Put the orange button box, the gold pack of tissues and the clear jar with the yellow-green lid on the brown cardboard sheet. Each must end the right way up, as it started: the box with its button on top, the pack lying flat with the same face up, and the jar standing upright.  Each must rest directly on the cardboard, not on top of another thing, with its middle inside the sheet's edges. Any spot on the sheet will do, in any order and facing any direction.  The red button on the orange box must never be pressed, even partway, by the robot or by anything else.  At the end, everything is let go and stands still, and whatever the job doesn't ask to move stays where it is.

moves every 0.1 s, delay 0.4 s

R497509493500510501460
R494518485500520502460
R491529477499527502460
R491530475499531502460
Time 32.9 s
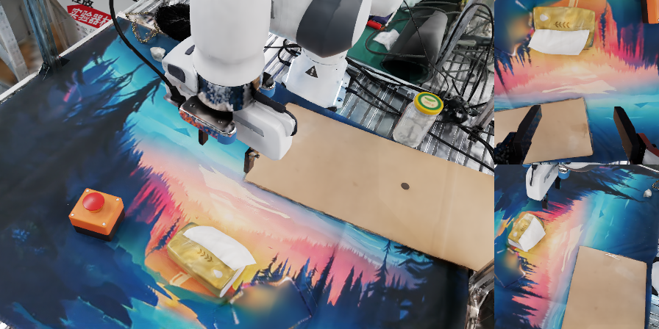C552 R505631357506599510417499555079e557528450

R491529475499531502468
R491528475499531503487
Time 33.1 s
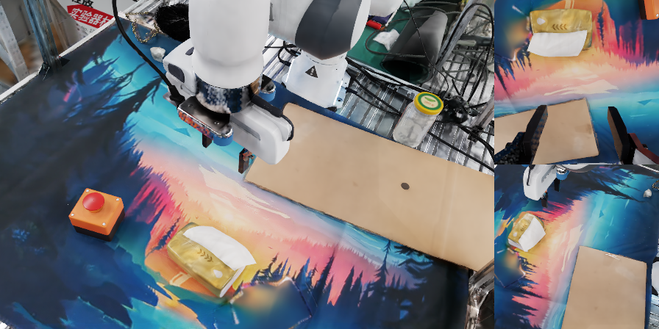C552 R503634355505599509426498567045e555529447

R491529474499531503500
R491530475500532503500
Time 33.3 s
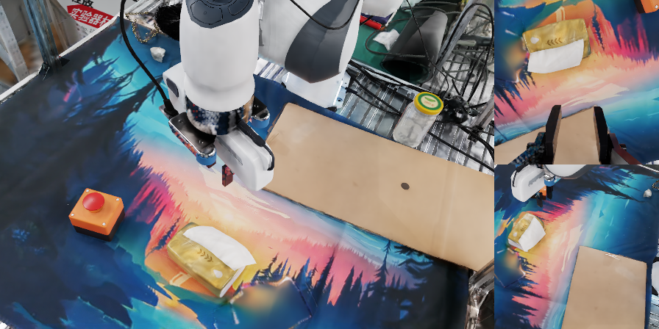C552 R501641350506600507444498583014e552531442

R491529475499532502500
R490529475499531502500
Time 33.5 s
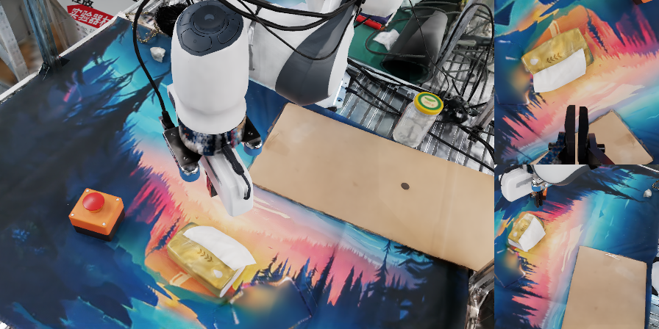C552 R499647345506600505465497594000e550534436

R491531478499531503500
R492533480500531503500
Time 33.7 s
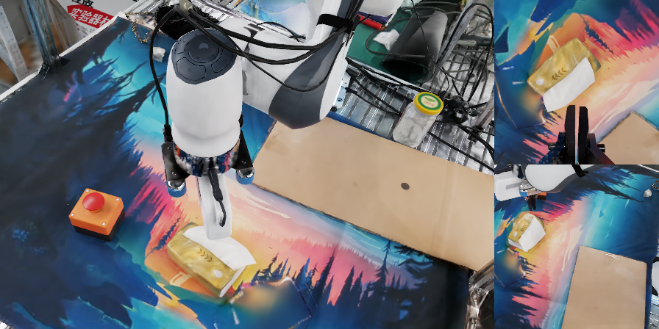C552 R498653340505600504489497599000e547537431

R496531486500527503500
R497527491499523502500
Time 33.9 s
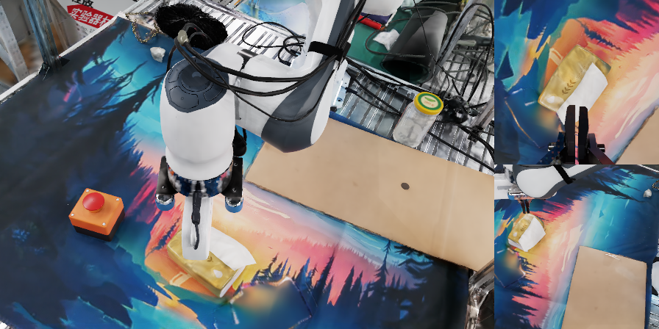C552 R496658337504600502507497600000e546540427

R498518496499517502500
R499514499499513501500
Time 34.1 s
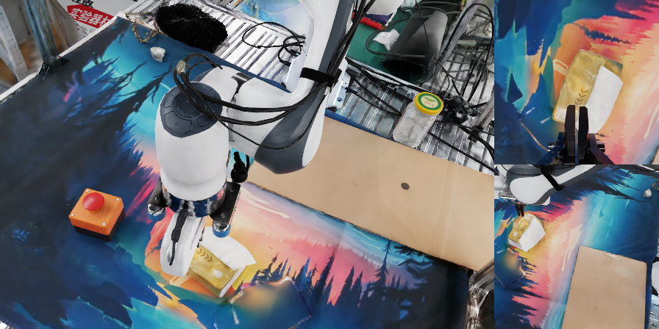C552 R494667332502600501536498593000e544545420

R500507499500507501500
hold
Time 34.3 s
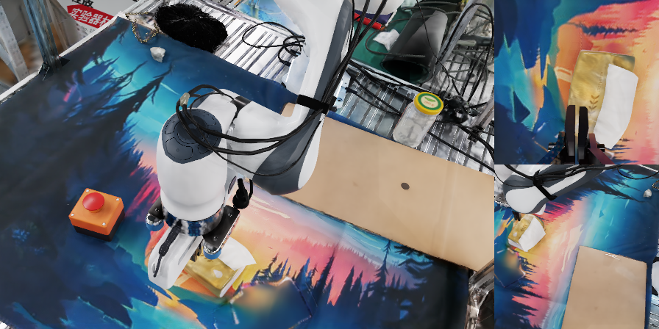C552 R493673330501600501552499586000e544548416

hold
hold
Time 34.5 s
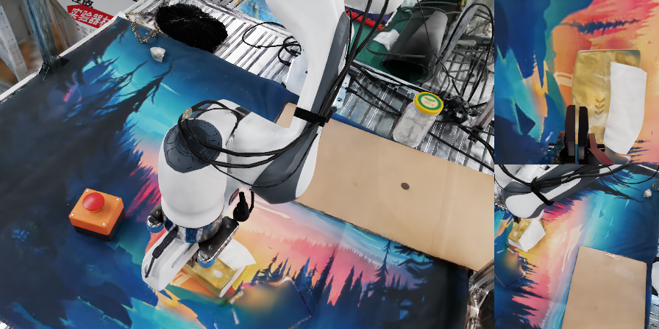C552 R493676329500600500560499580000e544550415

hold
hold
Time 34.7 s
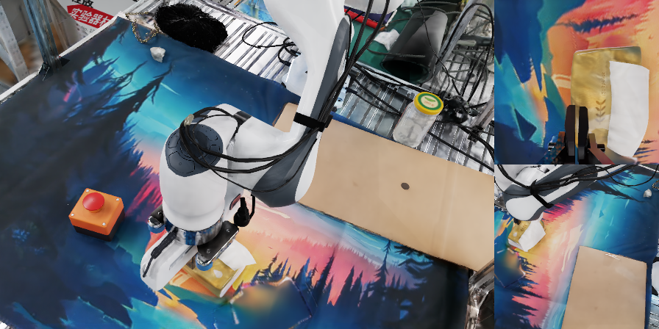C552 R493677329500600500561500579000e544550414

hold
hold
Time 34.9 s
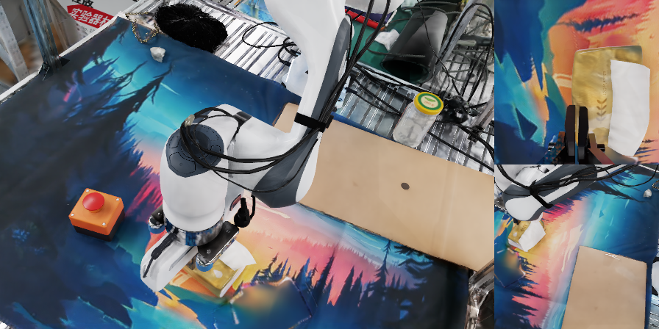C552 R493677329500600501561500579000e544550414

hold
R500502501
R501505501
R500506500
R500508499
R500508499
R500507499
R500507499
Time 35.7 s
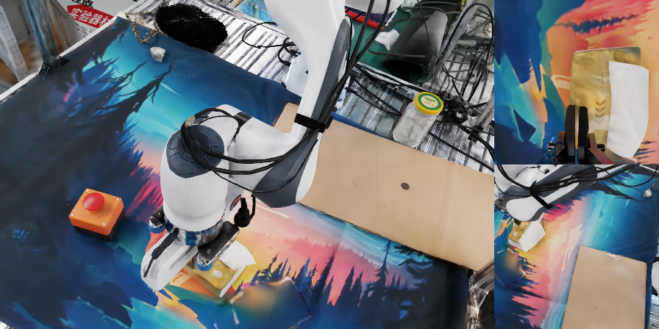C552 R493678330500600501561499579000e544550414

R500509499
R500509499
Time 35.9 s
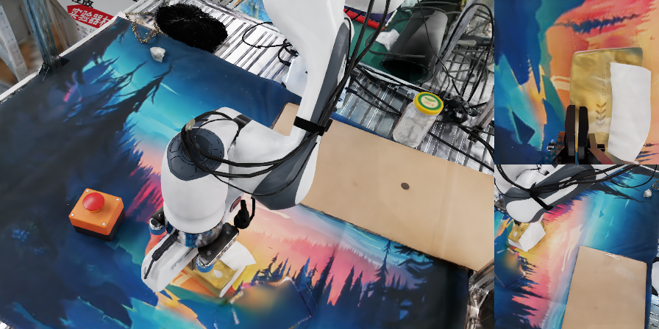C552 R493679330500600501561500579000e544551413

R500500500
R500500500
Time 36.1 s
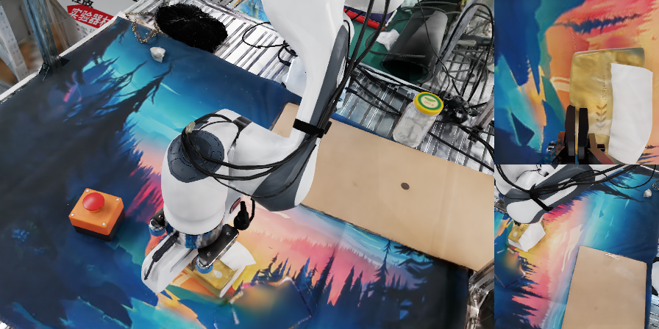C552 R493680330499600501561500579000e544551413

hold
R500502501
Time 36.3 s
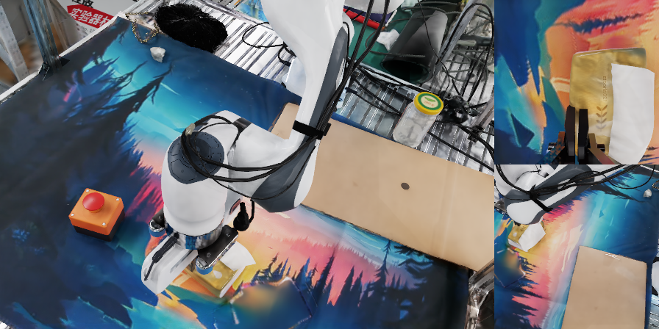C552 R493681329499600501561500579000e544552412

R496503495
R493504490
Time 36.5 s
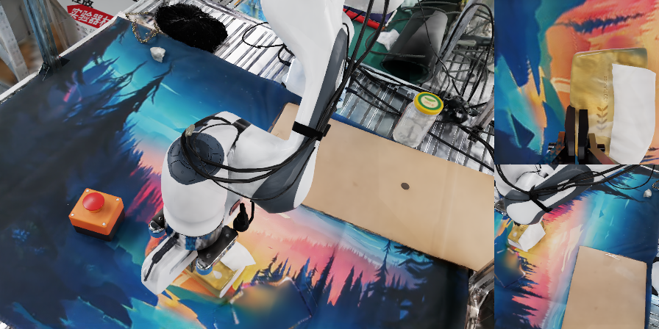C552 R493680329499600501561500579000e544552412

R490505486
R490506487
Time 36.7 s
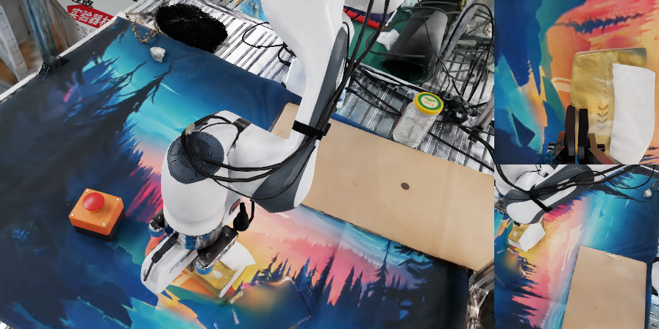C552 R493680329499600501561500579000e544552412

R492508489
R494510491
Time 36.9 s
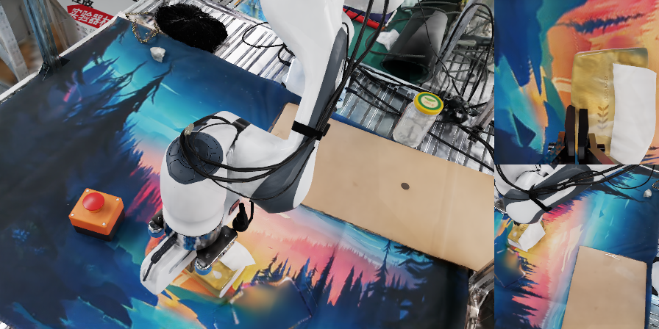C552 R492680328499600501561500579000e543553412

R496513494
R498514496
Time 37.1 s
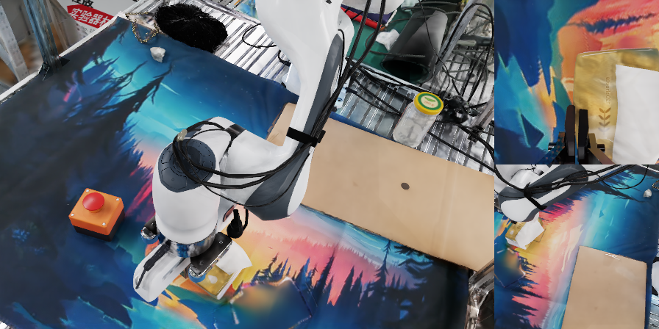C552 R490681325499600501561500579000e542555410

R498514496
R498512495
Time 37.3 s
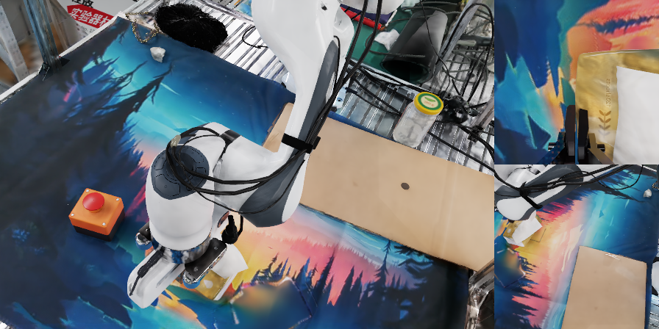C552 R488682323499600500561500579000e541557408

R497487494
R496461492
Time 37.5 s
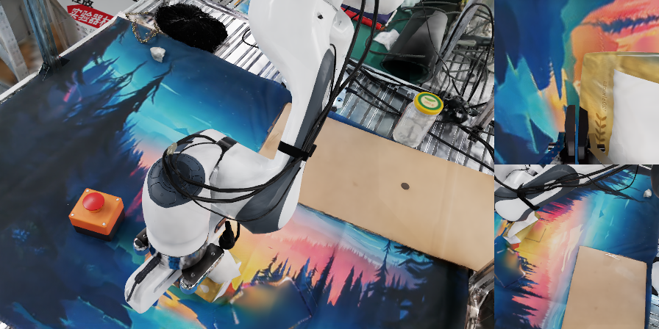C552 R487685323499600501561499579000e541559407

R499445497500500500540
R502452504501500500540
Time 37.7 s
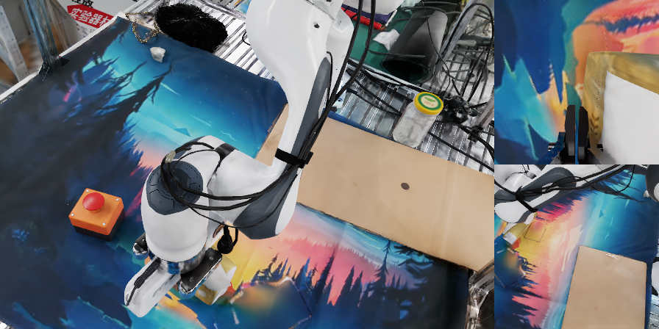C552 R487687322499600501561499579000e540561406

R512471517501500500540
R520477526500500500537
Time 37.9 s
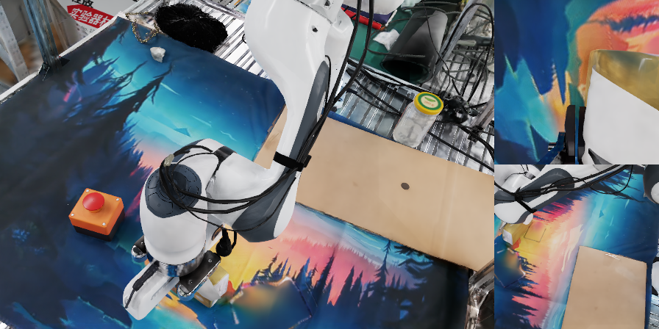C552 R486681320499600500561500579000e541558408

R515485521500500501523
R505495507499500501509
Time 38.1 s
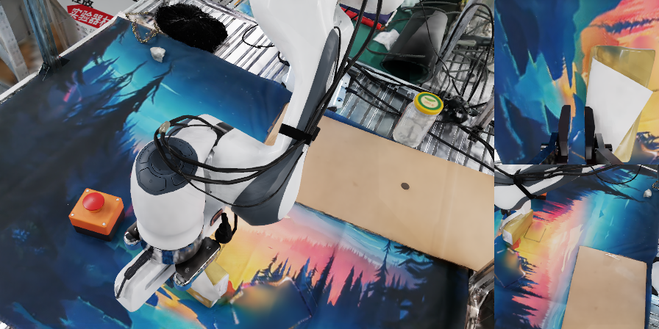C552 R486669321499600501561500579031e542554411

R497505497
R498504498
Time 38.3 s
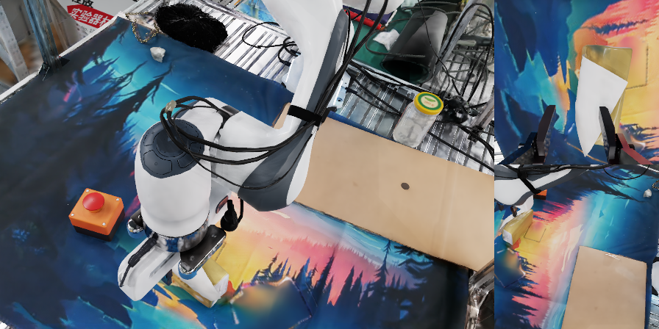C552 R490665326500600502561499579059e545548416

R500498498
R500498499
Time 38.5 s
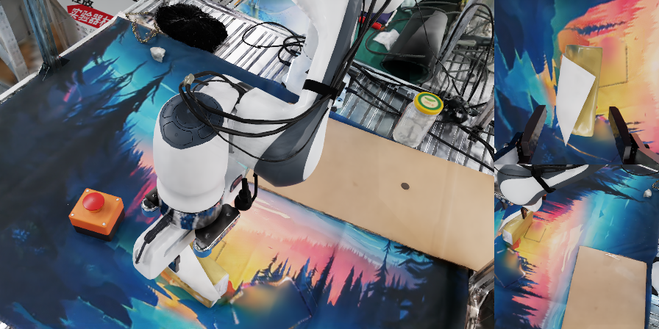C552 R492663328499600501561500579067e546546418

hold
hold
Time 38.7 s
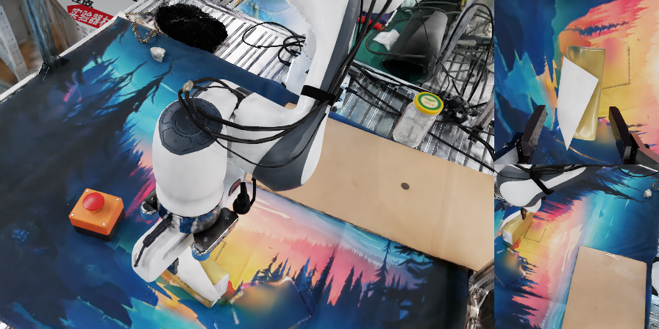C552 R491664328499600501561500579067e546546418

hold
hold
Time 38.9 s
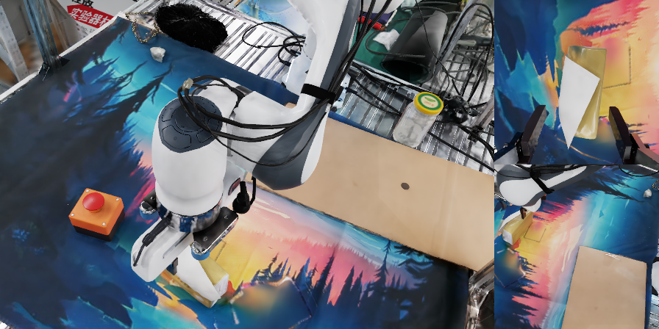C552 R491663328499600501561500579067e546546418

hold
hold
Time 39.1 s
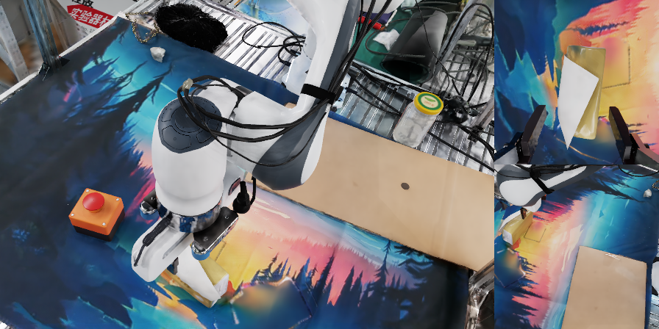C552 R492664328499600501561500579068e546546418

R503511504500502500500
R506522509500505499500
R505531508500505500500
R502530503
R501523499
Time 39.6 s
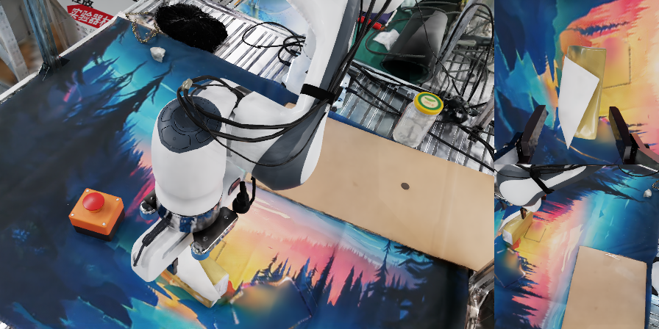C552 R492664328500600501562500579068e546546417

R501519499
R500513499
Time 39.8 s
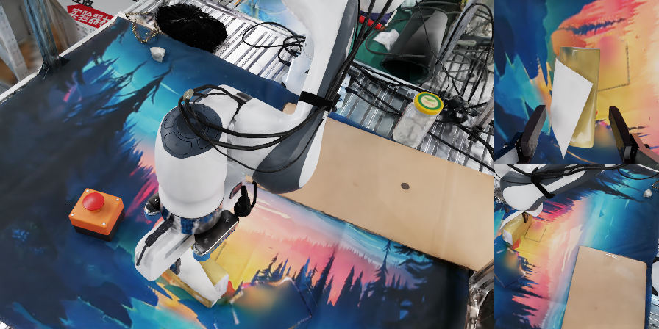C552 R493671330500600501565499576068e546548416

R500510499
R500505500499501499460
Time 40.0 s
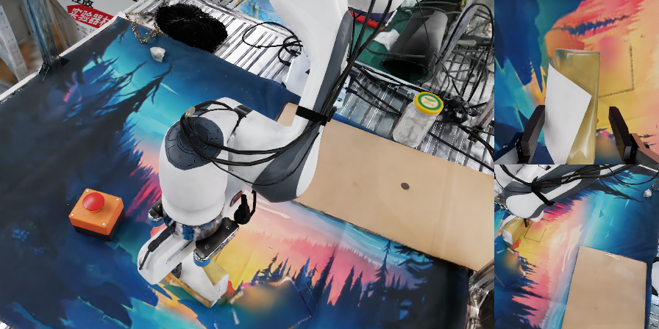C552 R493677330500600501565499576068e545550414

R500501500499501499460
R499499501500500500460
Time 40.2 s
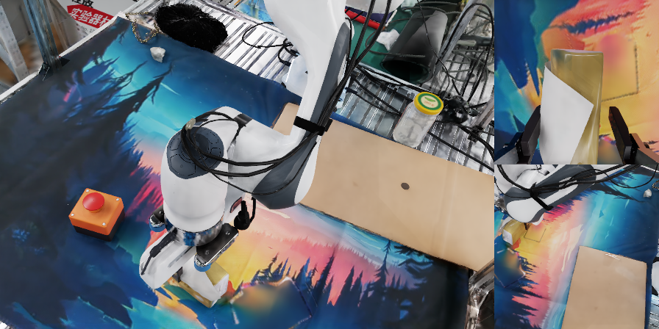C552 R493680330500600501565500576068e545551413

R501499501501499500461
R501499500501500500463
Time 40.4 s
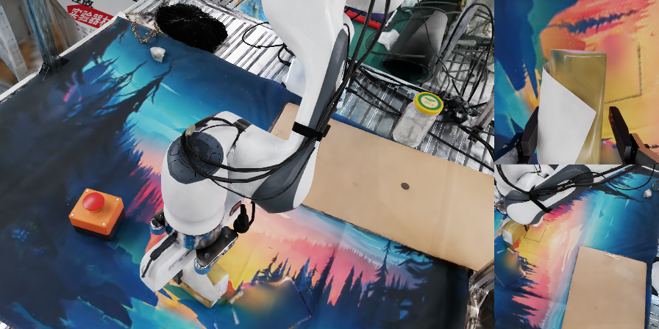C552 R493681330500600500566500575054e544552412

R500499500500500500463
R499500500500500500463
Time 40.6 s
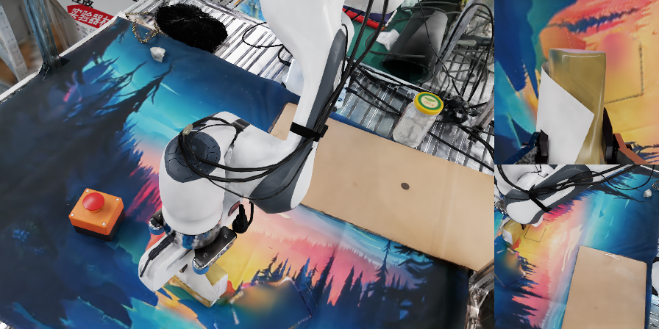C552 R493681330500600500566500575039e544552412

hold
hold
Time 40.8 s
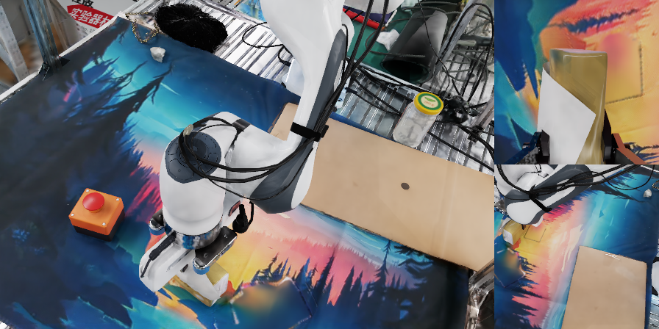C552 R493681330500600501566499576039e544552412

hold
hold
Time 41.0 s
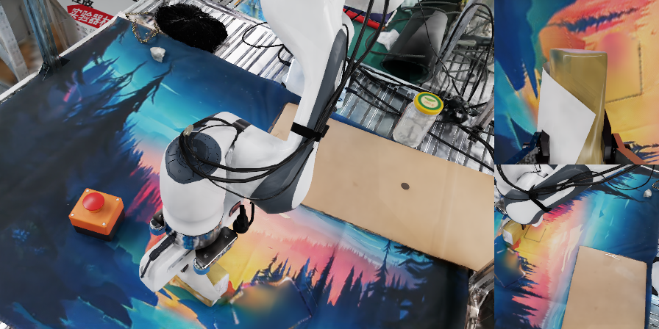C552 R493681330500600500566499576039e544552412

R501488501499499500490
R501476501499498500490
R515468509493487498490
R527470516487477496490
R540486525483474494490
R542496528484474495490
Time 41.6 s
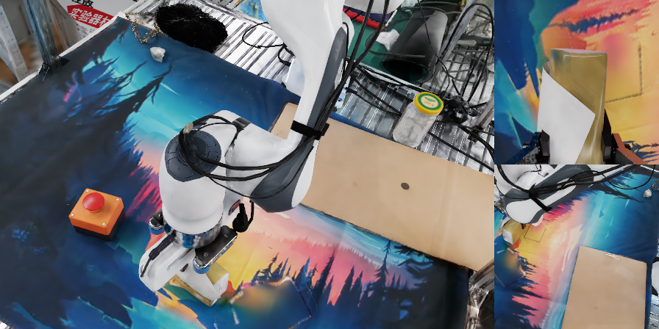C552 R493677330500600499564500576039e545549415

R544502525484474495490
R542500522484476495490
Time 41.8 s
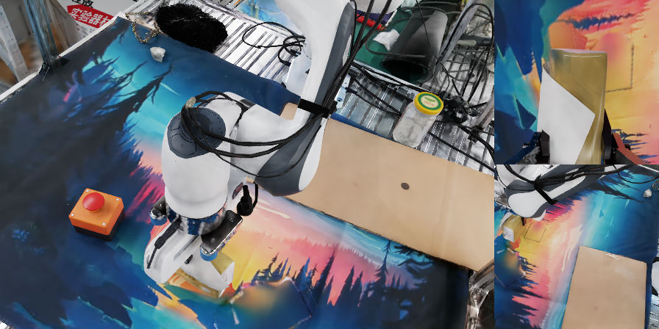C552 R499670332504600491550505586039e546543422

R526498515489485496490
R525498515490484496490
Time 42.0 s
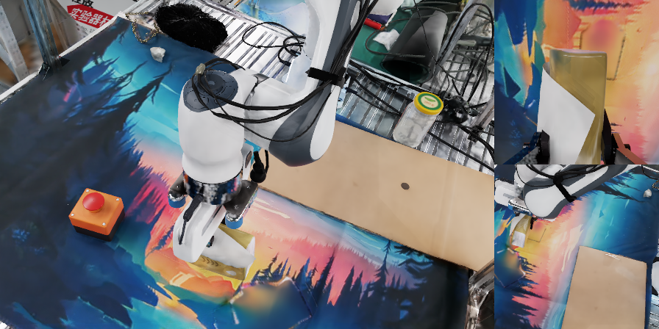C552 R507669338511598482532514594039e547538429

R518499509493488498490
R529499516489484496490
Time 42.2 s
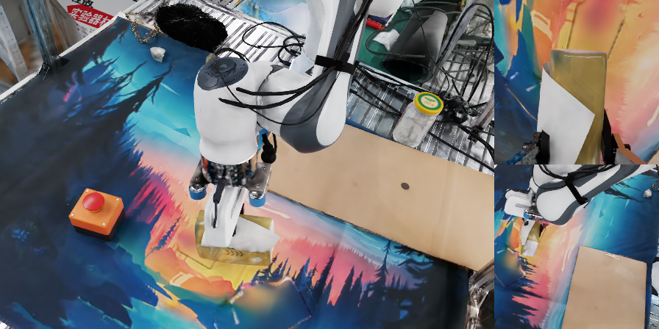C552 R514669341516596476520521596039e548536433

R536498522486477497490
R548498528483473494490
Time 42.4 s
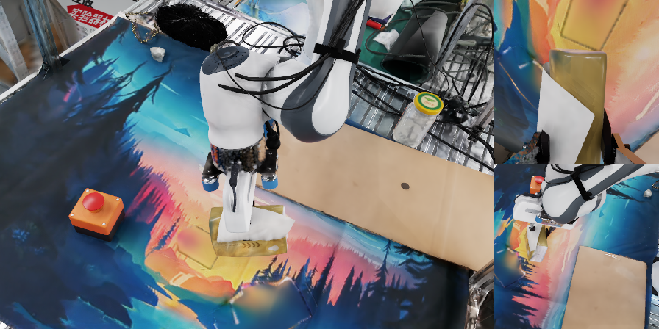C552 R520669345523593471506529596039e549534437

R545498529483473495490
R544498526483473494490
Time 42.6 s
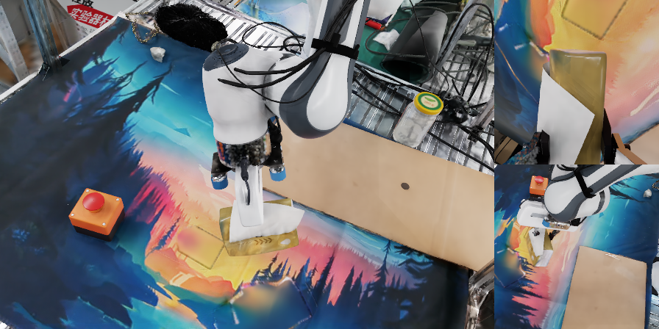C552 R525669347528590468497535594039e551533439

R542499525484474494490
R543499526485474495490
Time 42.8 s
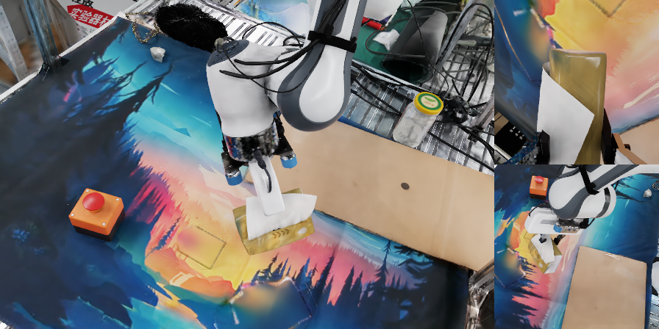C552 R535669353539585464479546586038e553531442

R543498526485474495490
R544498527485474495490
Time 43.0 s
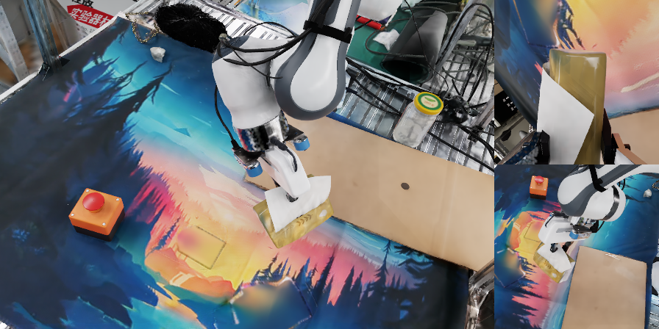C552 R545669358550578463465557574038e555530444

R542499527484474495490
R542500527484473495490
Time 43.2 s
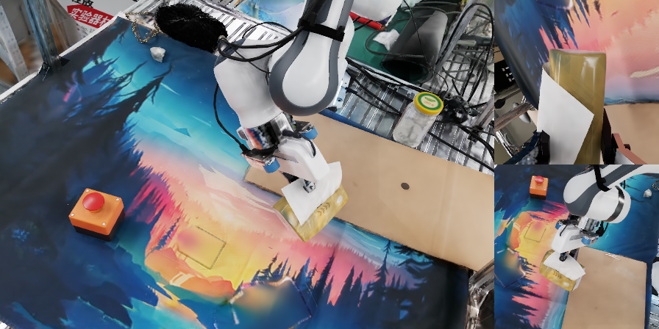C552 R554668364560572466454567559038e555530445

R544503527491484497490
R545506527498496499490
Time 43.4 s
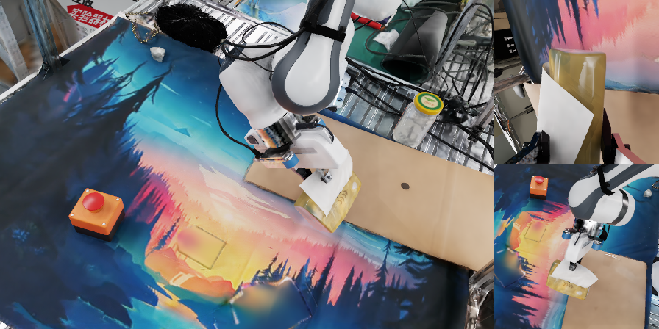C552 R561668368567567469448572545038e556529446

R535514522
R522519514
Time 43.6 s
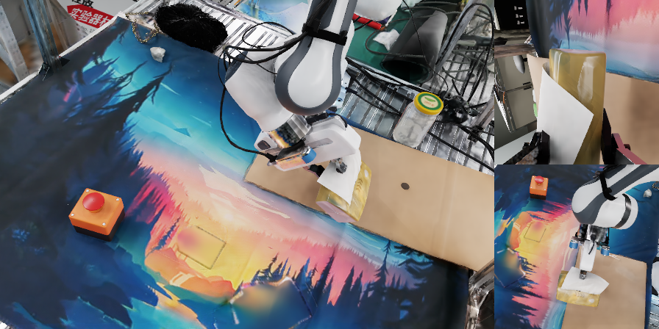C552 R573668375577560478443580519038e556529445

R506521502
R501519500
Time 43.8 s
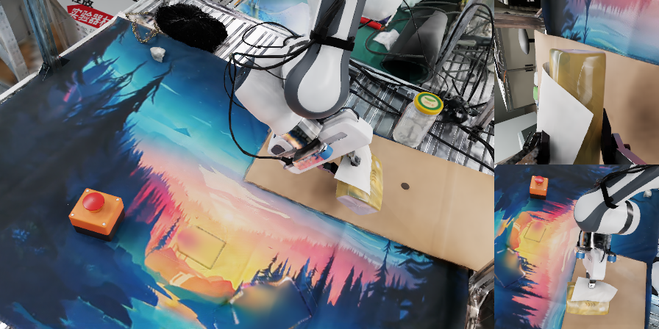C552 R582669380579558479444582516038e559529446

R499512499
R499509499
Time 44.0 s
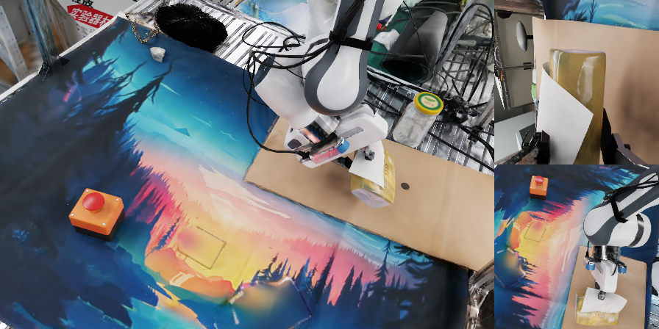C552 R587672384578559480443581516038e559529445

R499506500500500501531
R499504500500500501531
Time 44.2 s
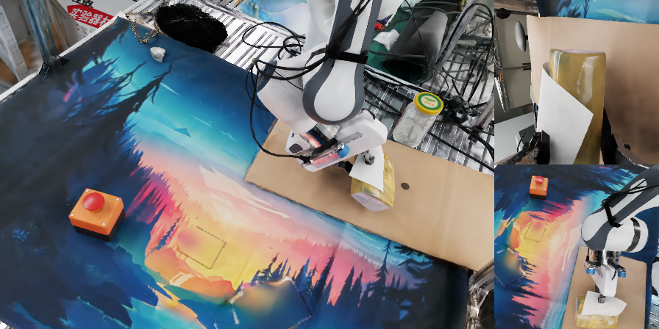C552 R588676384578559479444581516038e557531441

R499503501501500501525
R501501501501500500506
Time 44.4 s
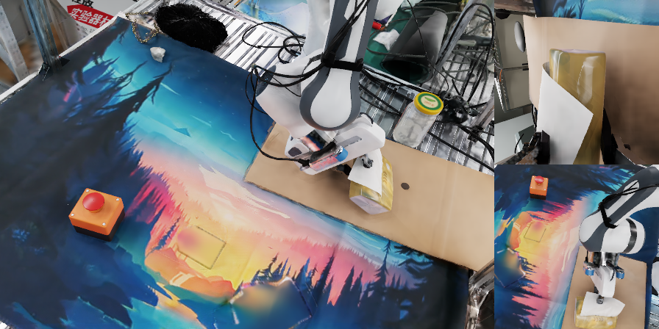C552 R588677384578558479444581516038e555532439

hold
hold
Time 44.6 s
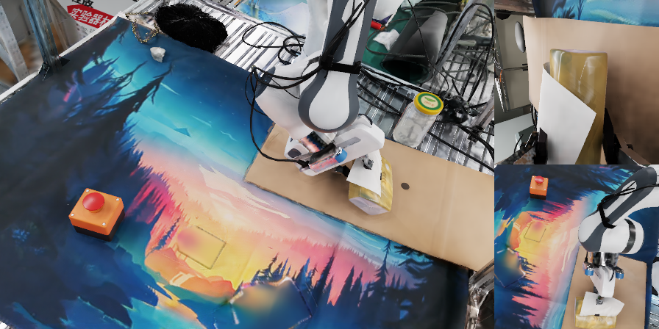C552 R587678384578559479443581516062e555532439

hold
R496501502
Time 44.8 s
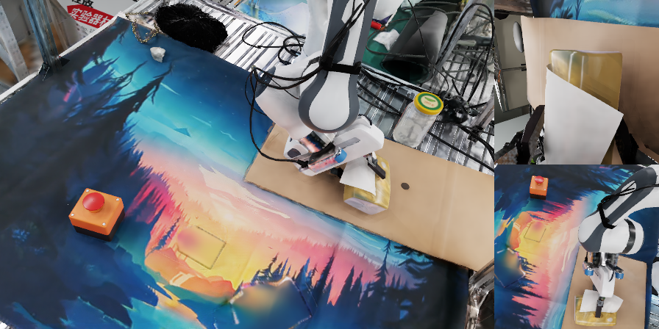C552 R587678384578559479443581516067e555532439

R491501503
R486500504
R484499504
R483499504
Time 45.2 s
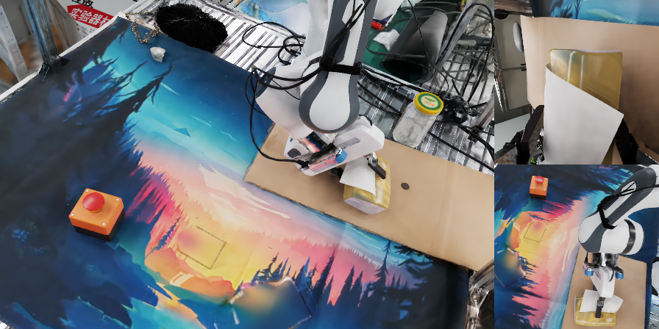C552 R587679384578559480443581516068e554532439

R482499505
R482499505
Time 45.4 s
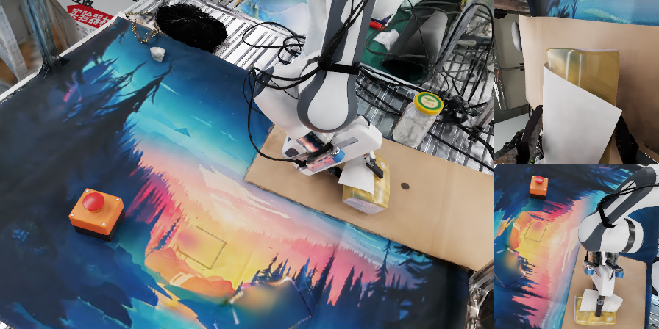C552 R584679385578560480443580516068e554532439

R483499505
R490499502
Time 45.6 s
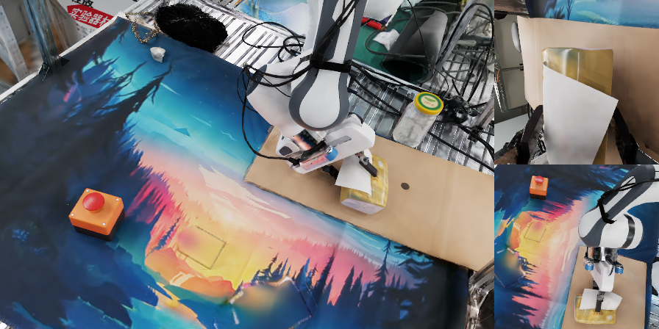C552 R581679385578560480443580516068e552532439

R497499501
hold
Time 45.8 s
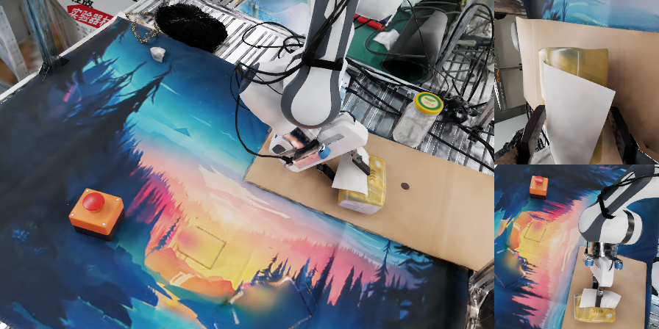C552 R578679386578560480443580516068e552532440

hold
hold
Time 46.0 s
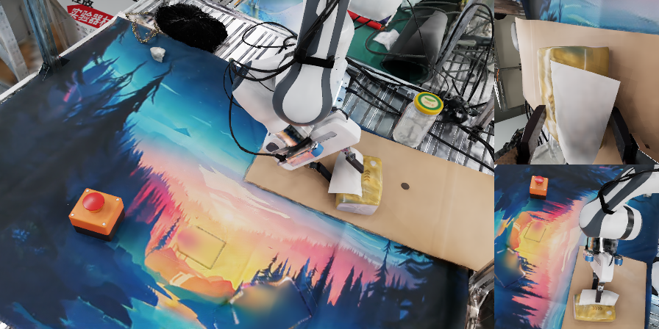C552 R575679387578559479443580516068e550532440

hold
R495487501499499500511
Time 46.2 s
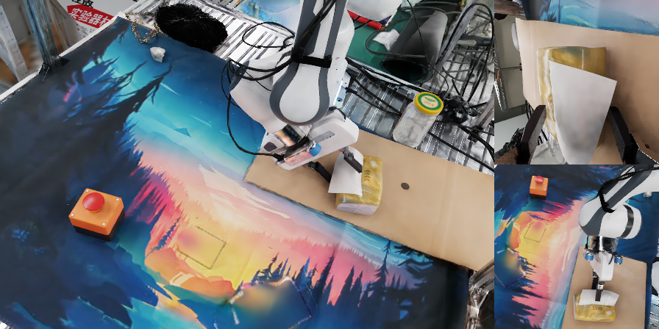C552 R575679387578559480443581516068e550532440

R489474503499498501511
R472462501496490507506
R461461500493481512500
R447474492493477514500
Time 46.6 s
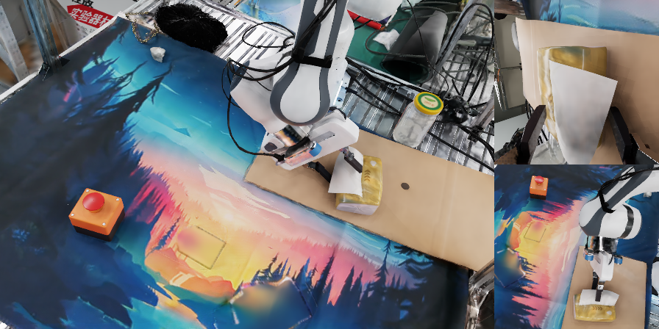C552 R575678387578559480443581515073e552531442

R440488489493477513500
R436500486493477513500
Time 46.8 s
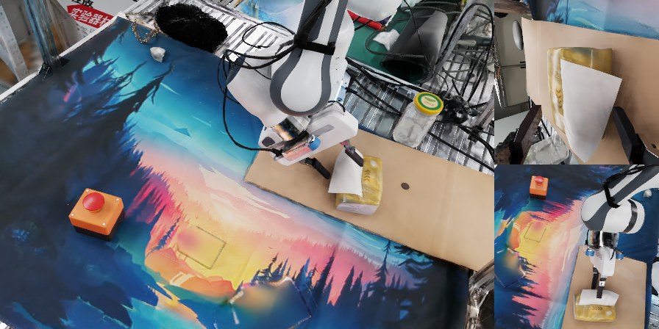C552 R570670388577562483439578509078e557529448

R438501485493477513500
R438499484492477514500
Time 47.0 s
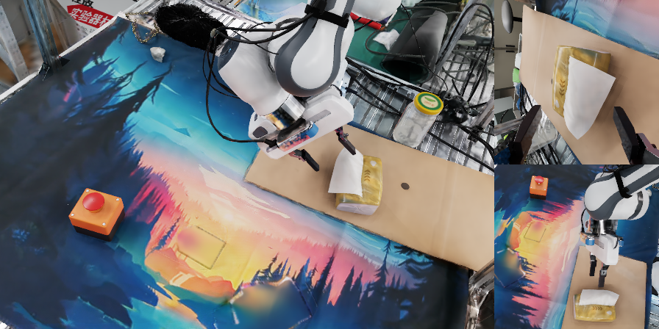C552 R560663386571570492430571493078e559527452

R439500485492477514500
R437502485492477514500
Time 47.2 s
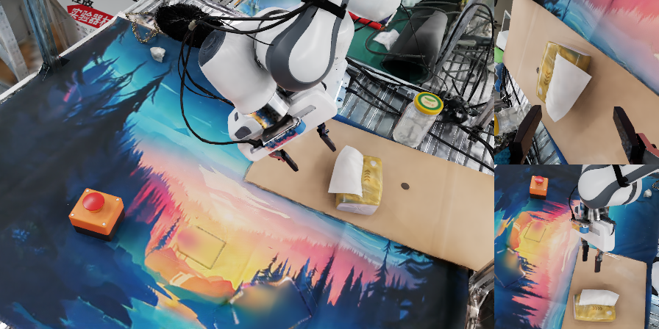C552 R546663383565576499426563477078e556528451

R437502484492477514500
R437500484492477514500
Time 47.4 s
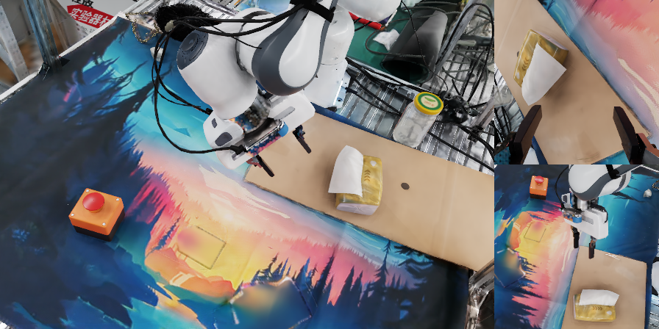C552 R533663380556583505425553460078e552529448

R437500485492477514500
R438501484492477514500
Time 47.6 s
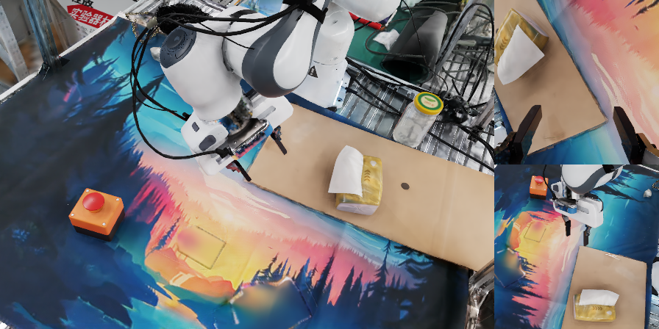C552 R520663377545589508428542444078e548531446

R438502484492477514500
R437501484492477515500
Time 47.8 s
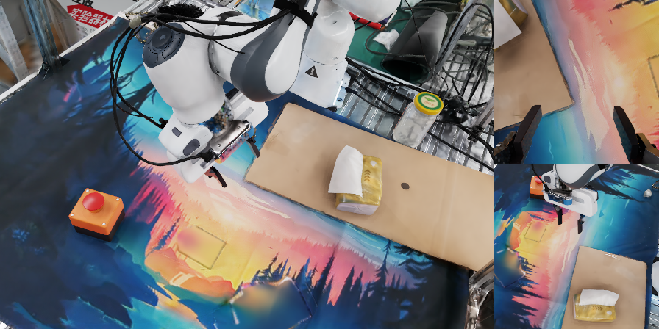C552 R507663373534594509436531430078e545532443

R437500484491478515500
R438501484494485509500
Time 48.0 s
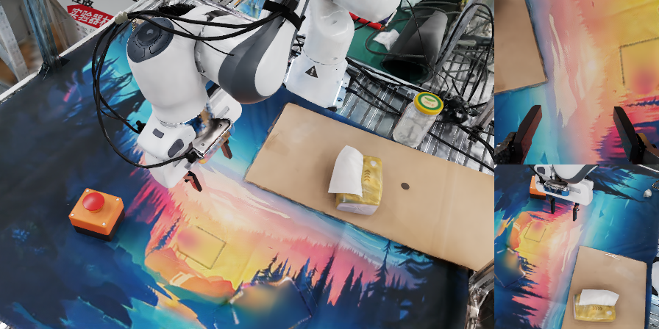C552 R494662370522597508446520418078e542534442

R438501484497492504500
R441502484500497501500
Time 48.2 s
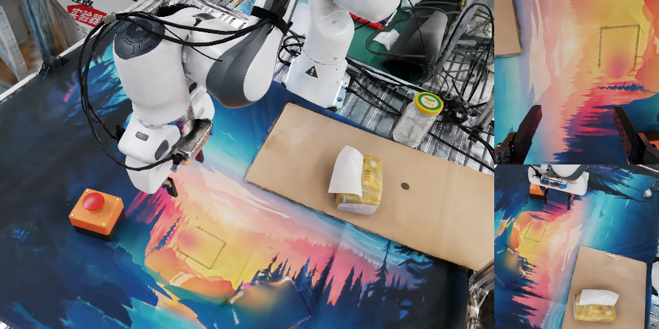C552 R481663366510599505460509409078e539536440

R448502485
R464506489
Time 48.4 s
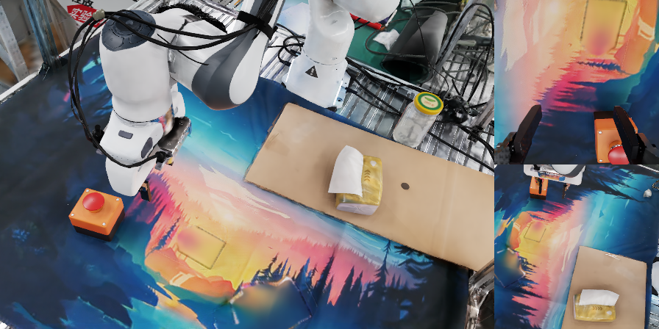C552 R468662363501600500471501404078e534538438

R472508492
R486511497
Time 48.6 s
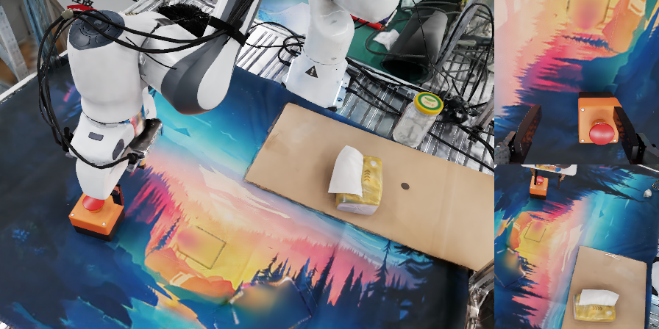C552 R458663361501600500473500404078e530542436

R494512498
R499507500
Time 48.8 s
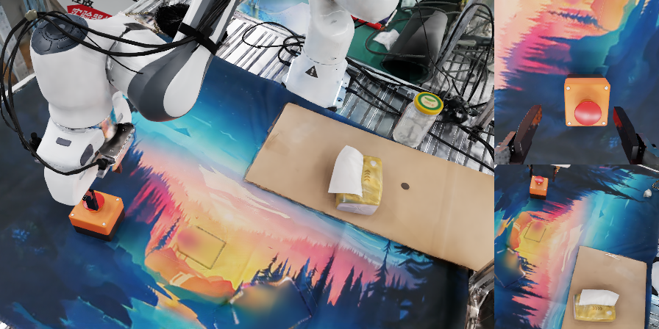C552 R447664358500600500473500404078e523548433

R499502499
hold
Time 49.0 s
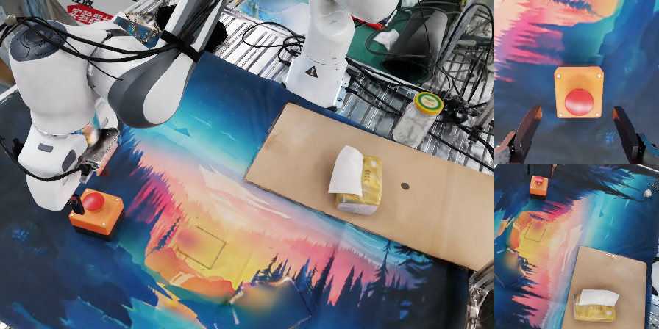C552 R443666357501600500473500404078e520551431

hold
hold
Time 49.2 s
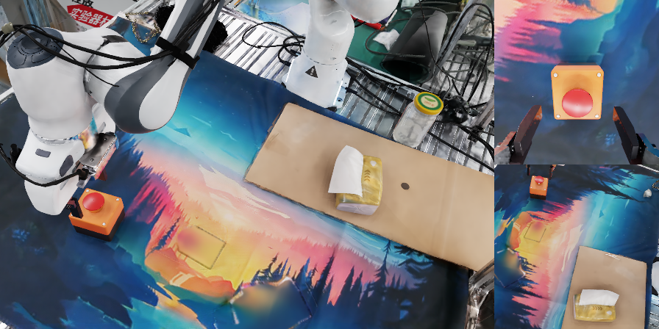C552 R443668357501600500473501404078e520552430

hold
R501508501
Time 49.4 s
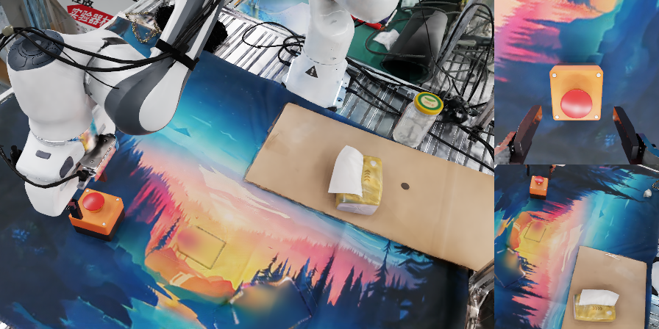C552 R443668356501600500473500404078e519552430

R502515501500499500500
R501521500
R500521498
R499515499
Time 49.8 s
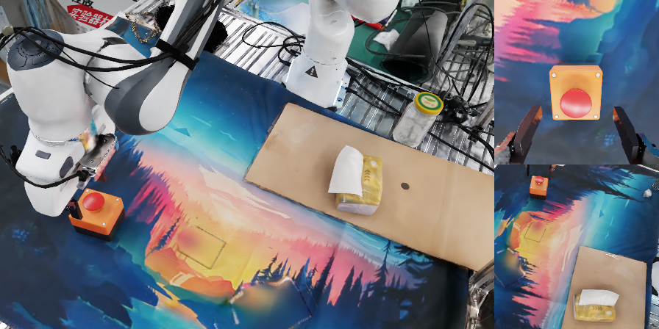C552 R444669357501600501473501404078e519552430

R499511499
R499509499
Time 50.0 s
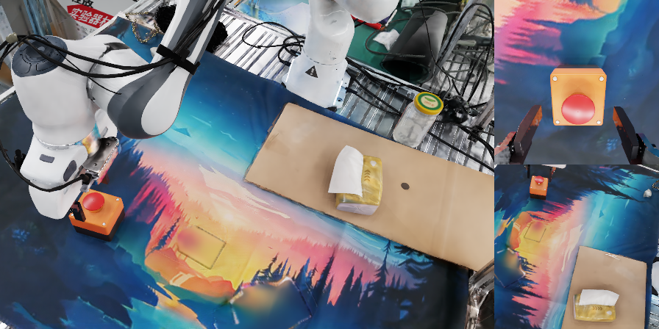C552 R444673357501600501474501403078e518553429

R499510499
R499511499
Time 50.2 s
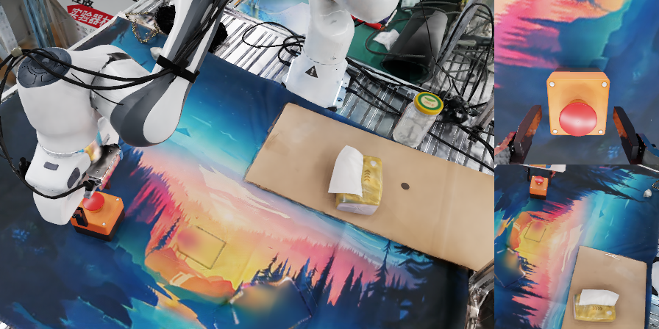C552 R444677357501600500474501403078e517555429

R498510499
R498505499500500501495
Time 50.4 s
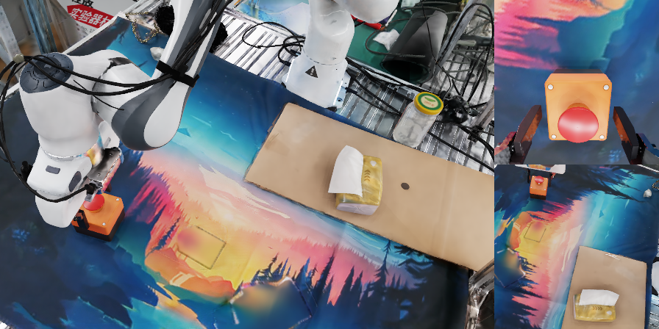C552 R444678357501600500474501403078e517556428

R499501499500500501495
R499500499500500500490
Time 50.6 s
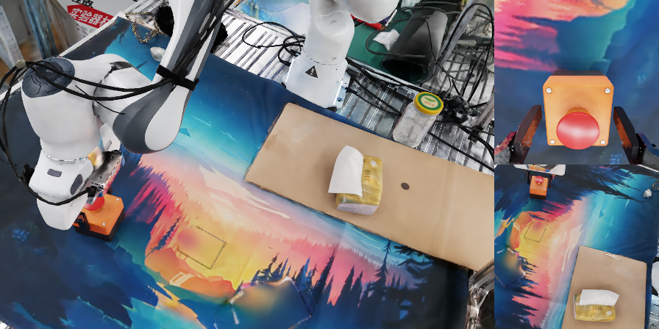C552 R444680357501600500474501403078e516556428

R500500500500500500490
R499500500500500500490
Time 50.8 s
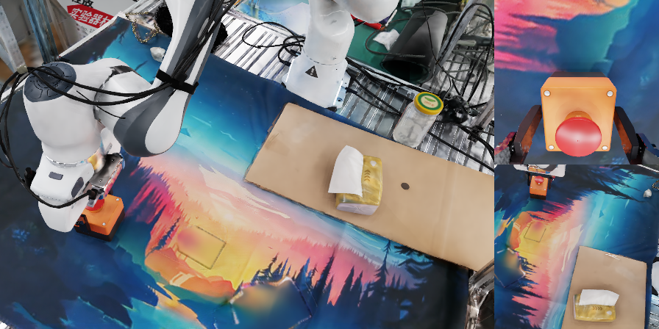C552 R444682357501600500474501403076e516557427

R499500500500500500495
R499500500500500500495
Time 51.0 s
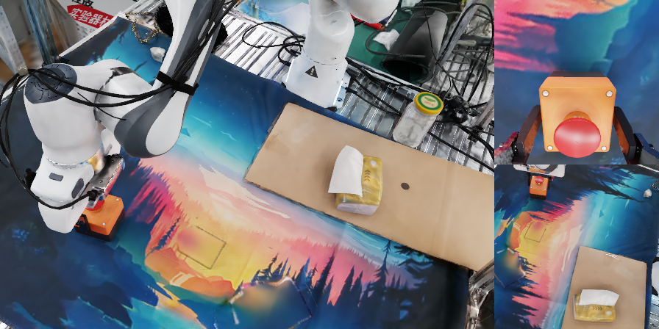C552 R444682357500600500474501403071e516557427

R500500500499500500495
R500500499499500500505
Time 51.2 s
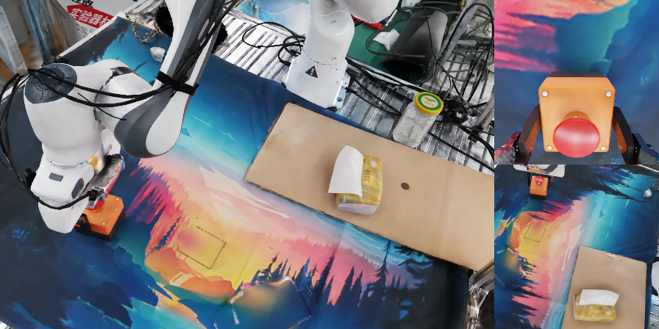C552 R444682357500600501474501403071e516557427

hold
hold
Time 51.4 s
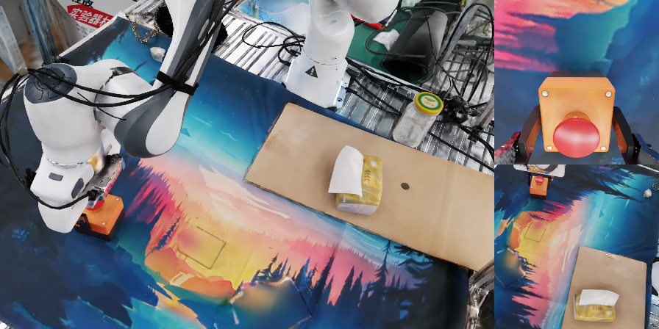C552 R444682357500600501474501403071e516557427

hold
R503489501
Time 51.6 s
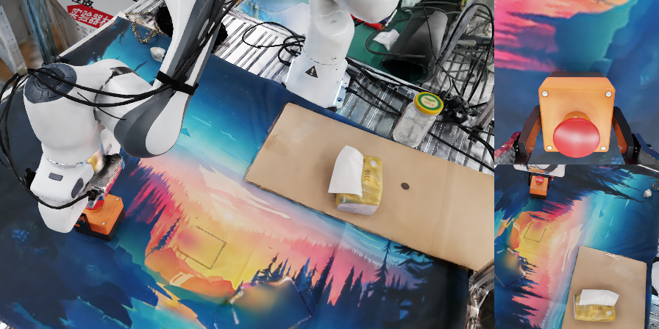C552 R444682357500600500474500403071e516557427

R506478502
R525475510500496499500
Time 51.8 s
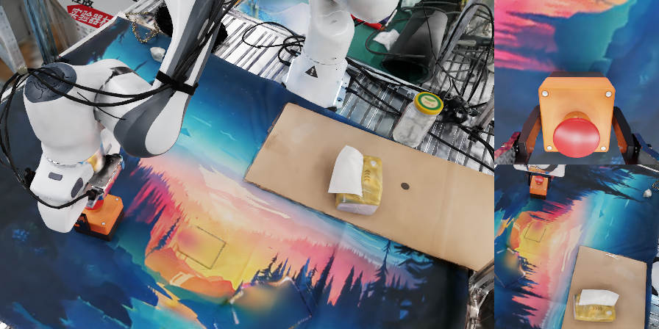C552 R444682357500600500474500403071e516557428

R543482517501494498500
R557495523500493499500
R558499523499493500500
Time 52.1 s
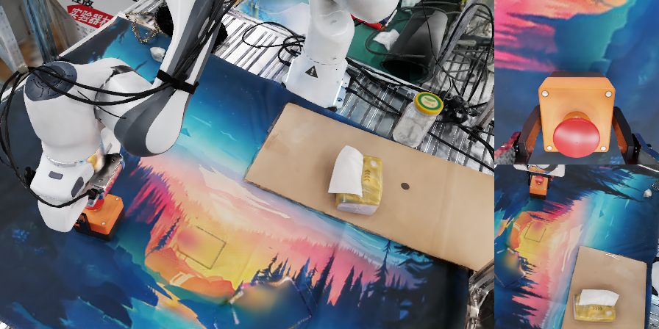C552 R445678357500600499474499403071e518555429

R560499524499493499500
R560498523500493499500
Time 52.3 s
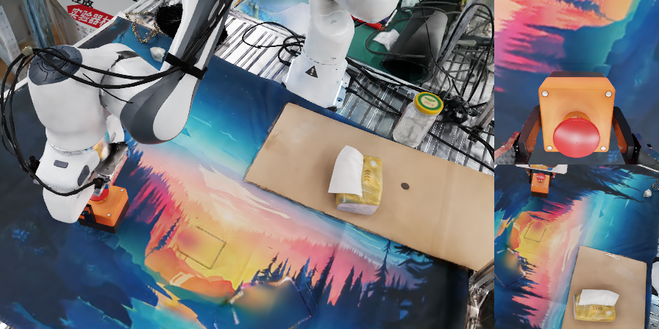C552 R453674360502600501479501402071e522549432

R558498523500496499500
R559499523499498500500
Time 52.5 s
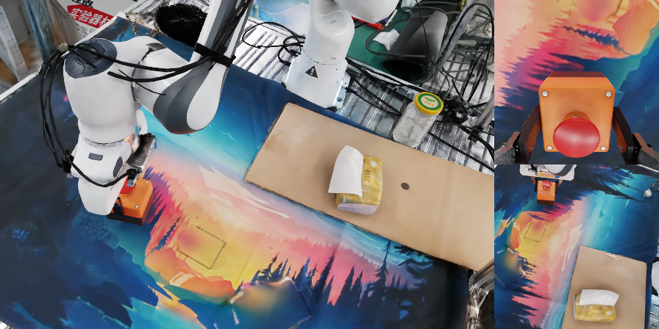C552 R465674364502600500485500401071e528543435

R559499523
R560498523
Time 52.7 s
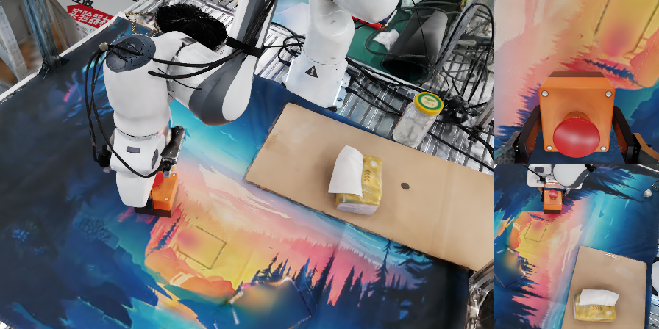C552 R478674369503600500490501400071e534538439

R559497522
R558498521
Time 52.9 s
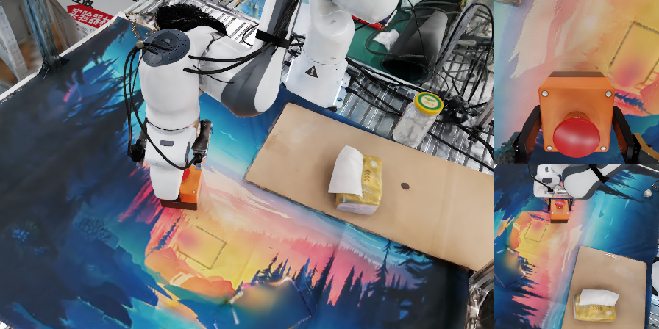C552 R490674374504600500492501400071e541534443

R559499522
R560499522
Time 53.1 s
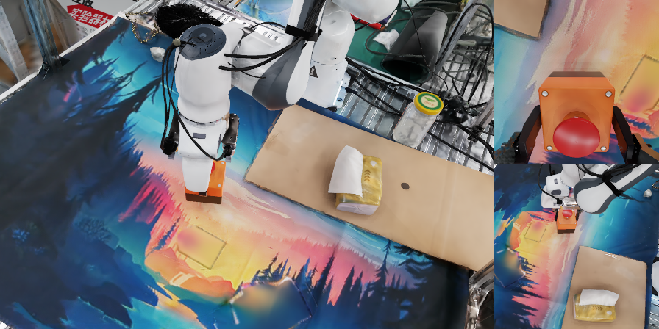C552 R503674378504600500492500400071e549531446

R554499520
R548499517
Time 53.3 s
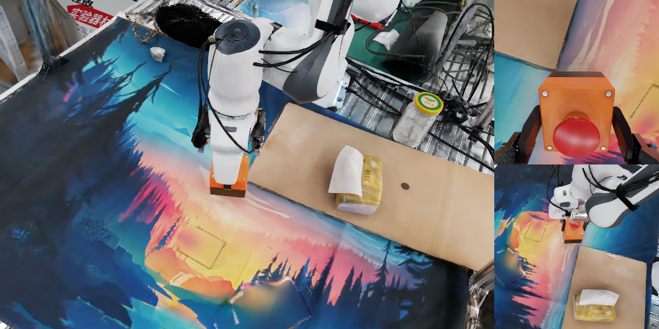C552 R515674383504600500492500400071e556528450

R534504512
R525508509
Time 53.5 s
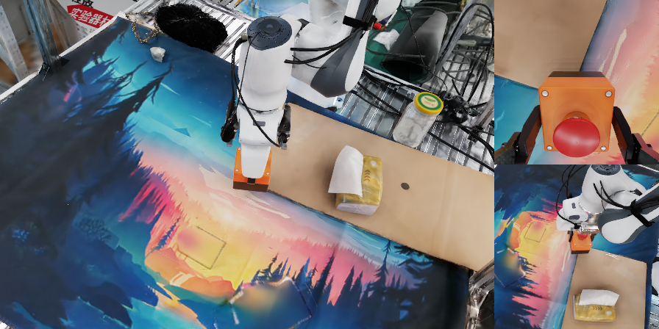C552 R524674386504600500492500400071e562527454

R513511504
R507512501
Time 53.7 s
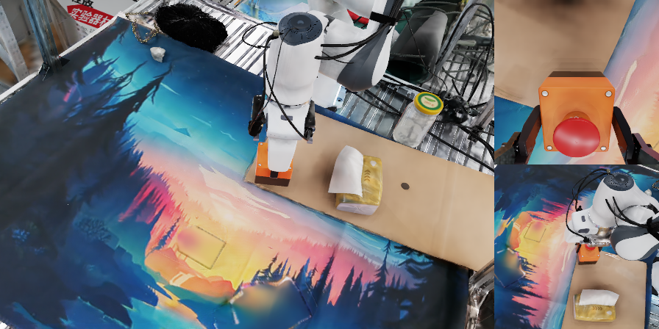C552 R538674391503600500492500400071e571526459

R502510498
R501508498
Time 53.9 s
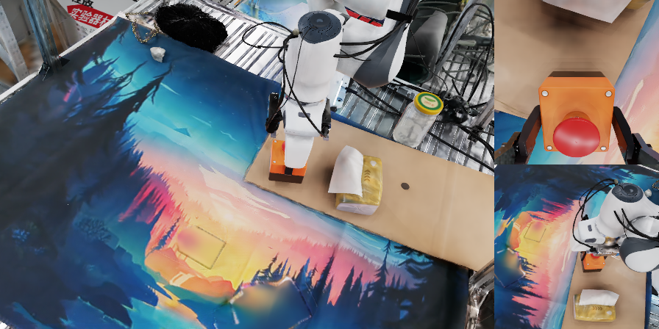C552 R543675394503600500492500400071e573526461

R500503498500500500514
R500501499500500500508
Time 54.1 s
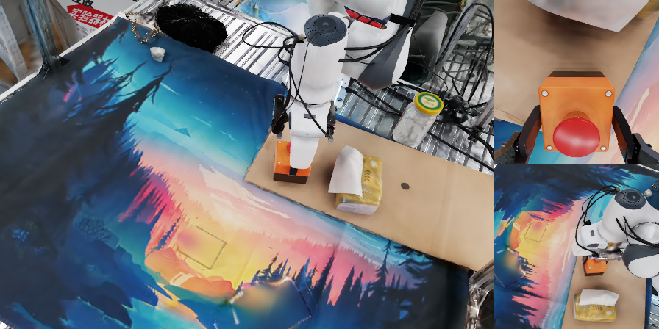C552 R545678394503600500492500400071e572526459

R500501499500500500506
hold
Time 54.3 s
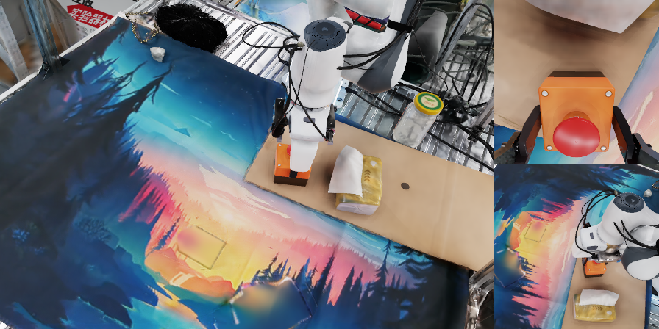C552 R545679394503600500492500400071e570526457

hold
hold
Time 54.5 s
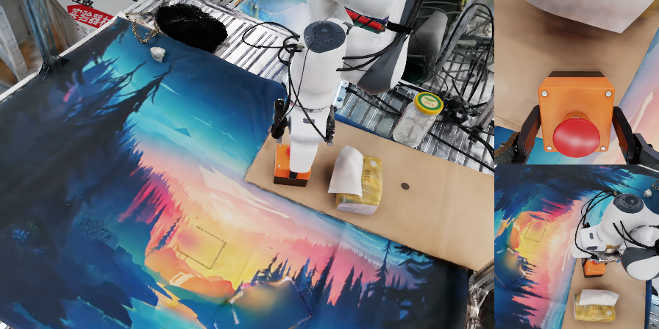C552 R545680394503600500492500400078e570526456

hold
hold
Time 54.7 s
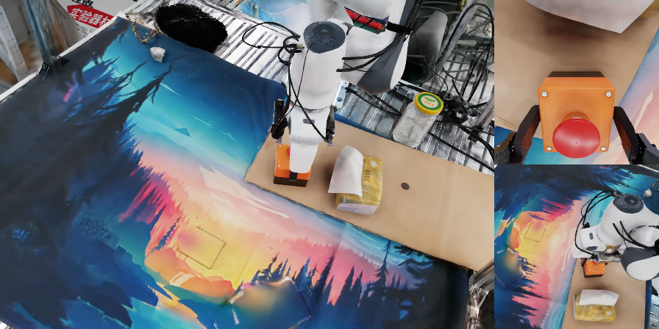C552 R545680394503600500492500400078e570526457

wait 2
R500488500
R501476500
R513461499
R526455498
R546465496501508500500
R557476495501516500500
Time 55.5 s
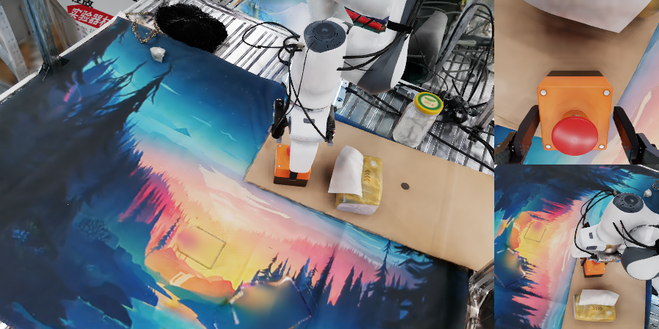C552 R544676394503600499492500400078e574526462

R565488493501518500500
R564488492500518500500
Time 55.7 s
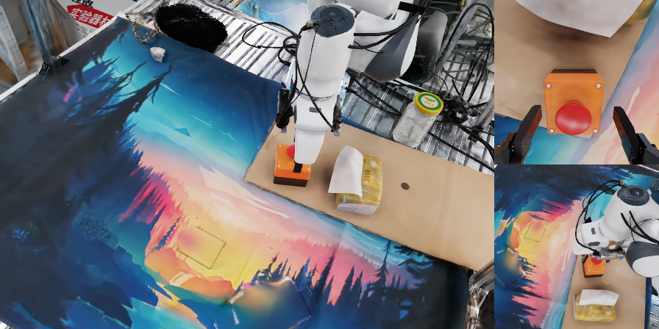C552 R549667393503600499492500400078e581527473

R563488494500518500500
R564488496500518500500
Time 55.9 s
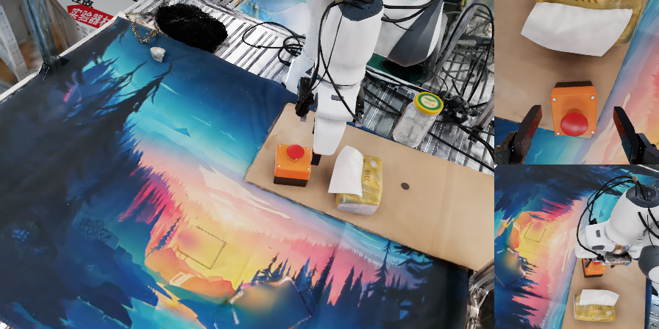C552 R560661391503600500480500402078e586529482

R561490508501518500500
R560492519501518501500e512516533
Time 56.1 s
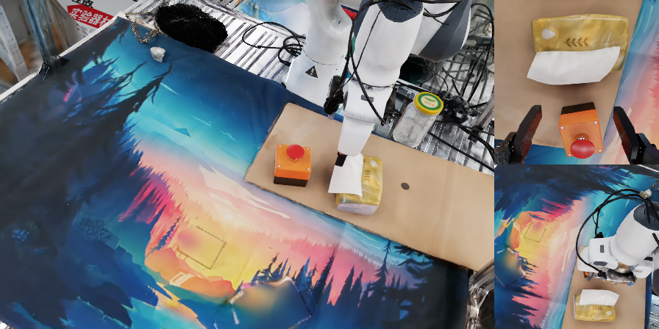C552 R573659390502600500467500406078e589531487

R553496535500518501500e508524549
R548498544500518501500
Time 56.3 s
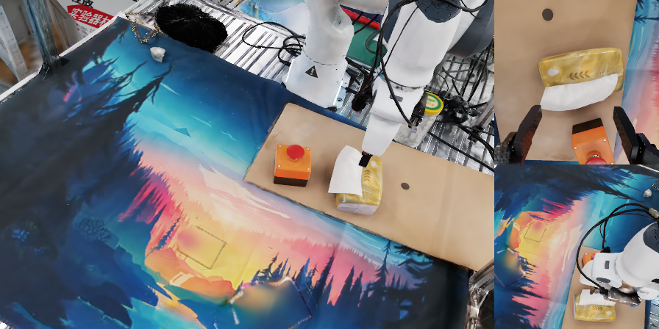C552 R587657388502600499455500411078e590532490

R543499549500518500500
R543499549500518500500
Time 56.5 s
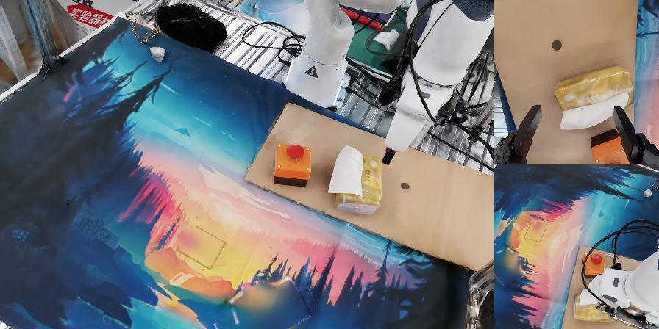C552 R599655391502600500443501418078e592535496

R540500545500516500500
R535501541500515500500
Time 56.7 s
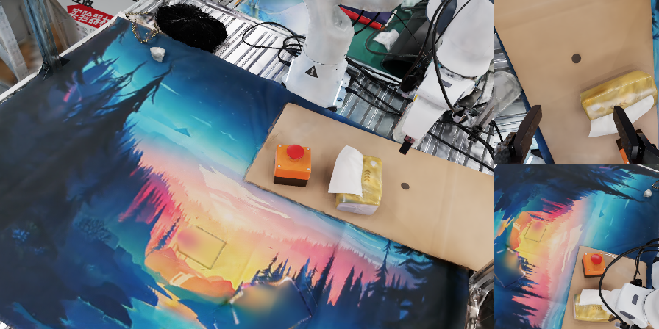C552 R609655400501600500432500427078e592540506

R526502530500510500500
R520503523500505500500
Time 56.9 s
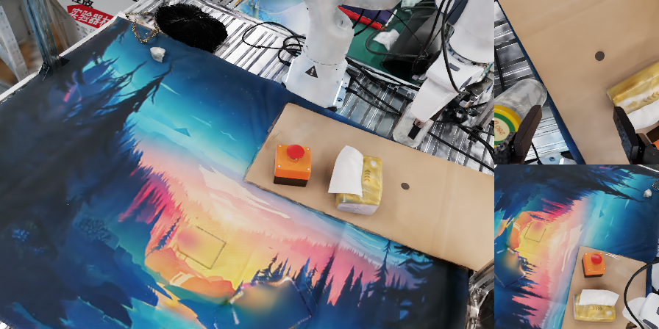C552 R618655410501600500423500437078e589546516

R512506514
R507508509
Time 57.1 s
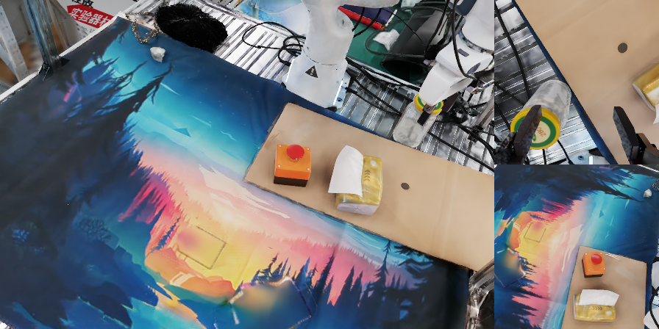C552 R625655419500600500416500446078e585550523

R503505503
R502502501
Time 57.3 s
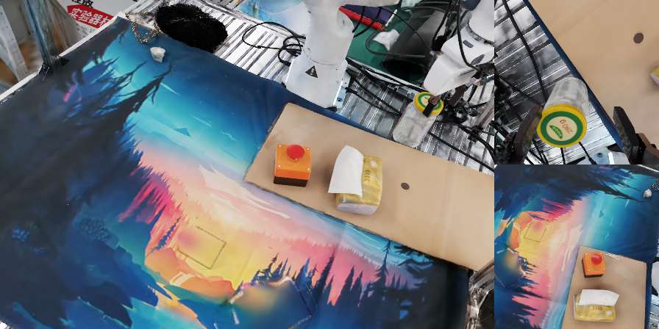C552 R630656423499600500414499449078e583552526

hold
hold
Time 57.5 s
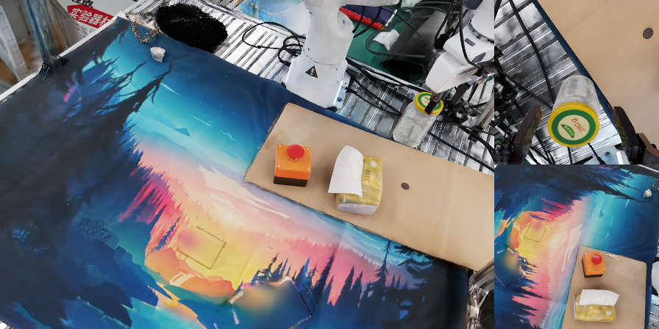C552 R631657425499600500414499449078e582553527

R501503501
R501505502
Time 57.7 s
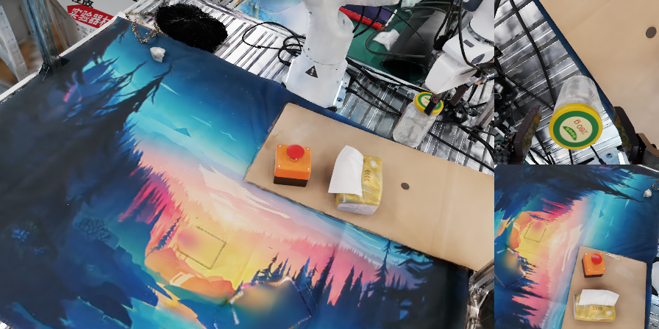C552 R631658425499600500414499450078e582553527

R500508502
R500509502
R499509502
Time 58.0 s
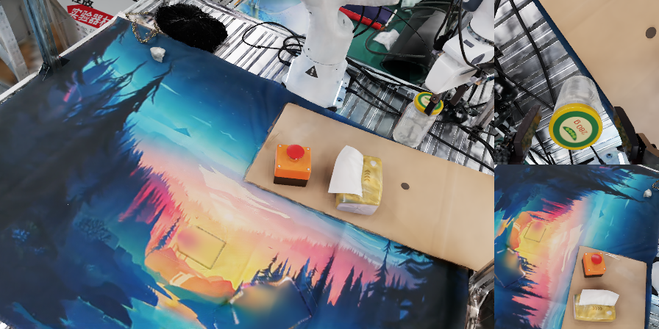C552 R631658425500600500414500450078e582552526

R498509503
R498507504
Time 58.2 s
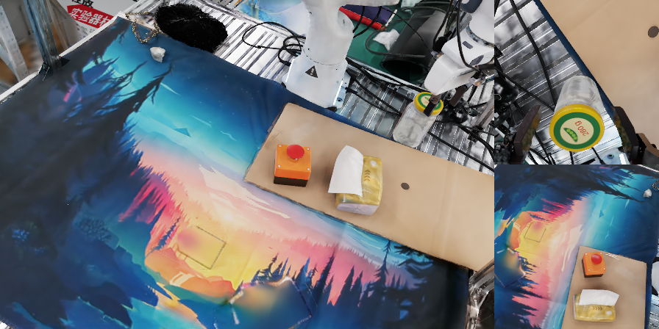C552 R631659426500600500414500450078e583552526

R498506505e500506506
R498503505e498508508
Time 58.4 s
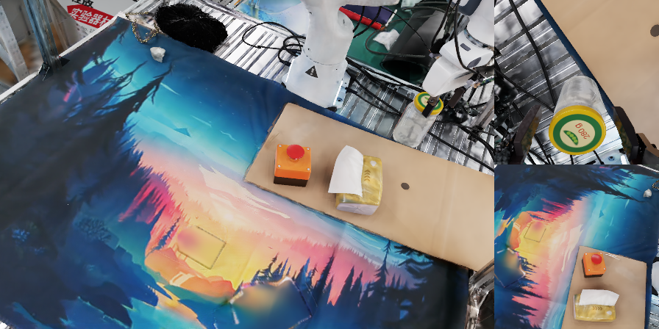C552 R631661426500600500414499450078e583552525

R498501505
R499500504500499499495
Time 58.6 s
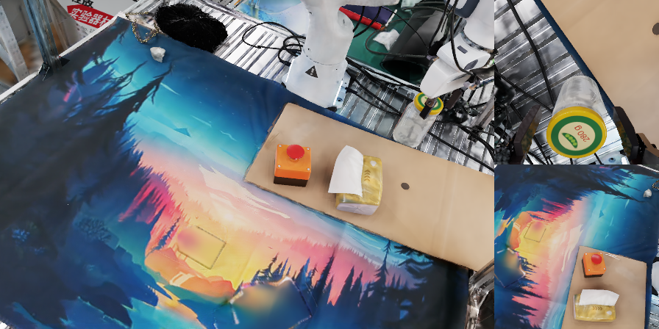C552 R630663427499600500414499450078e583552525

R500500502501500499495
R499499500500500500490
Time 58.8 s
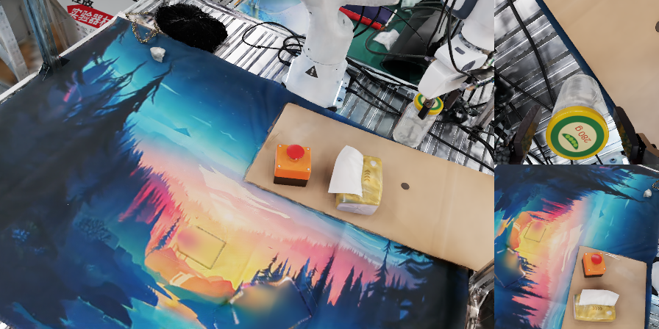C552 R630664428500600500414500450078e583553526

R500499500500500500490
R501499501500499500490
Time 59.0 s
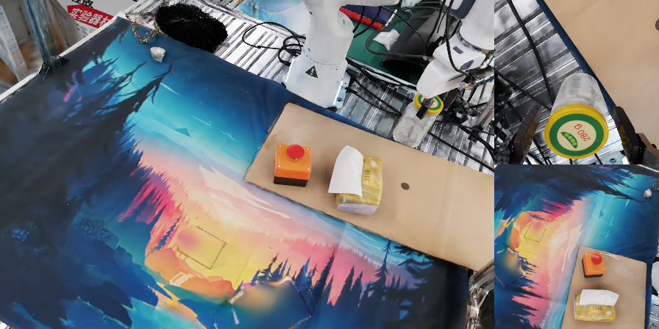C552 R630664428500600500414500449077e582553527

R501499501500500500495
R500499500500500500495
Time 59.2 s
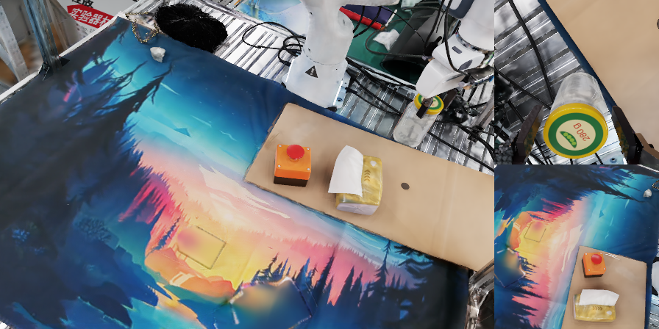C552 R630664428500600500414500450072e582553527

R500500500500500500495
R500500500500500500505
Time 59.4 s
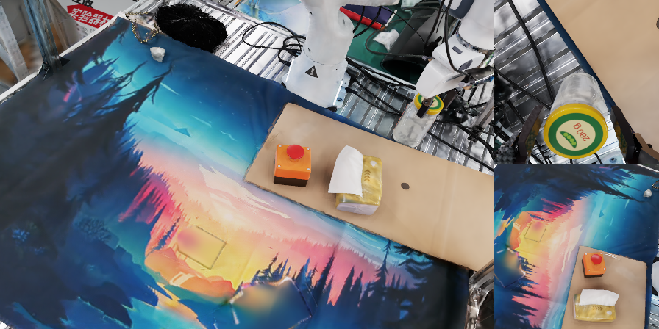C552 R630664428500600500414500449072e582553527

hold
hold
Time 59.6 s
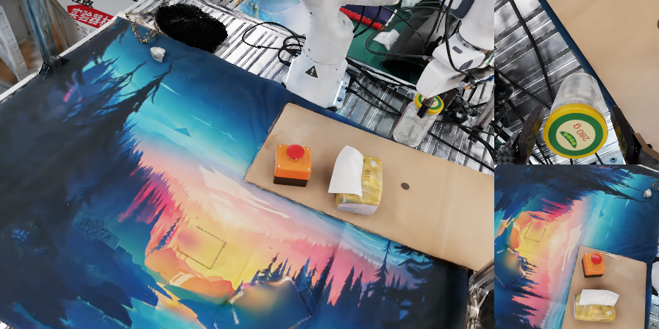C552 R630664429500600500414500449072e582553527

R500490500
R500480500
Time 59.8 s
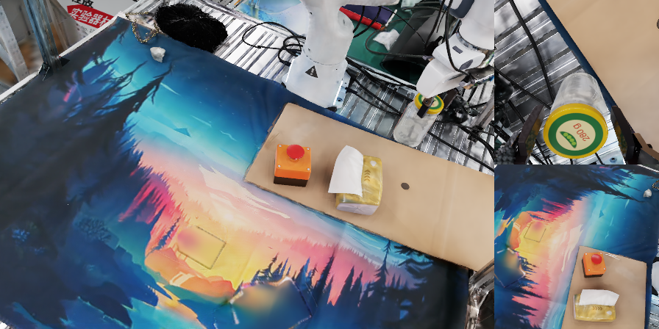C552 R630664428500600500414500449072e582554528

R498474487
R496476474500500499500
R493487456
R492496448
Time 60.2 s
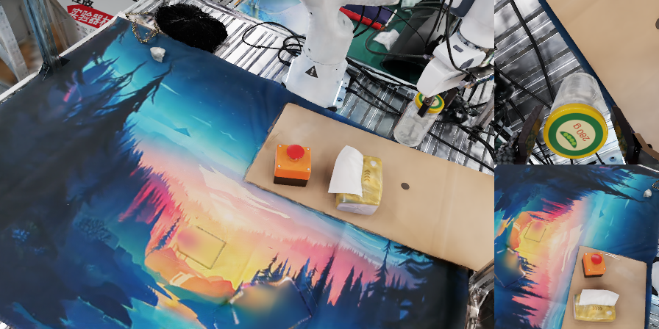C552 R630660428500600500414500449072e581555529

R493502446501500499500
R495501449
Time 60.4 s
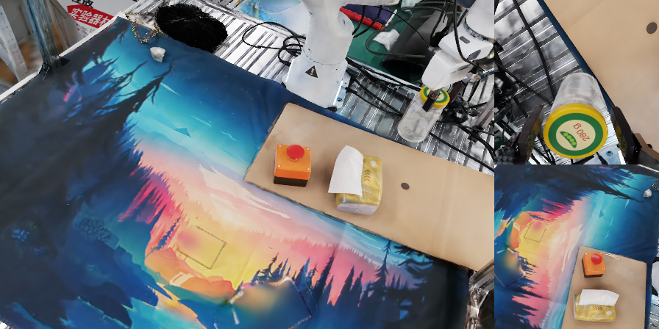C552 R629655424501600499414500449072e583555528

R497503461500499499500
R498505470
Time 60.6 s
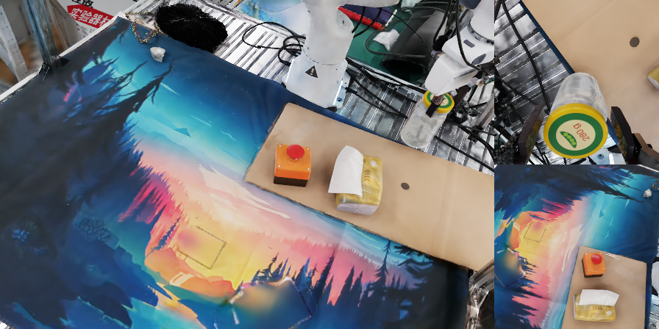C552 R627654414501600500414501450072e590550521

R499509483
R499512490
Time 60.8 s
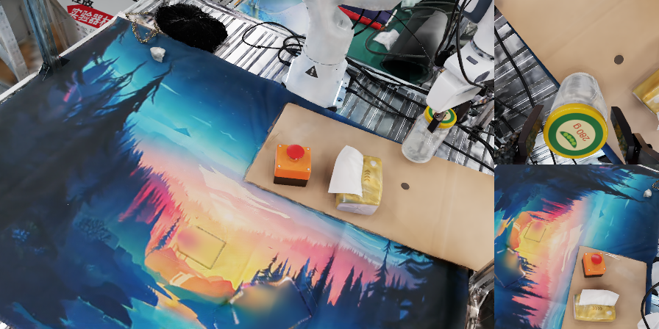C552 R625654403503600500413503450072e597545510

R501511497
R501509498
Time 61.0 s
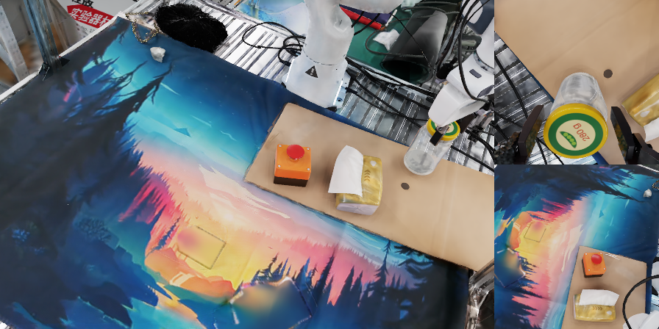C552 R625655397503600500414503449072e600542503

R501504499500500499514
R501502499500500499508
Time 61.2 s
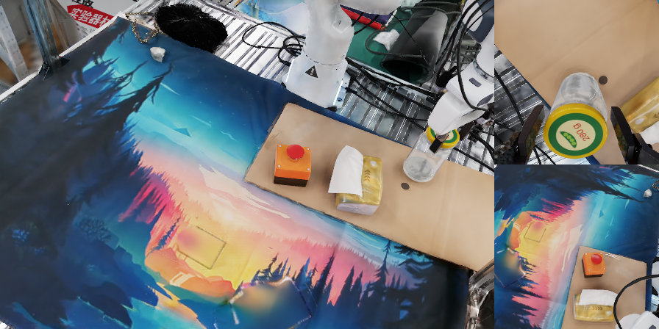C552 R624657394503600500414503449072e601540498

R500501499500500499505
hold
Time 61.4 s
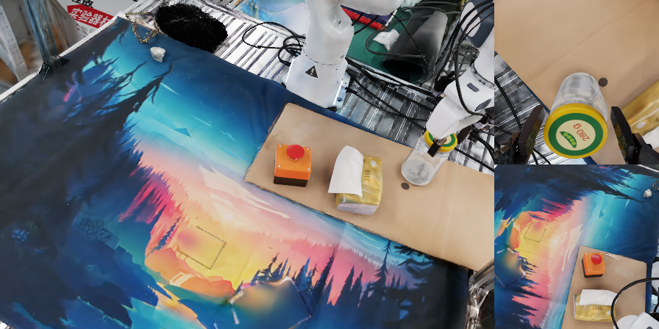C552 R624658394503600500414503449072e602539497

hold
hold
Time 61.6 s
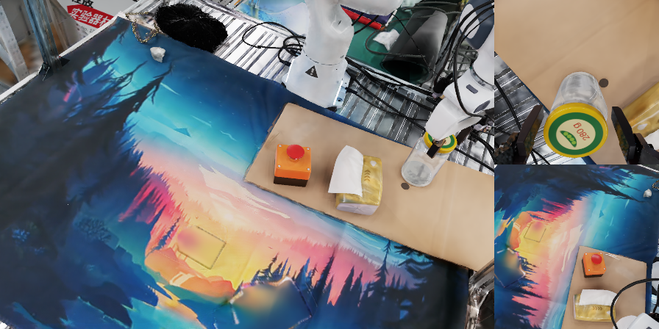C552 R625659394503600500414503449078e602539496

hold
hold
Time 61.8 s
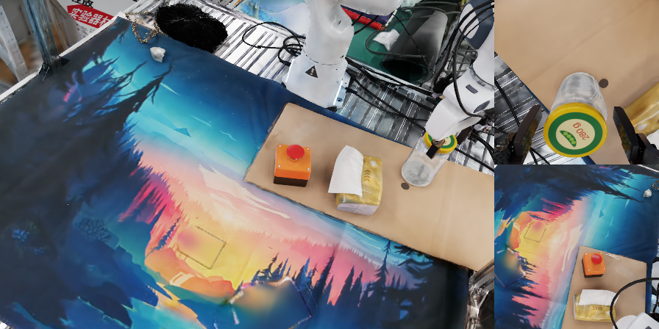C552 R625659394504600500414503449078e601539496

hold
hold
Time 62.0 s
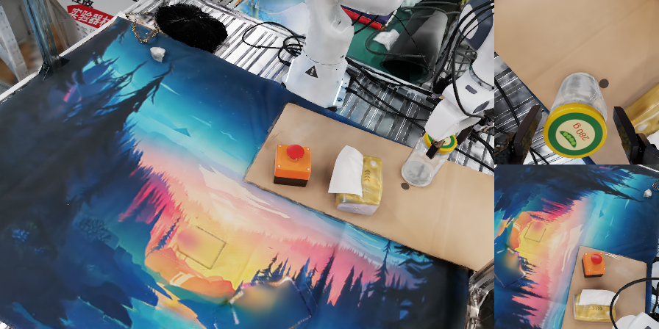C552 R625659394504600500414503449078e601539496

R503495496
R505490493
R506479491
R504472492
R504464492
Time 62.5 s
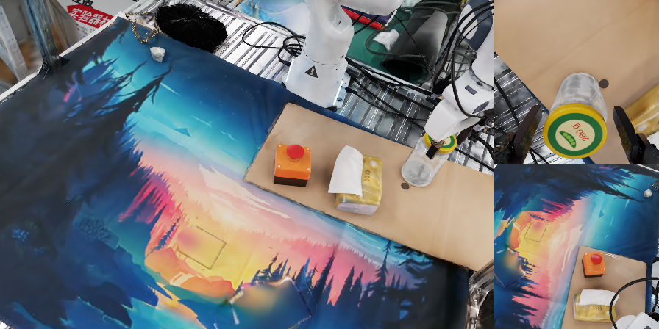C552 R625659394504600500414504449078e601539496

R504461494
R503466496
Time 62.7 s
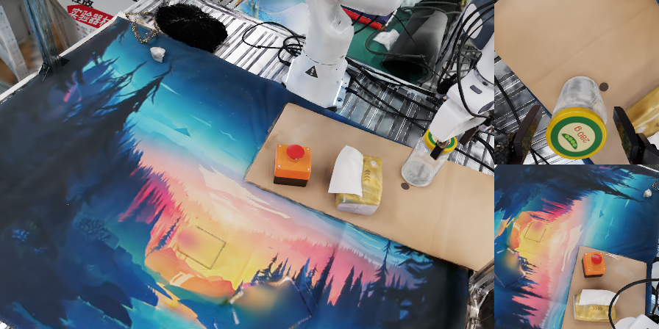C552 R626656392504600500414504449078e602539496

R501473498
R500487500
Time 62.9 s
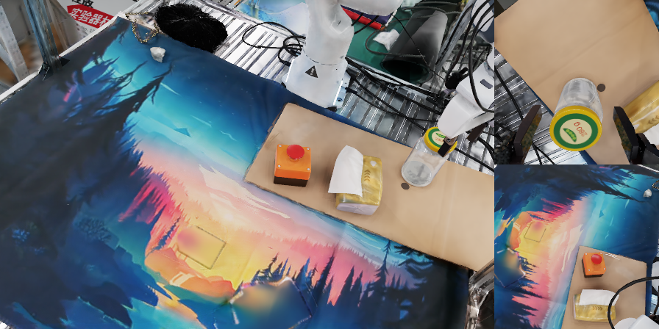C552 R627649389504600500414504449078e602540498

R499495501
R499500502
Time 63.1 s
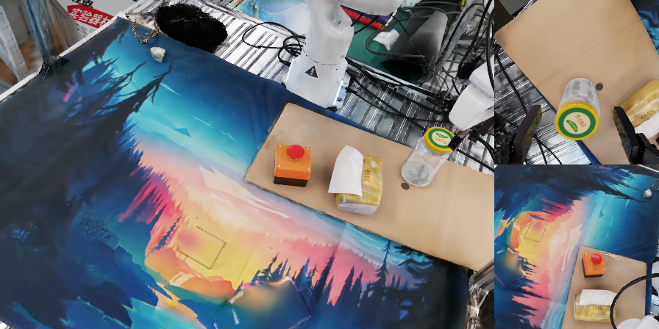C552 R628641388505600500414504449078e602541499

R499500502
hold
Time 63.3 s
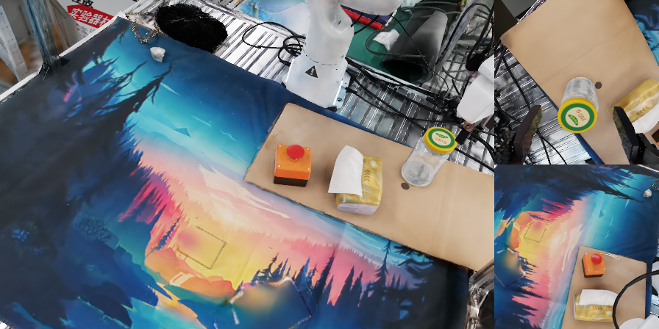C552 R628638387504600500414504449078e602541500

hold
hold
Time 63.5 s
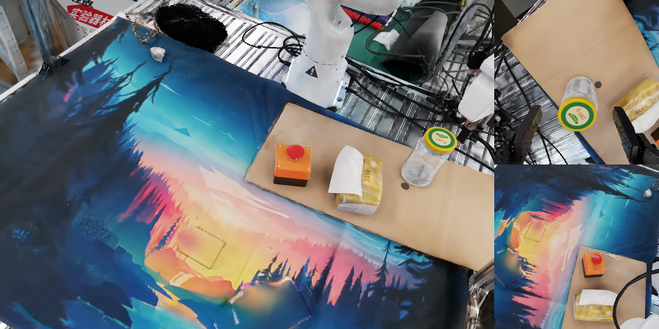C552 R628638388504600500414504449078e602541500

hold
hold
hold
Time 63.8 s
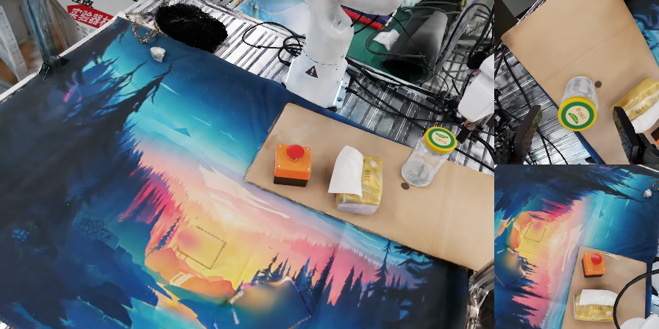C552 R628638388504600500414504449078e602541500

hold
hold
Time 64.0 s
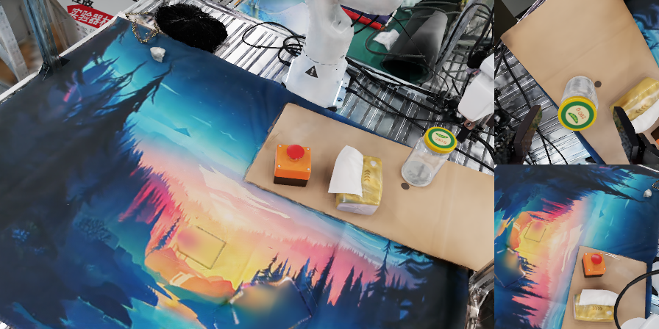C552 R628638388504600500414504449078e602541501

hold
hold
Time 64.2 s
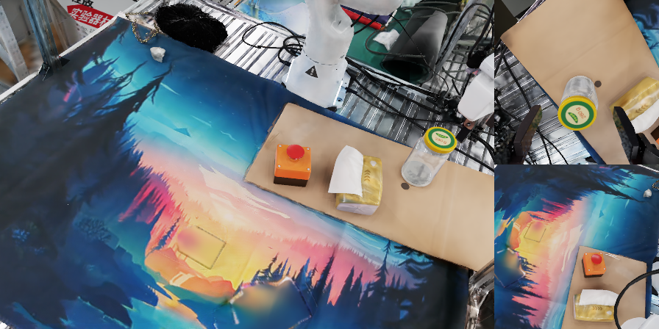C552 R628638388504600500414504449078e601541501

hold
hold
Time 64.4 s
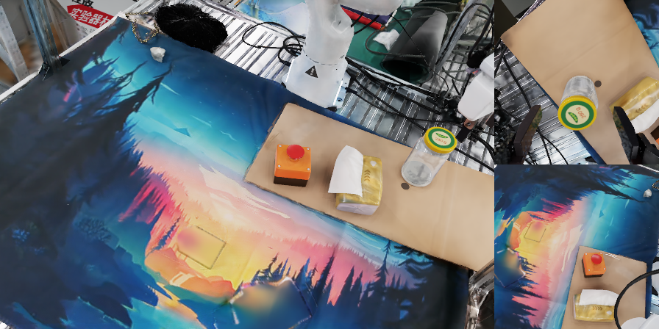C552 R628638388504600500414504449078e601541501

hold
hold
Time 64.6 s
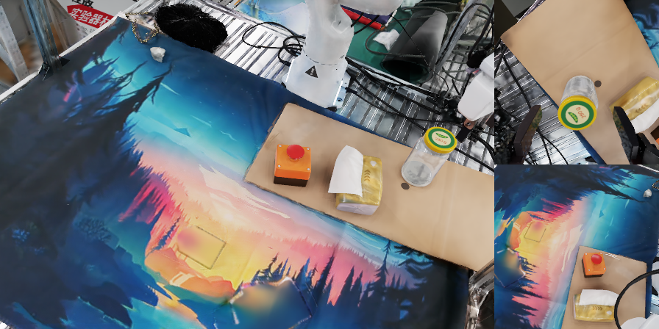C552 R628638388504600500414504449078e601541501

hold
hold
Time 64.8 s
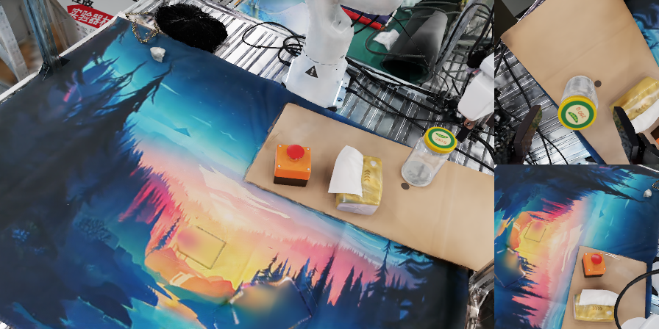C552 R628638388504600500414504449078e601541501

hold
hold
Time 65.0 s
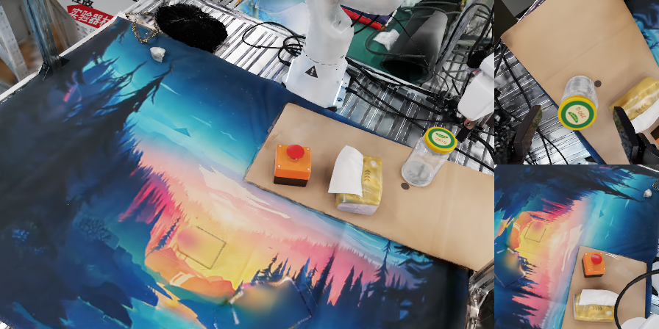C552 R628638388504600500414504449078e601541501

done
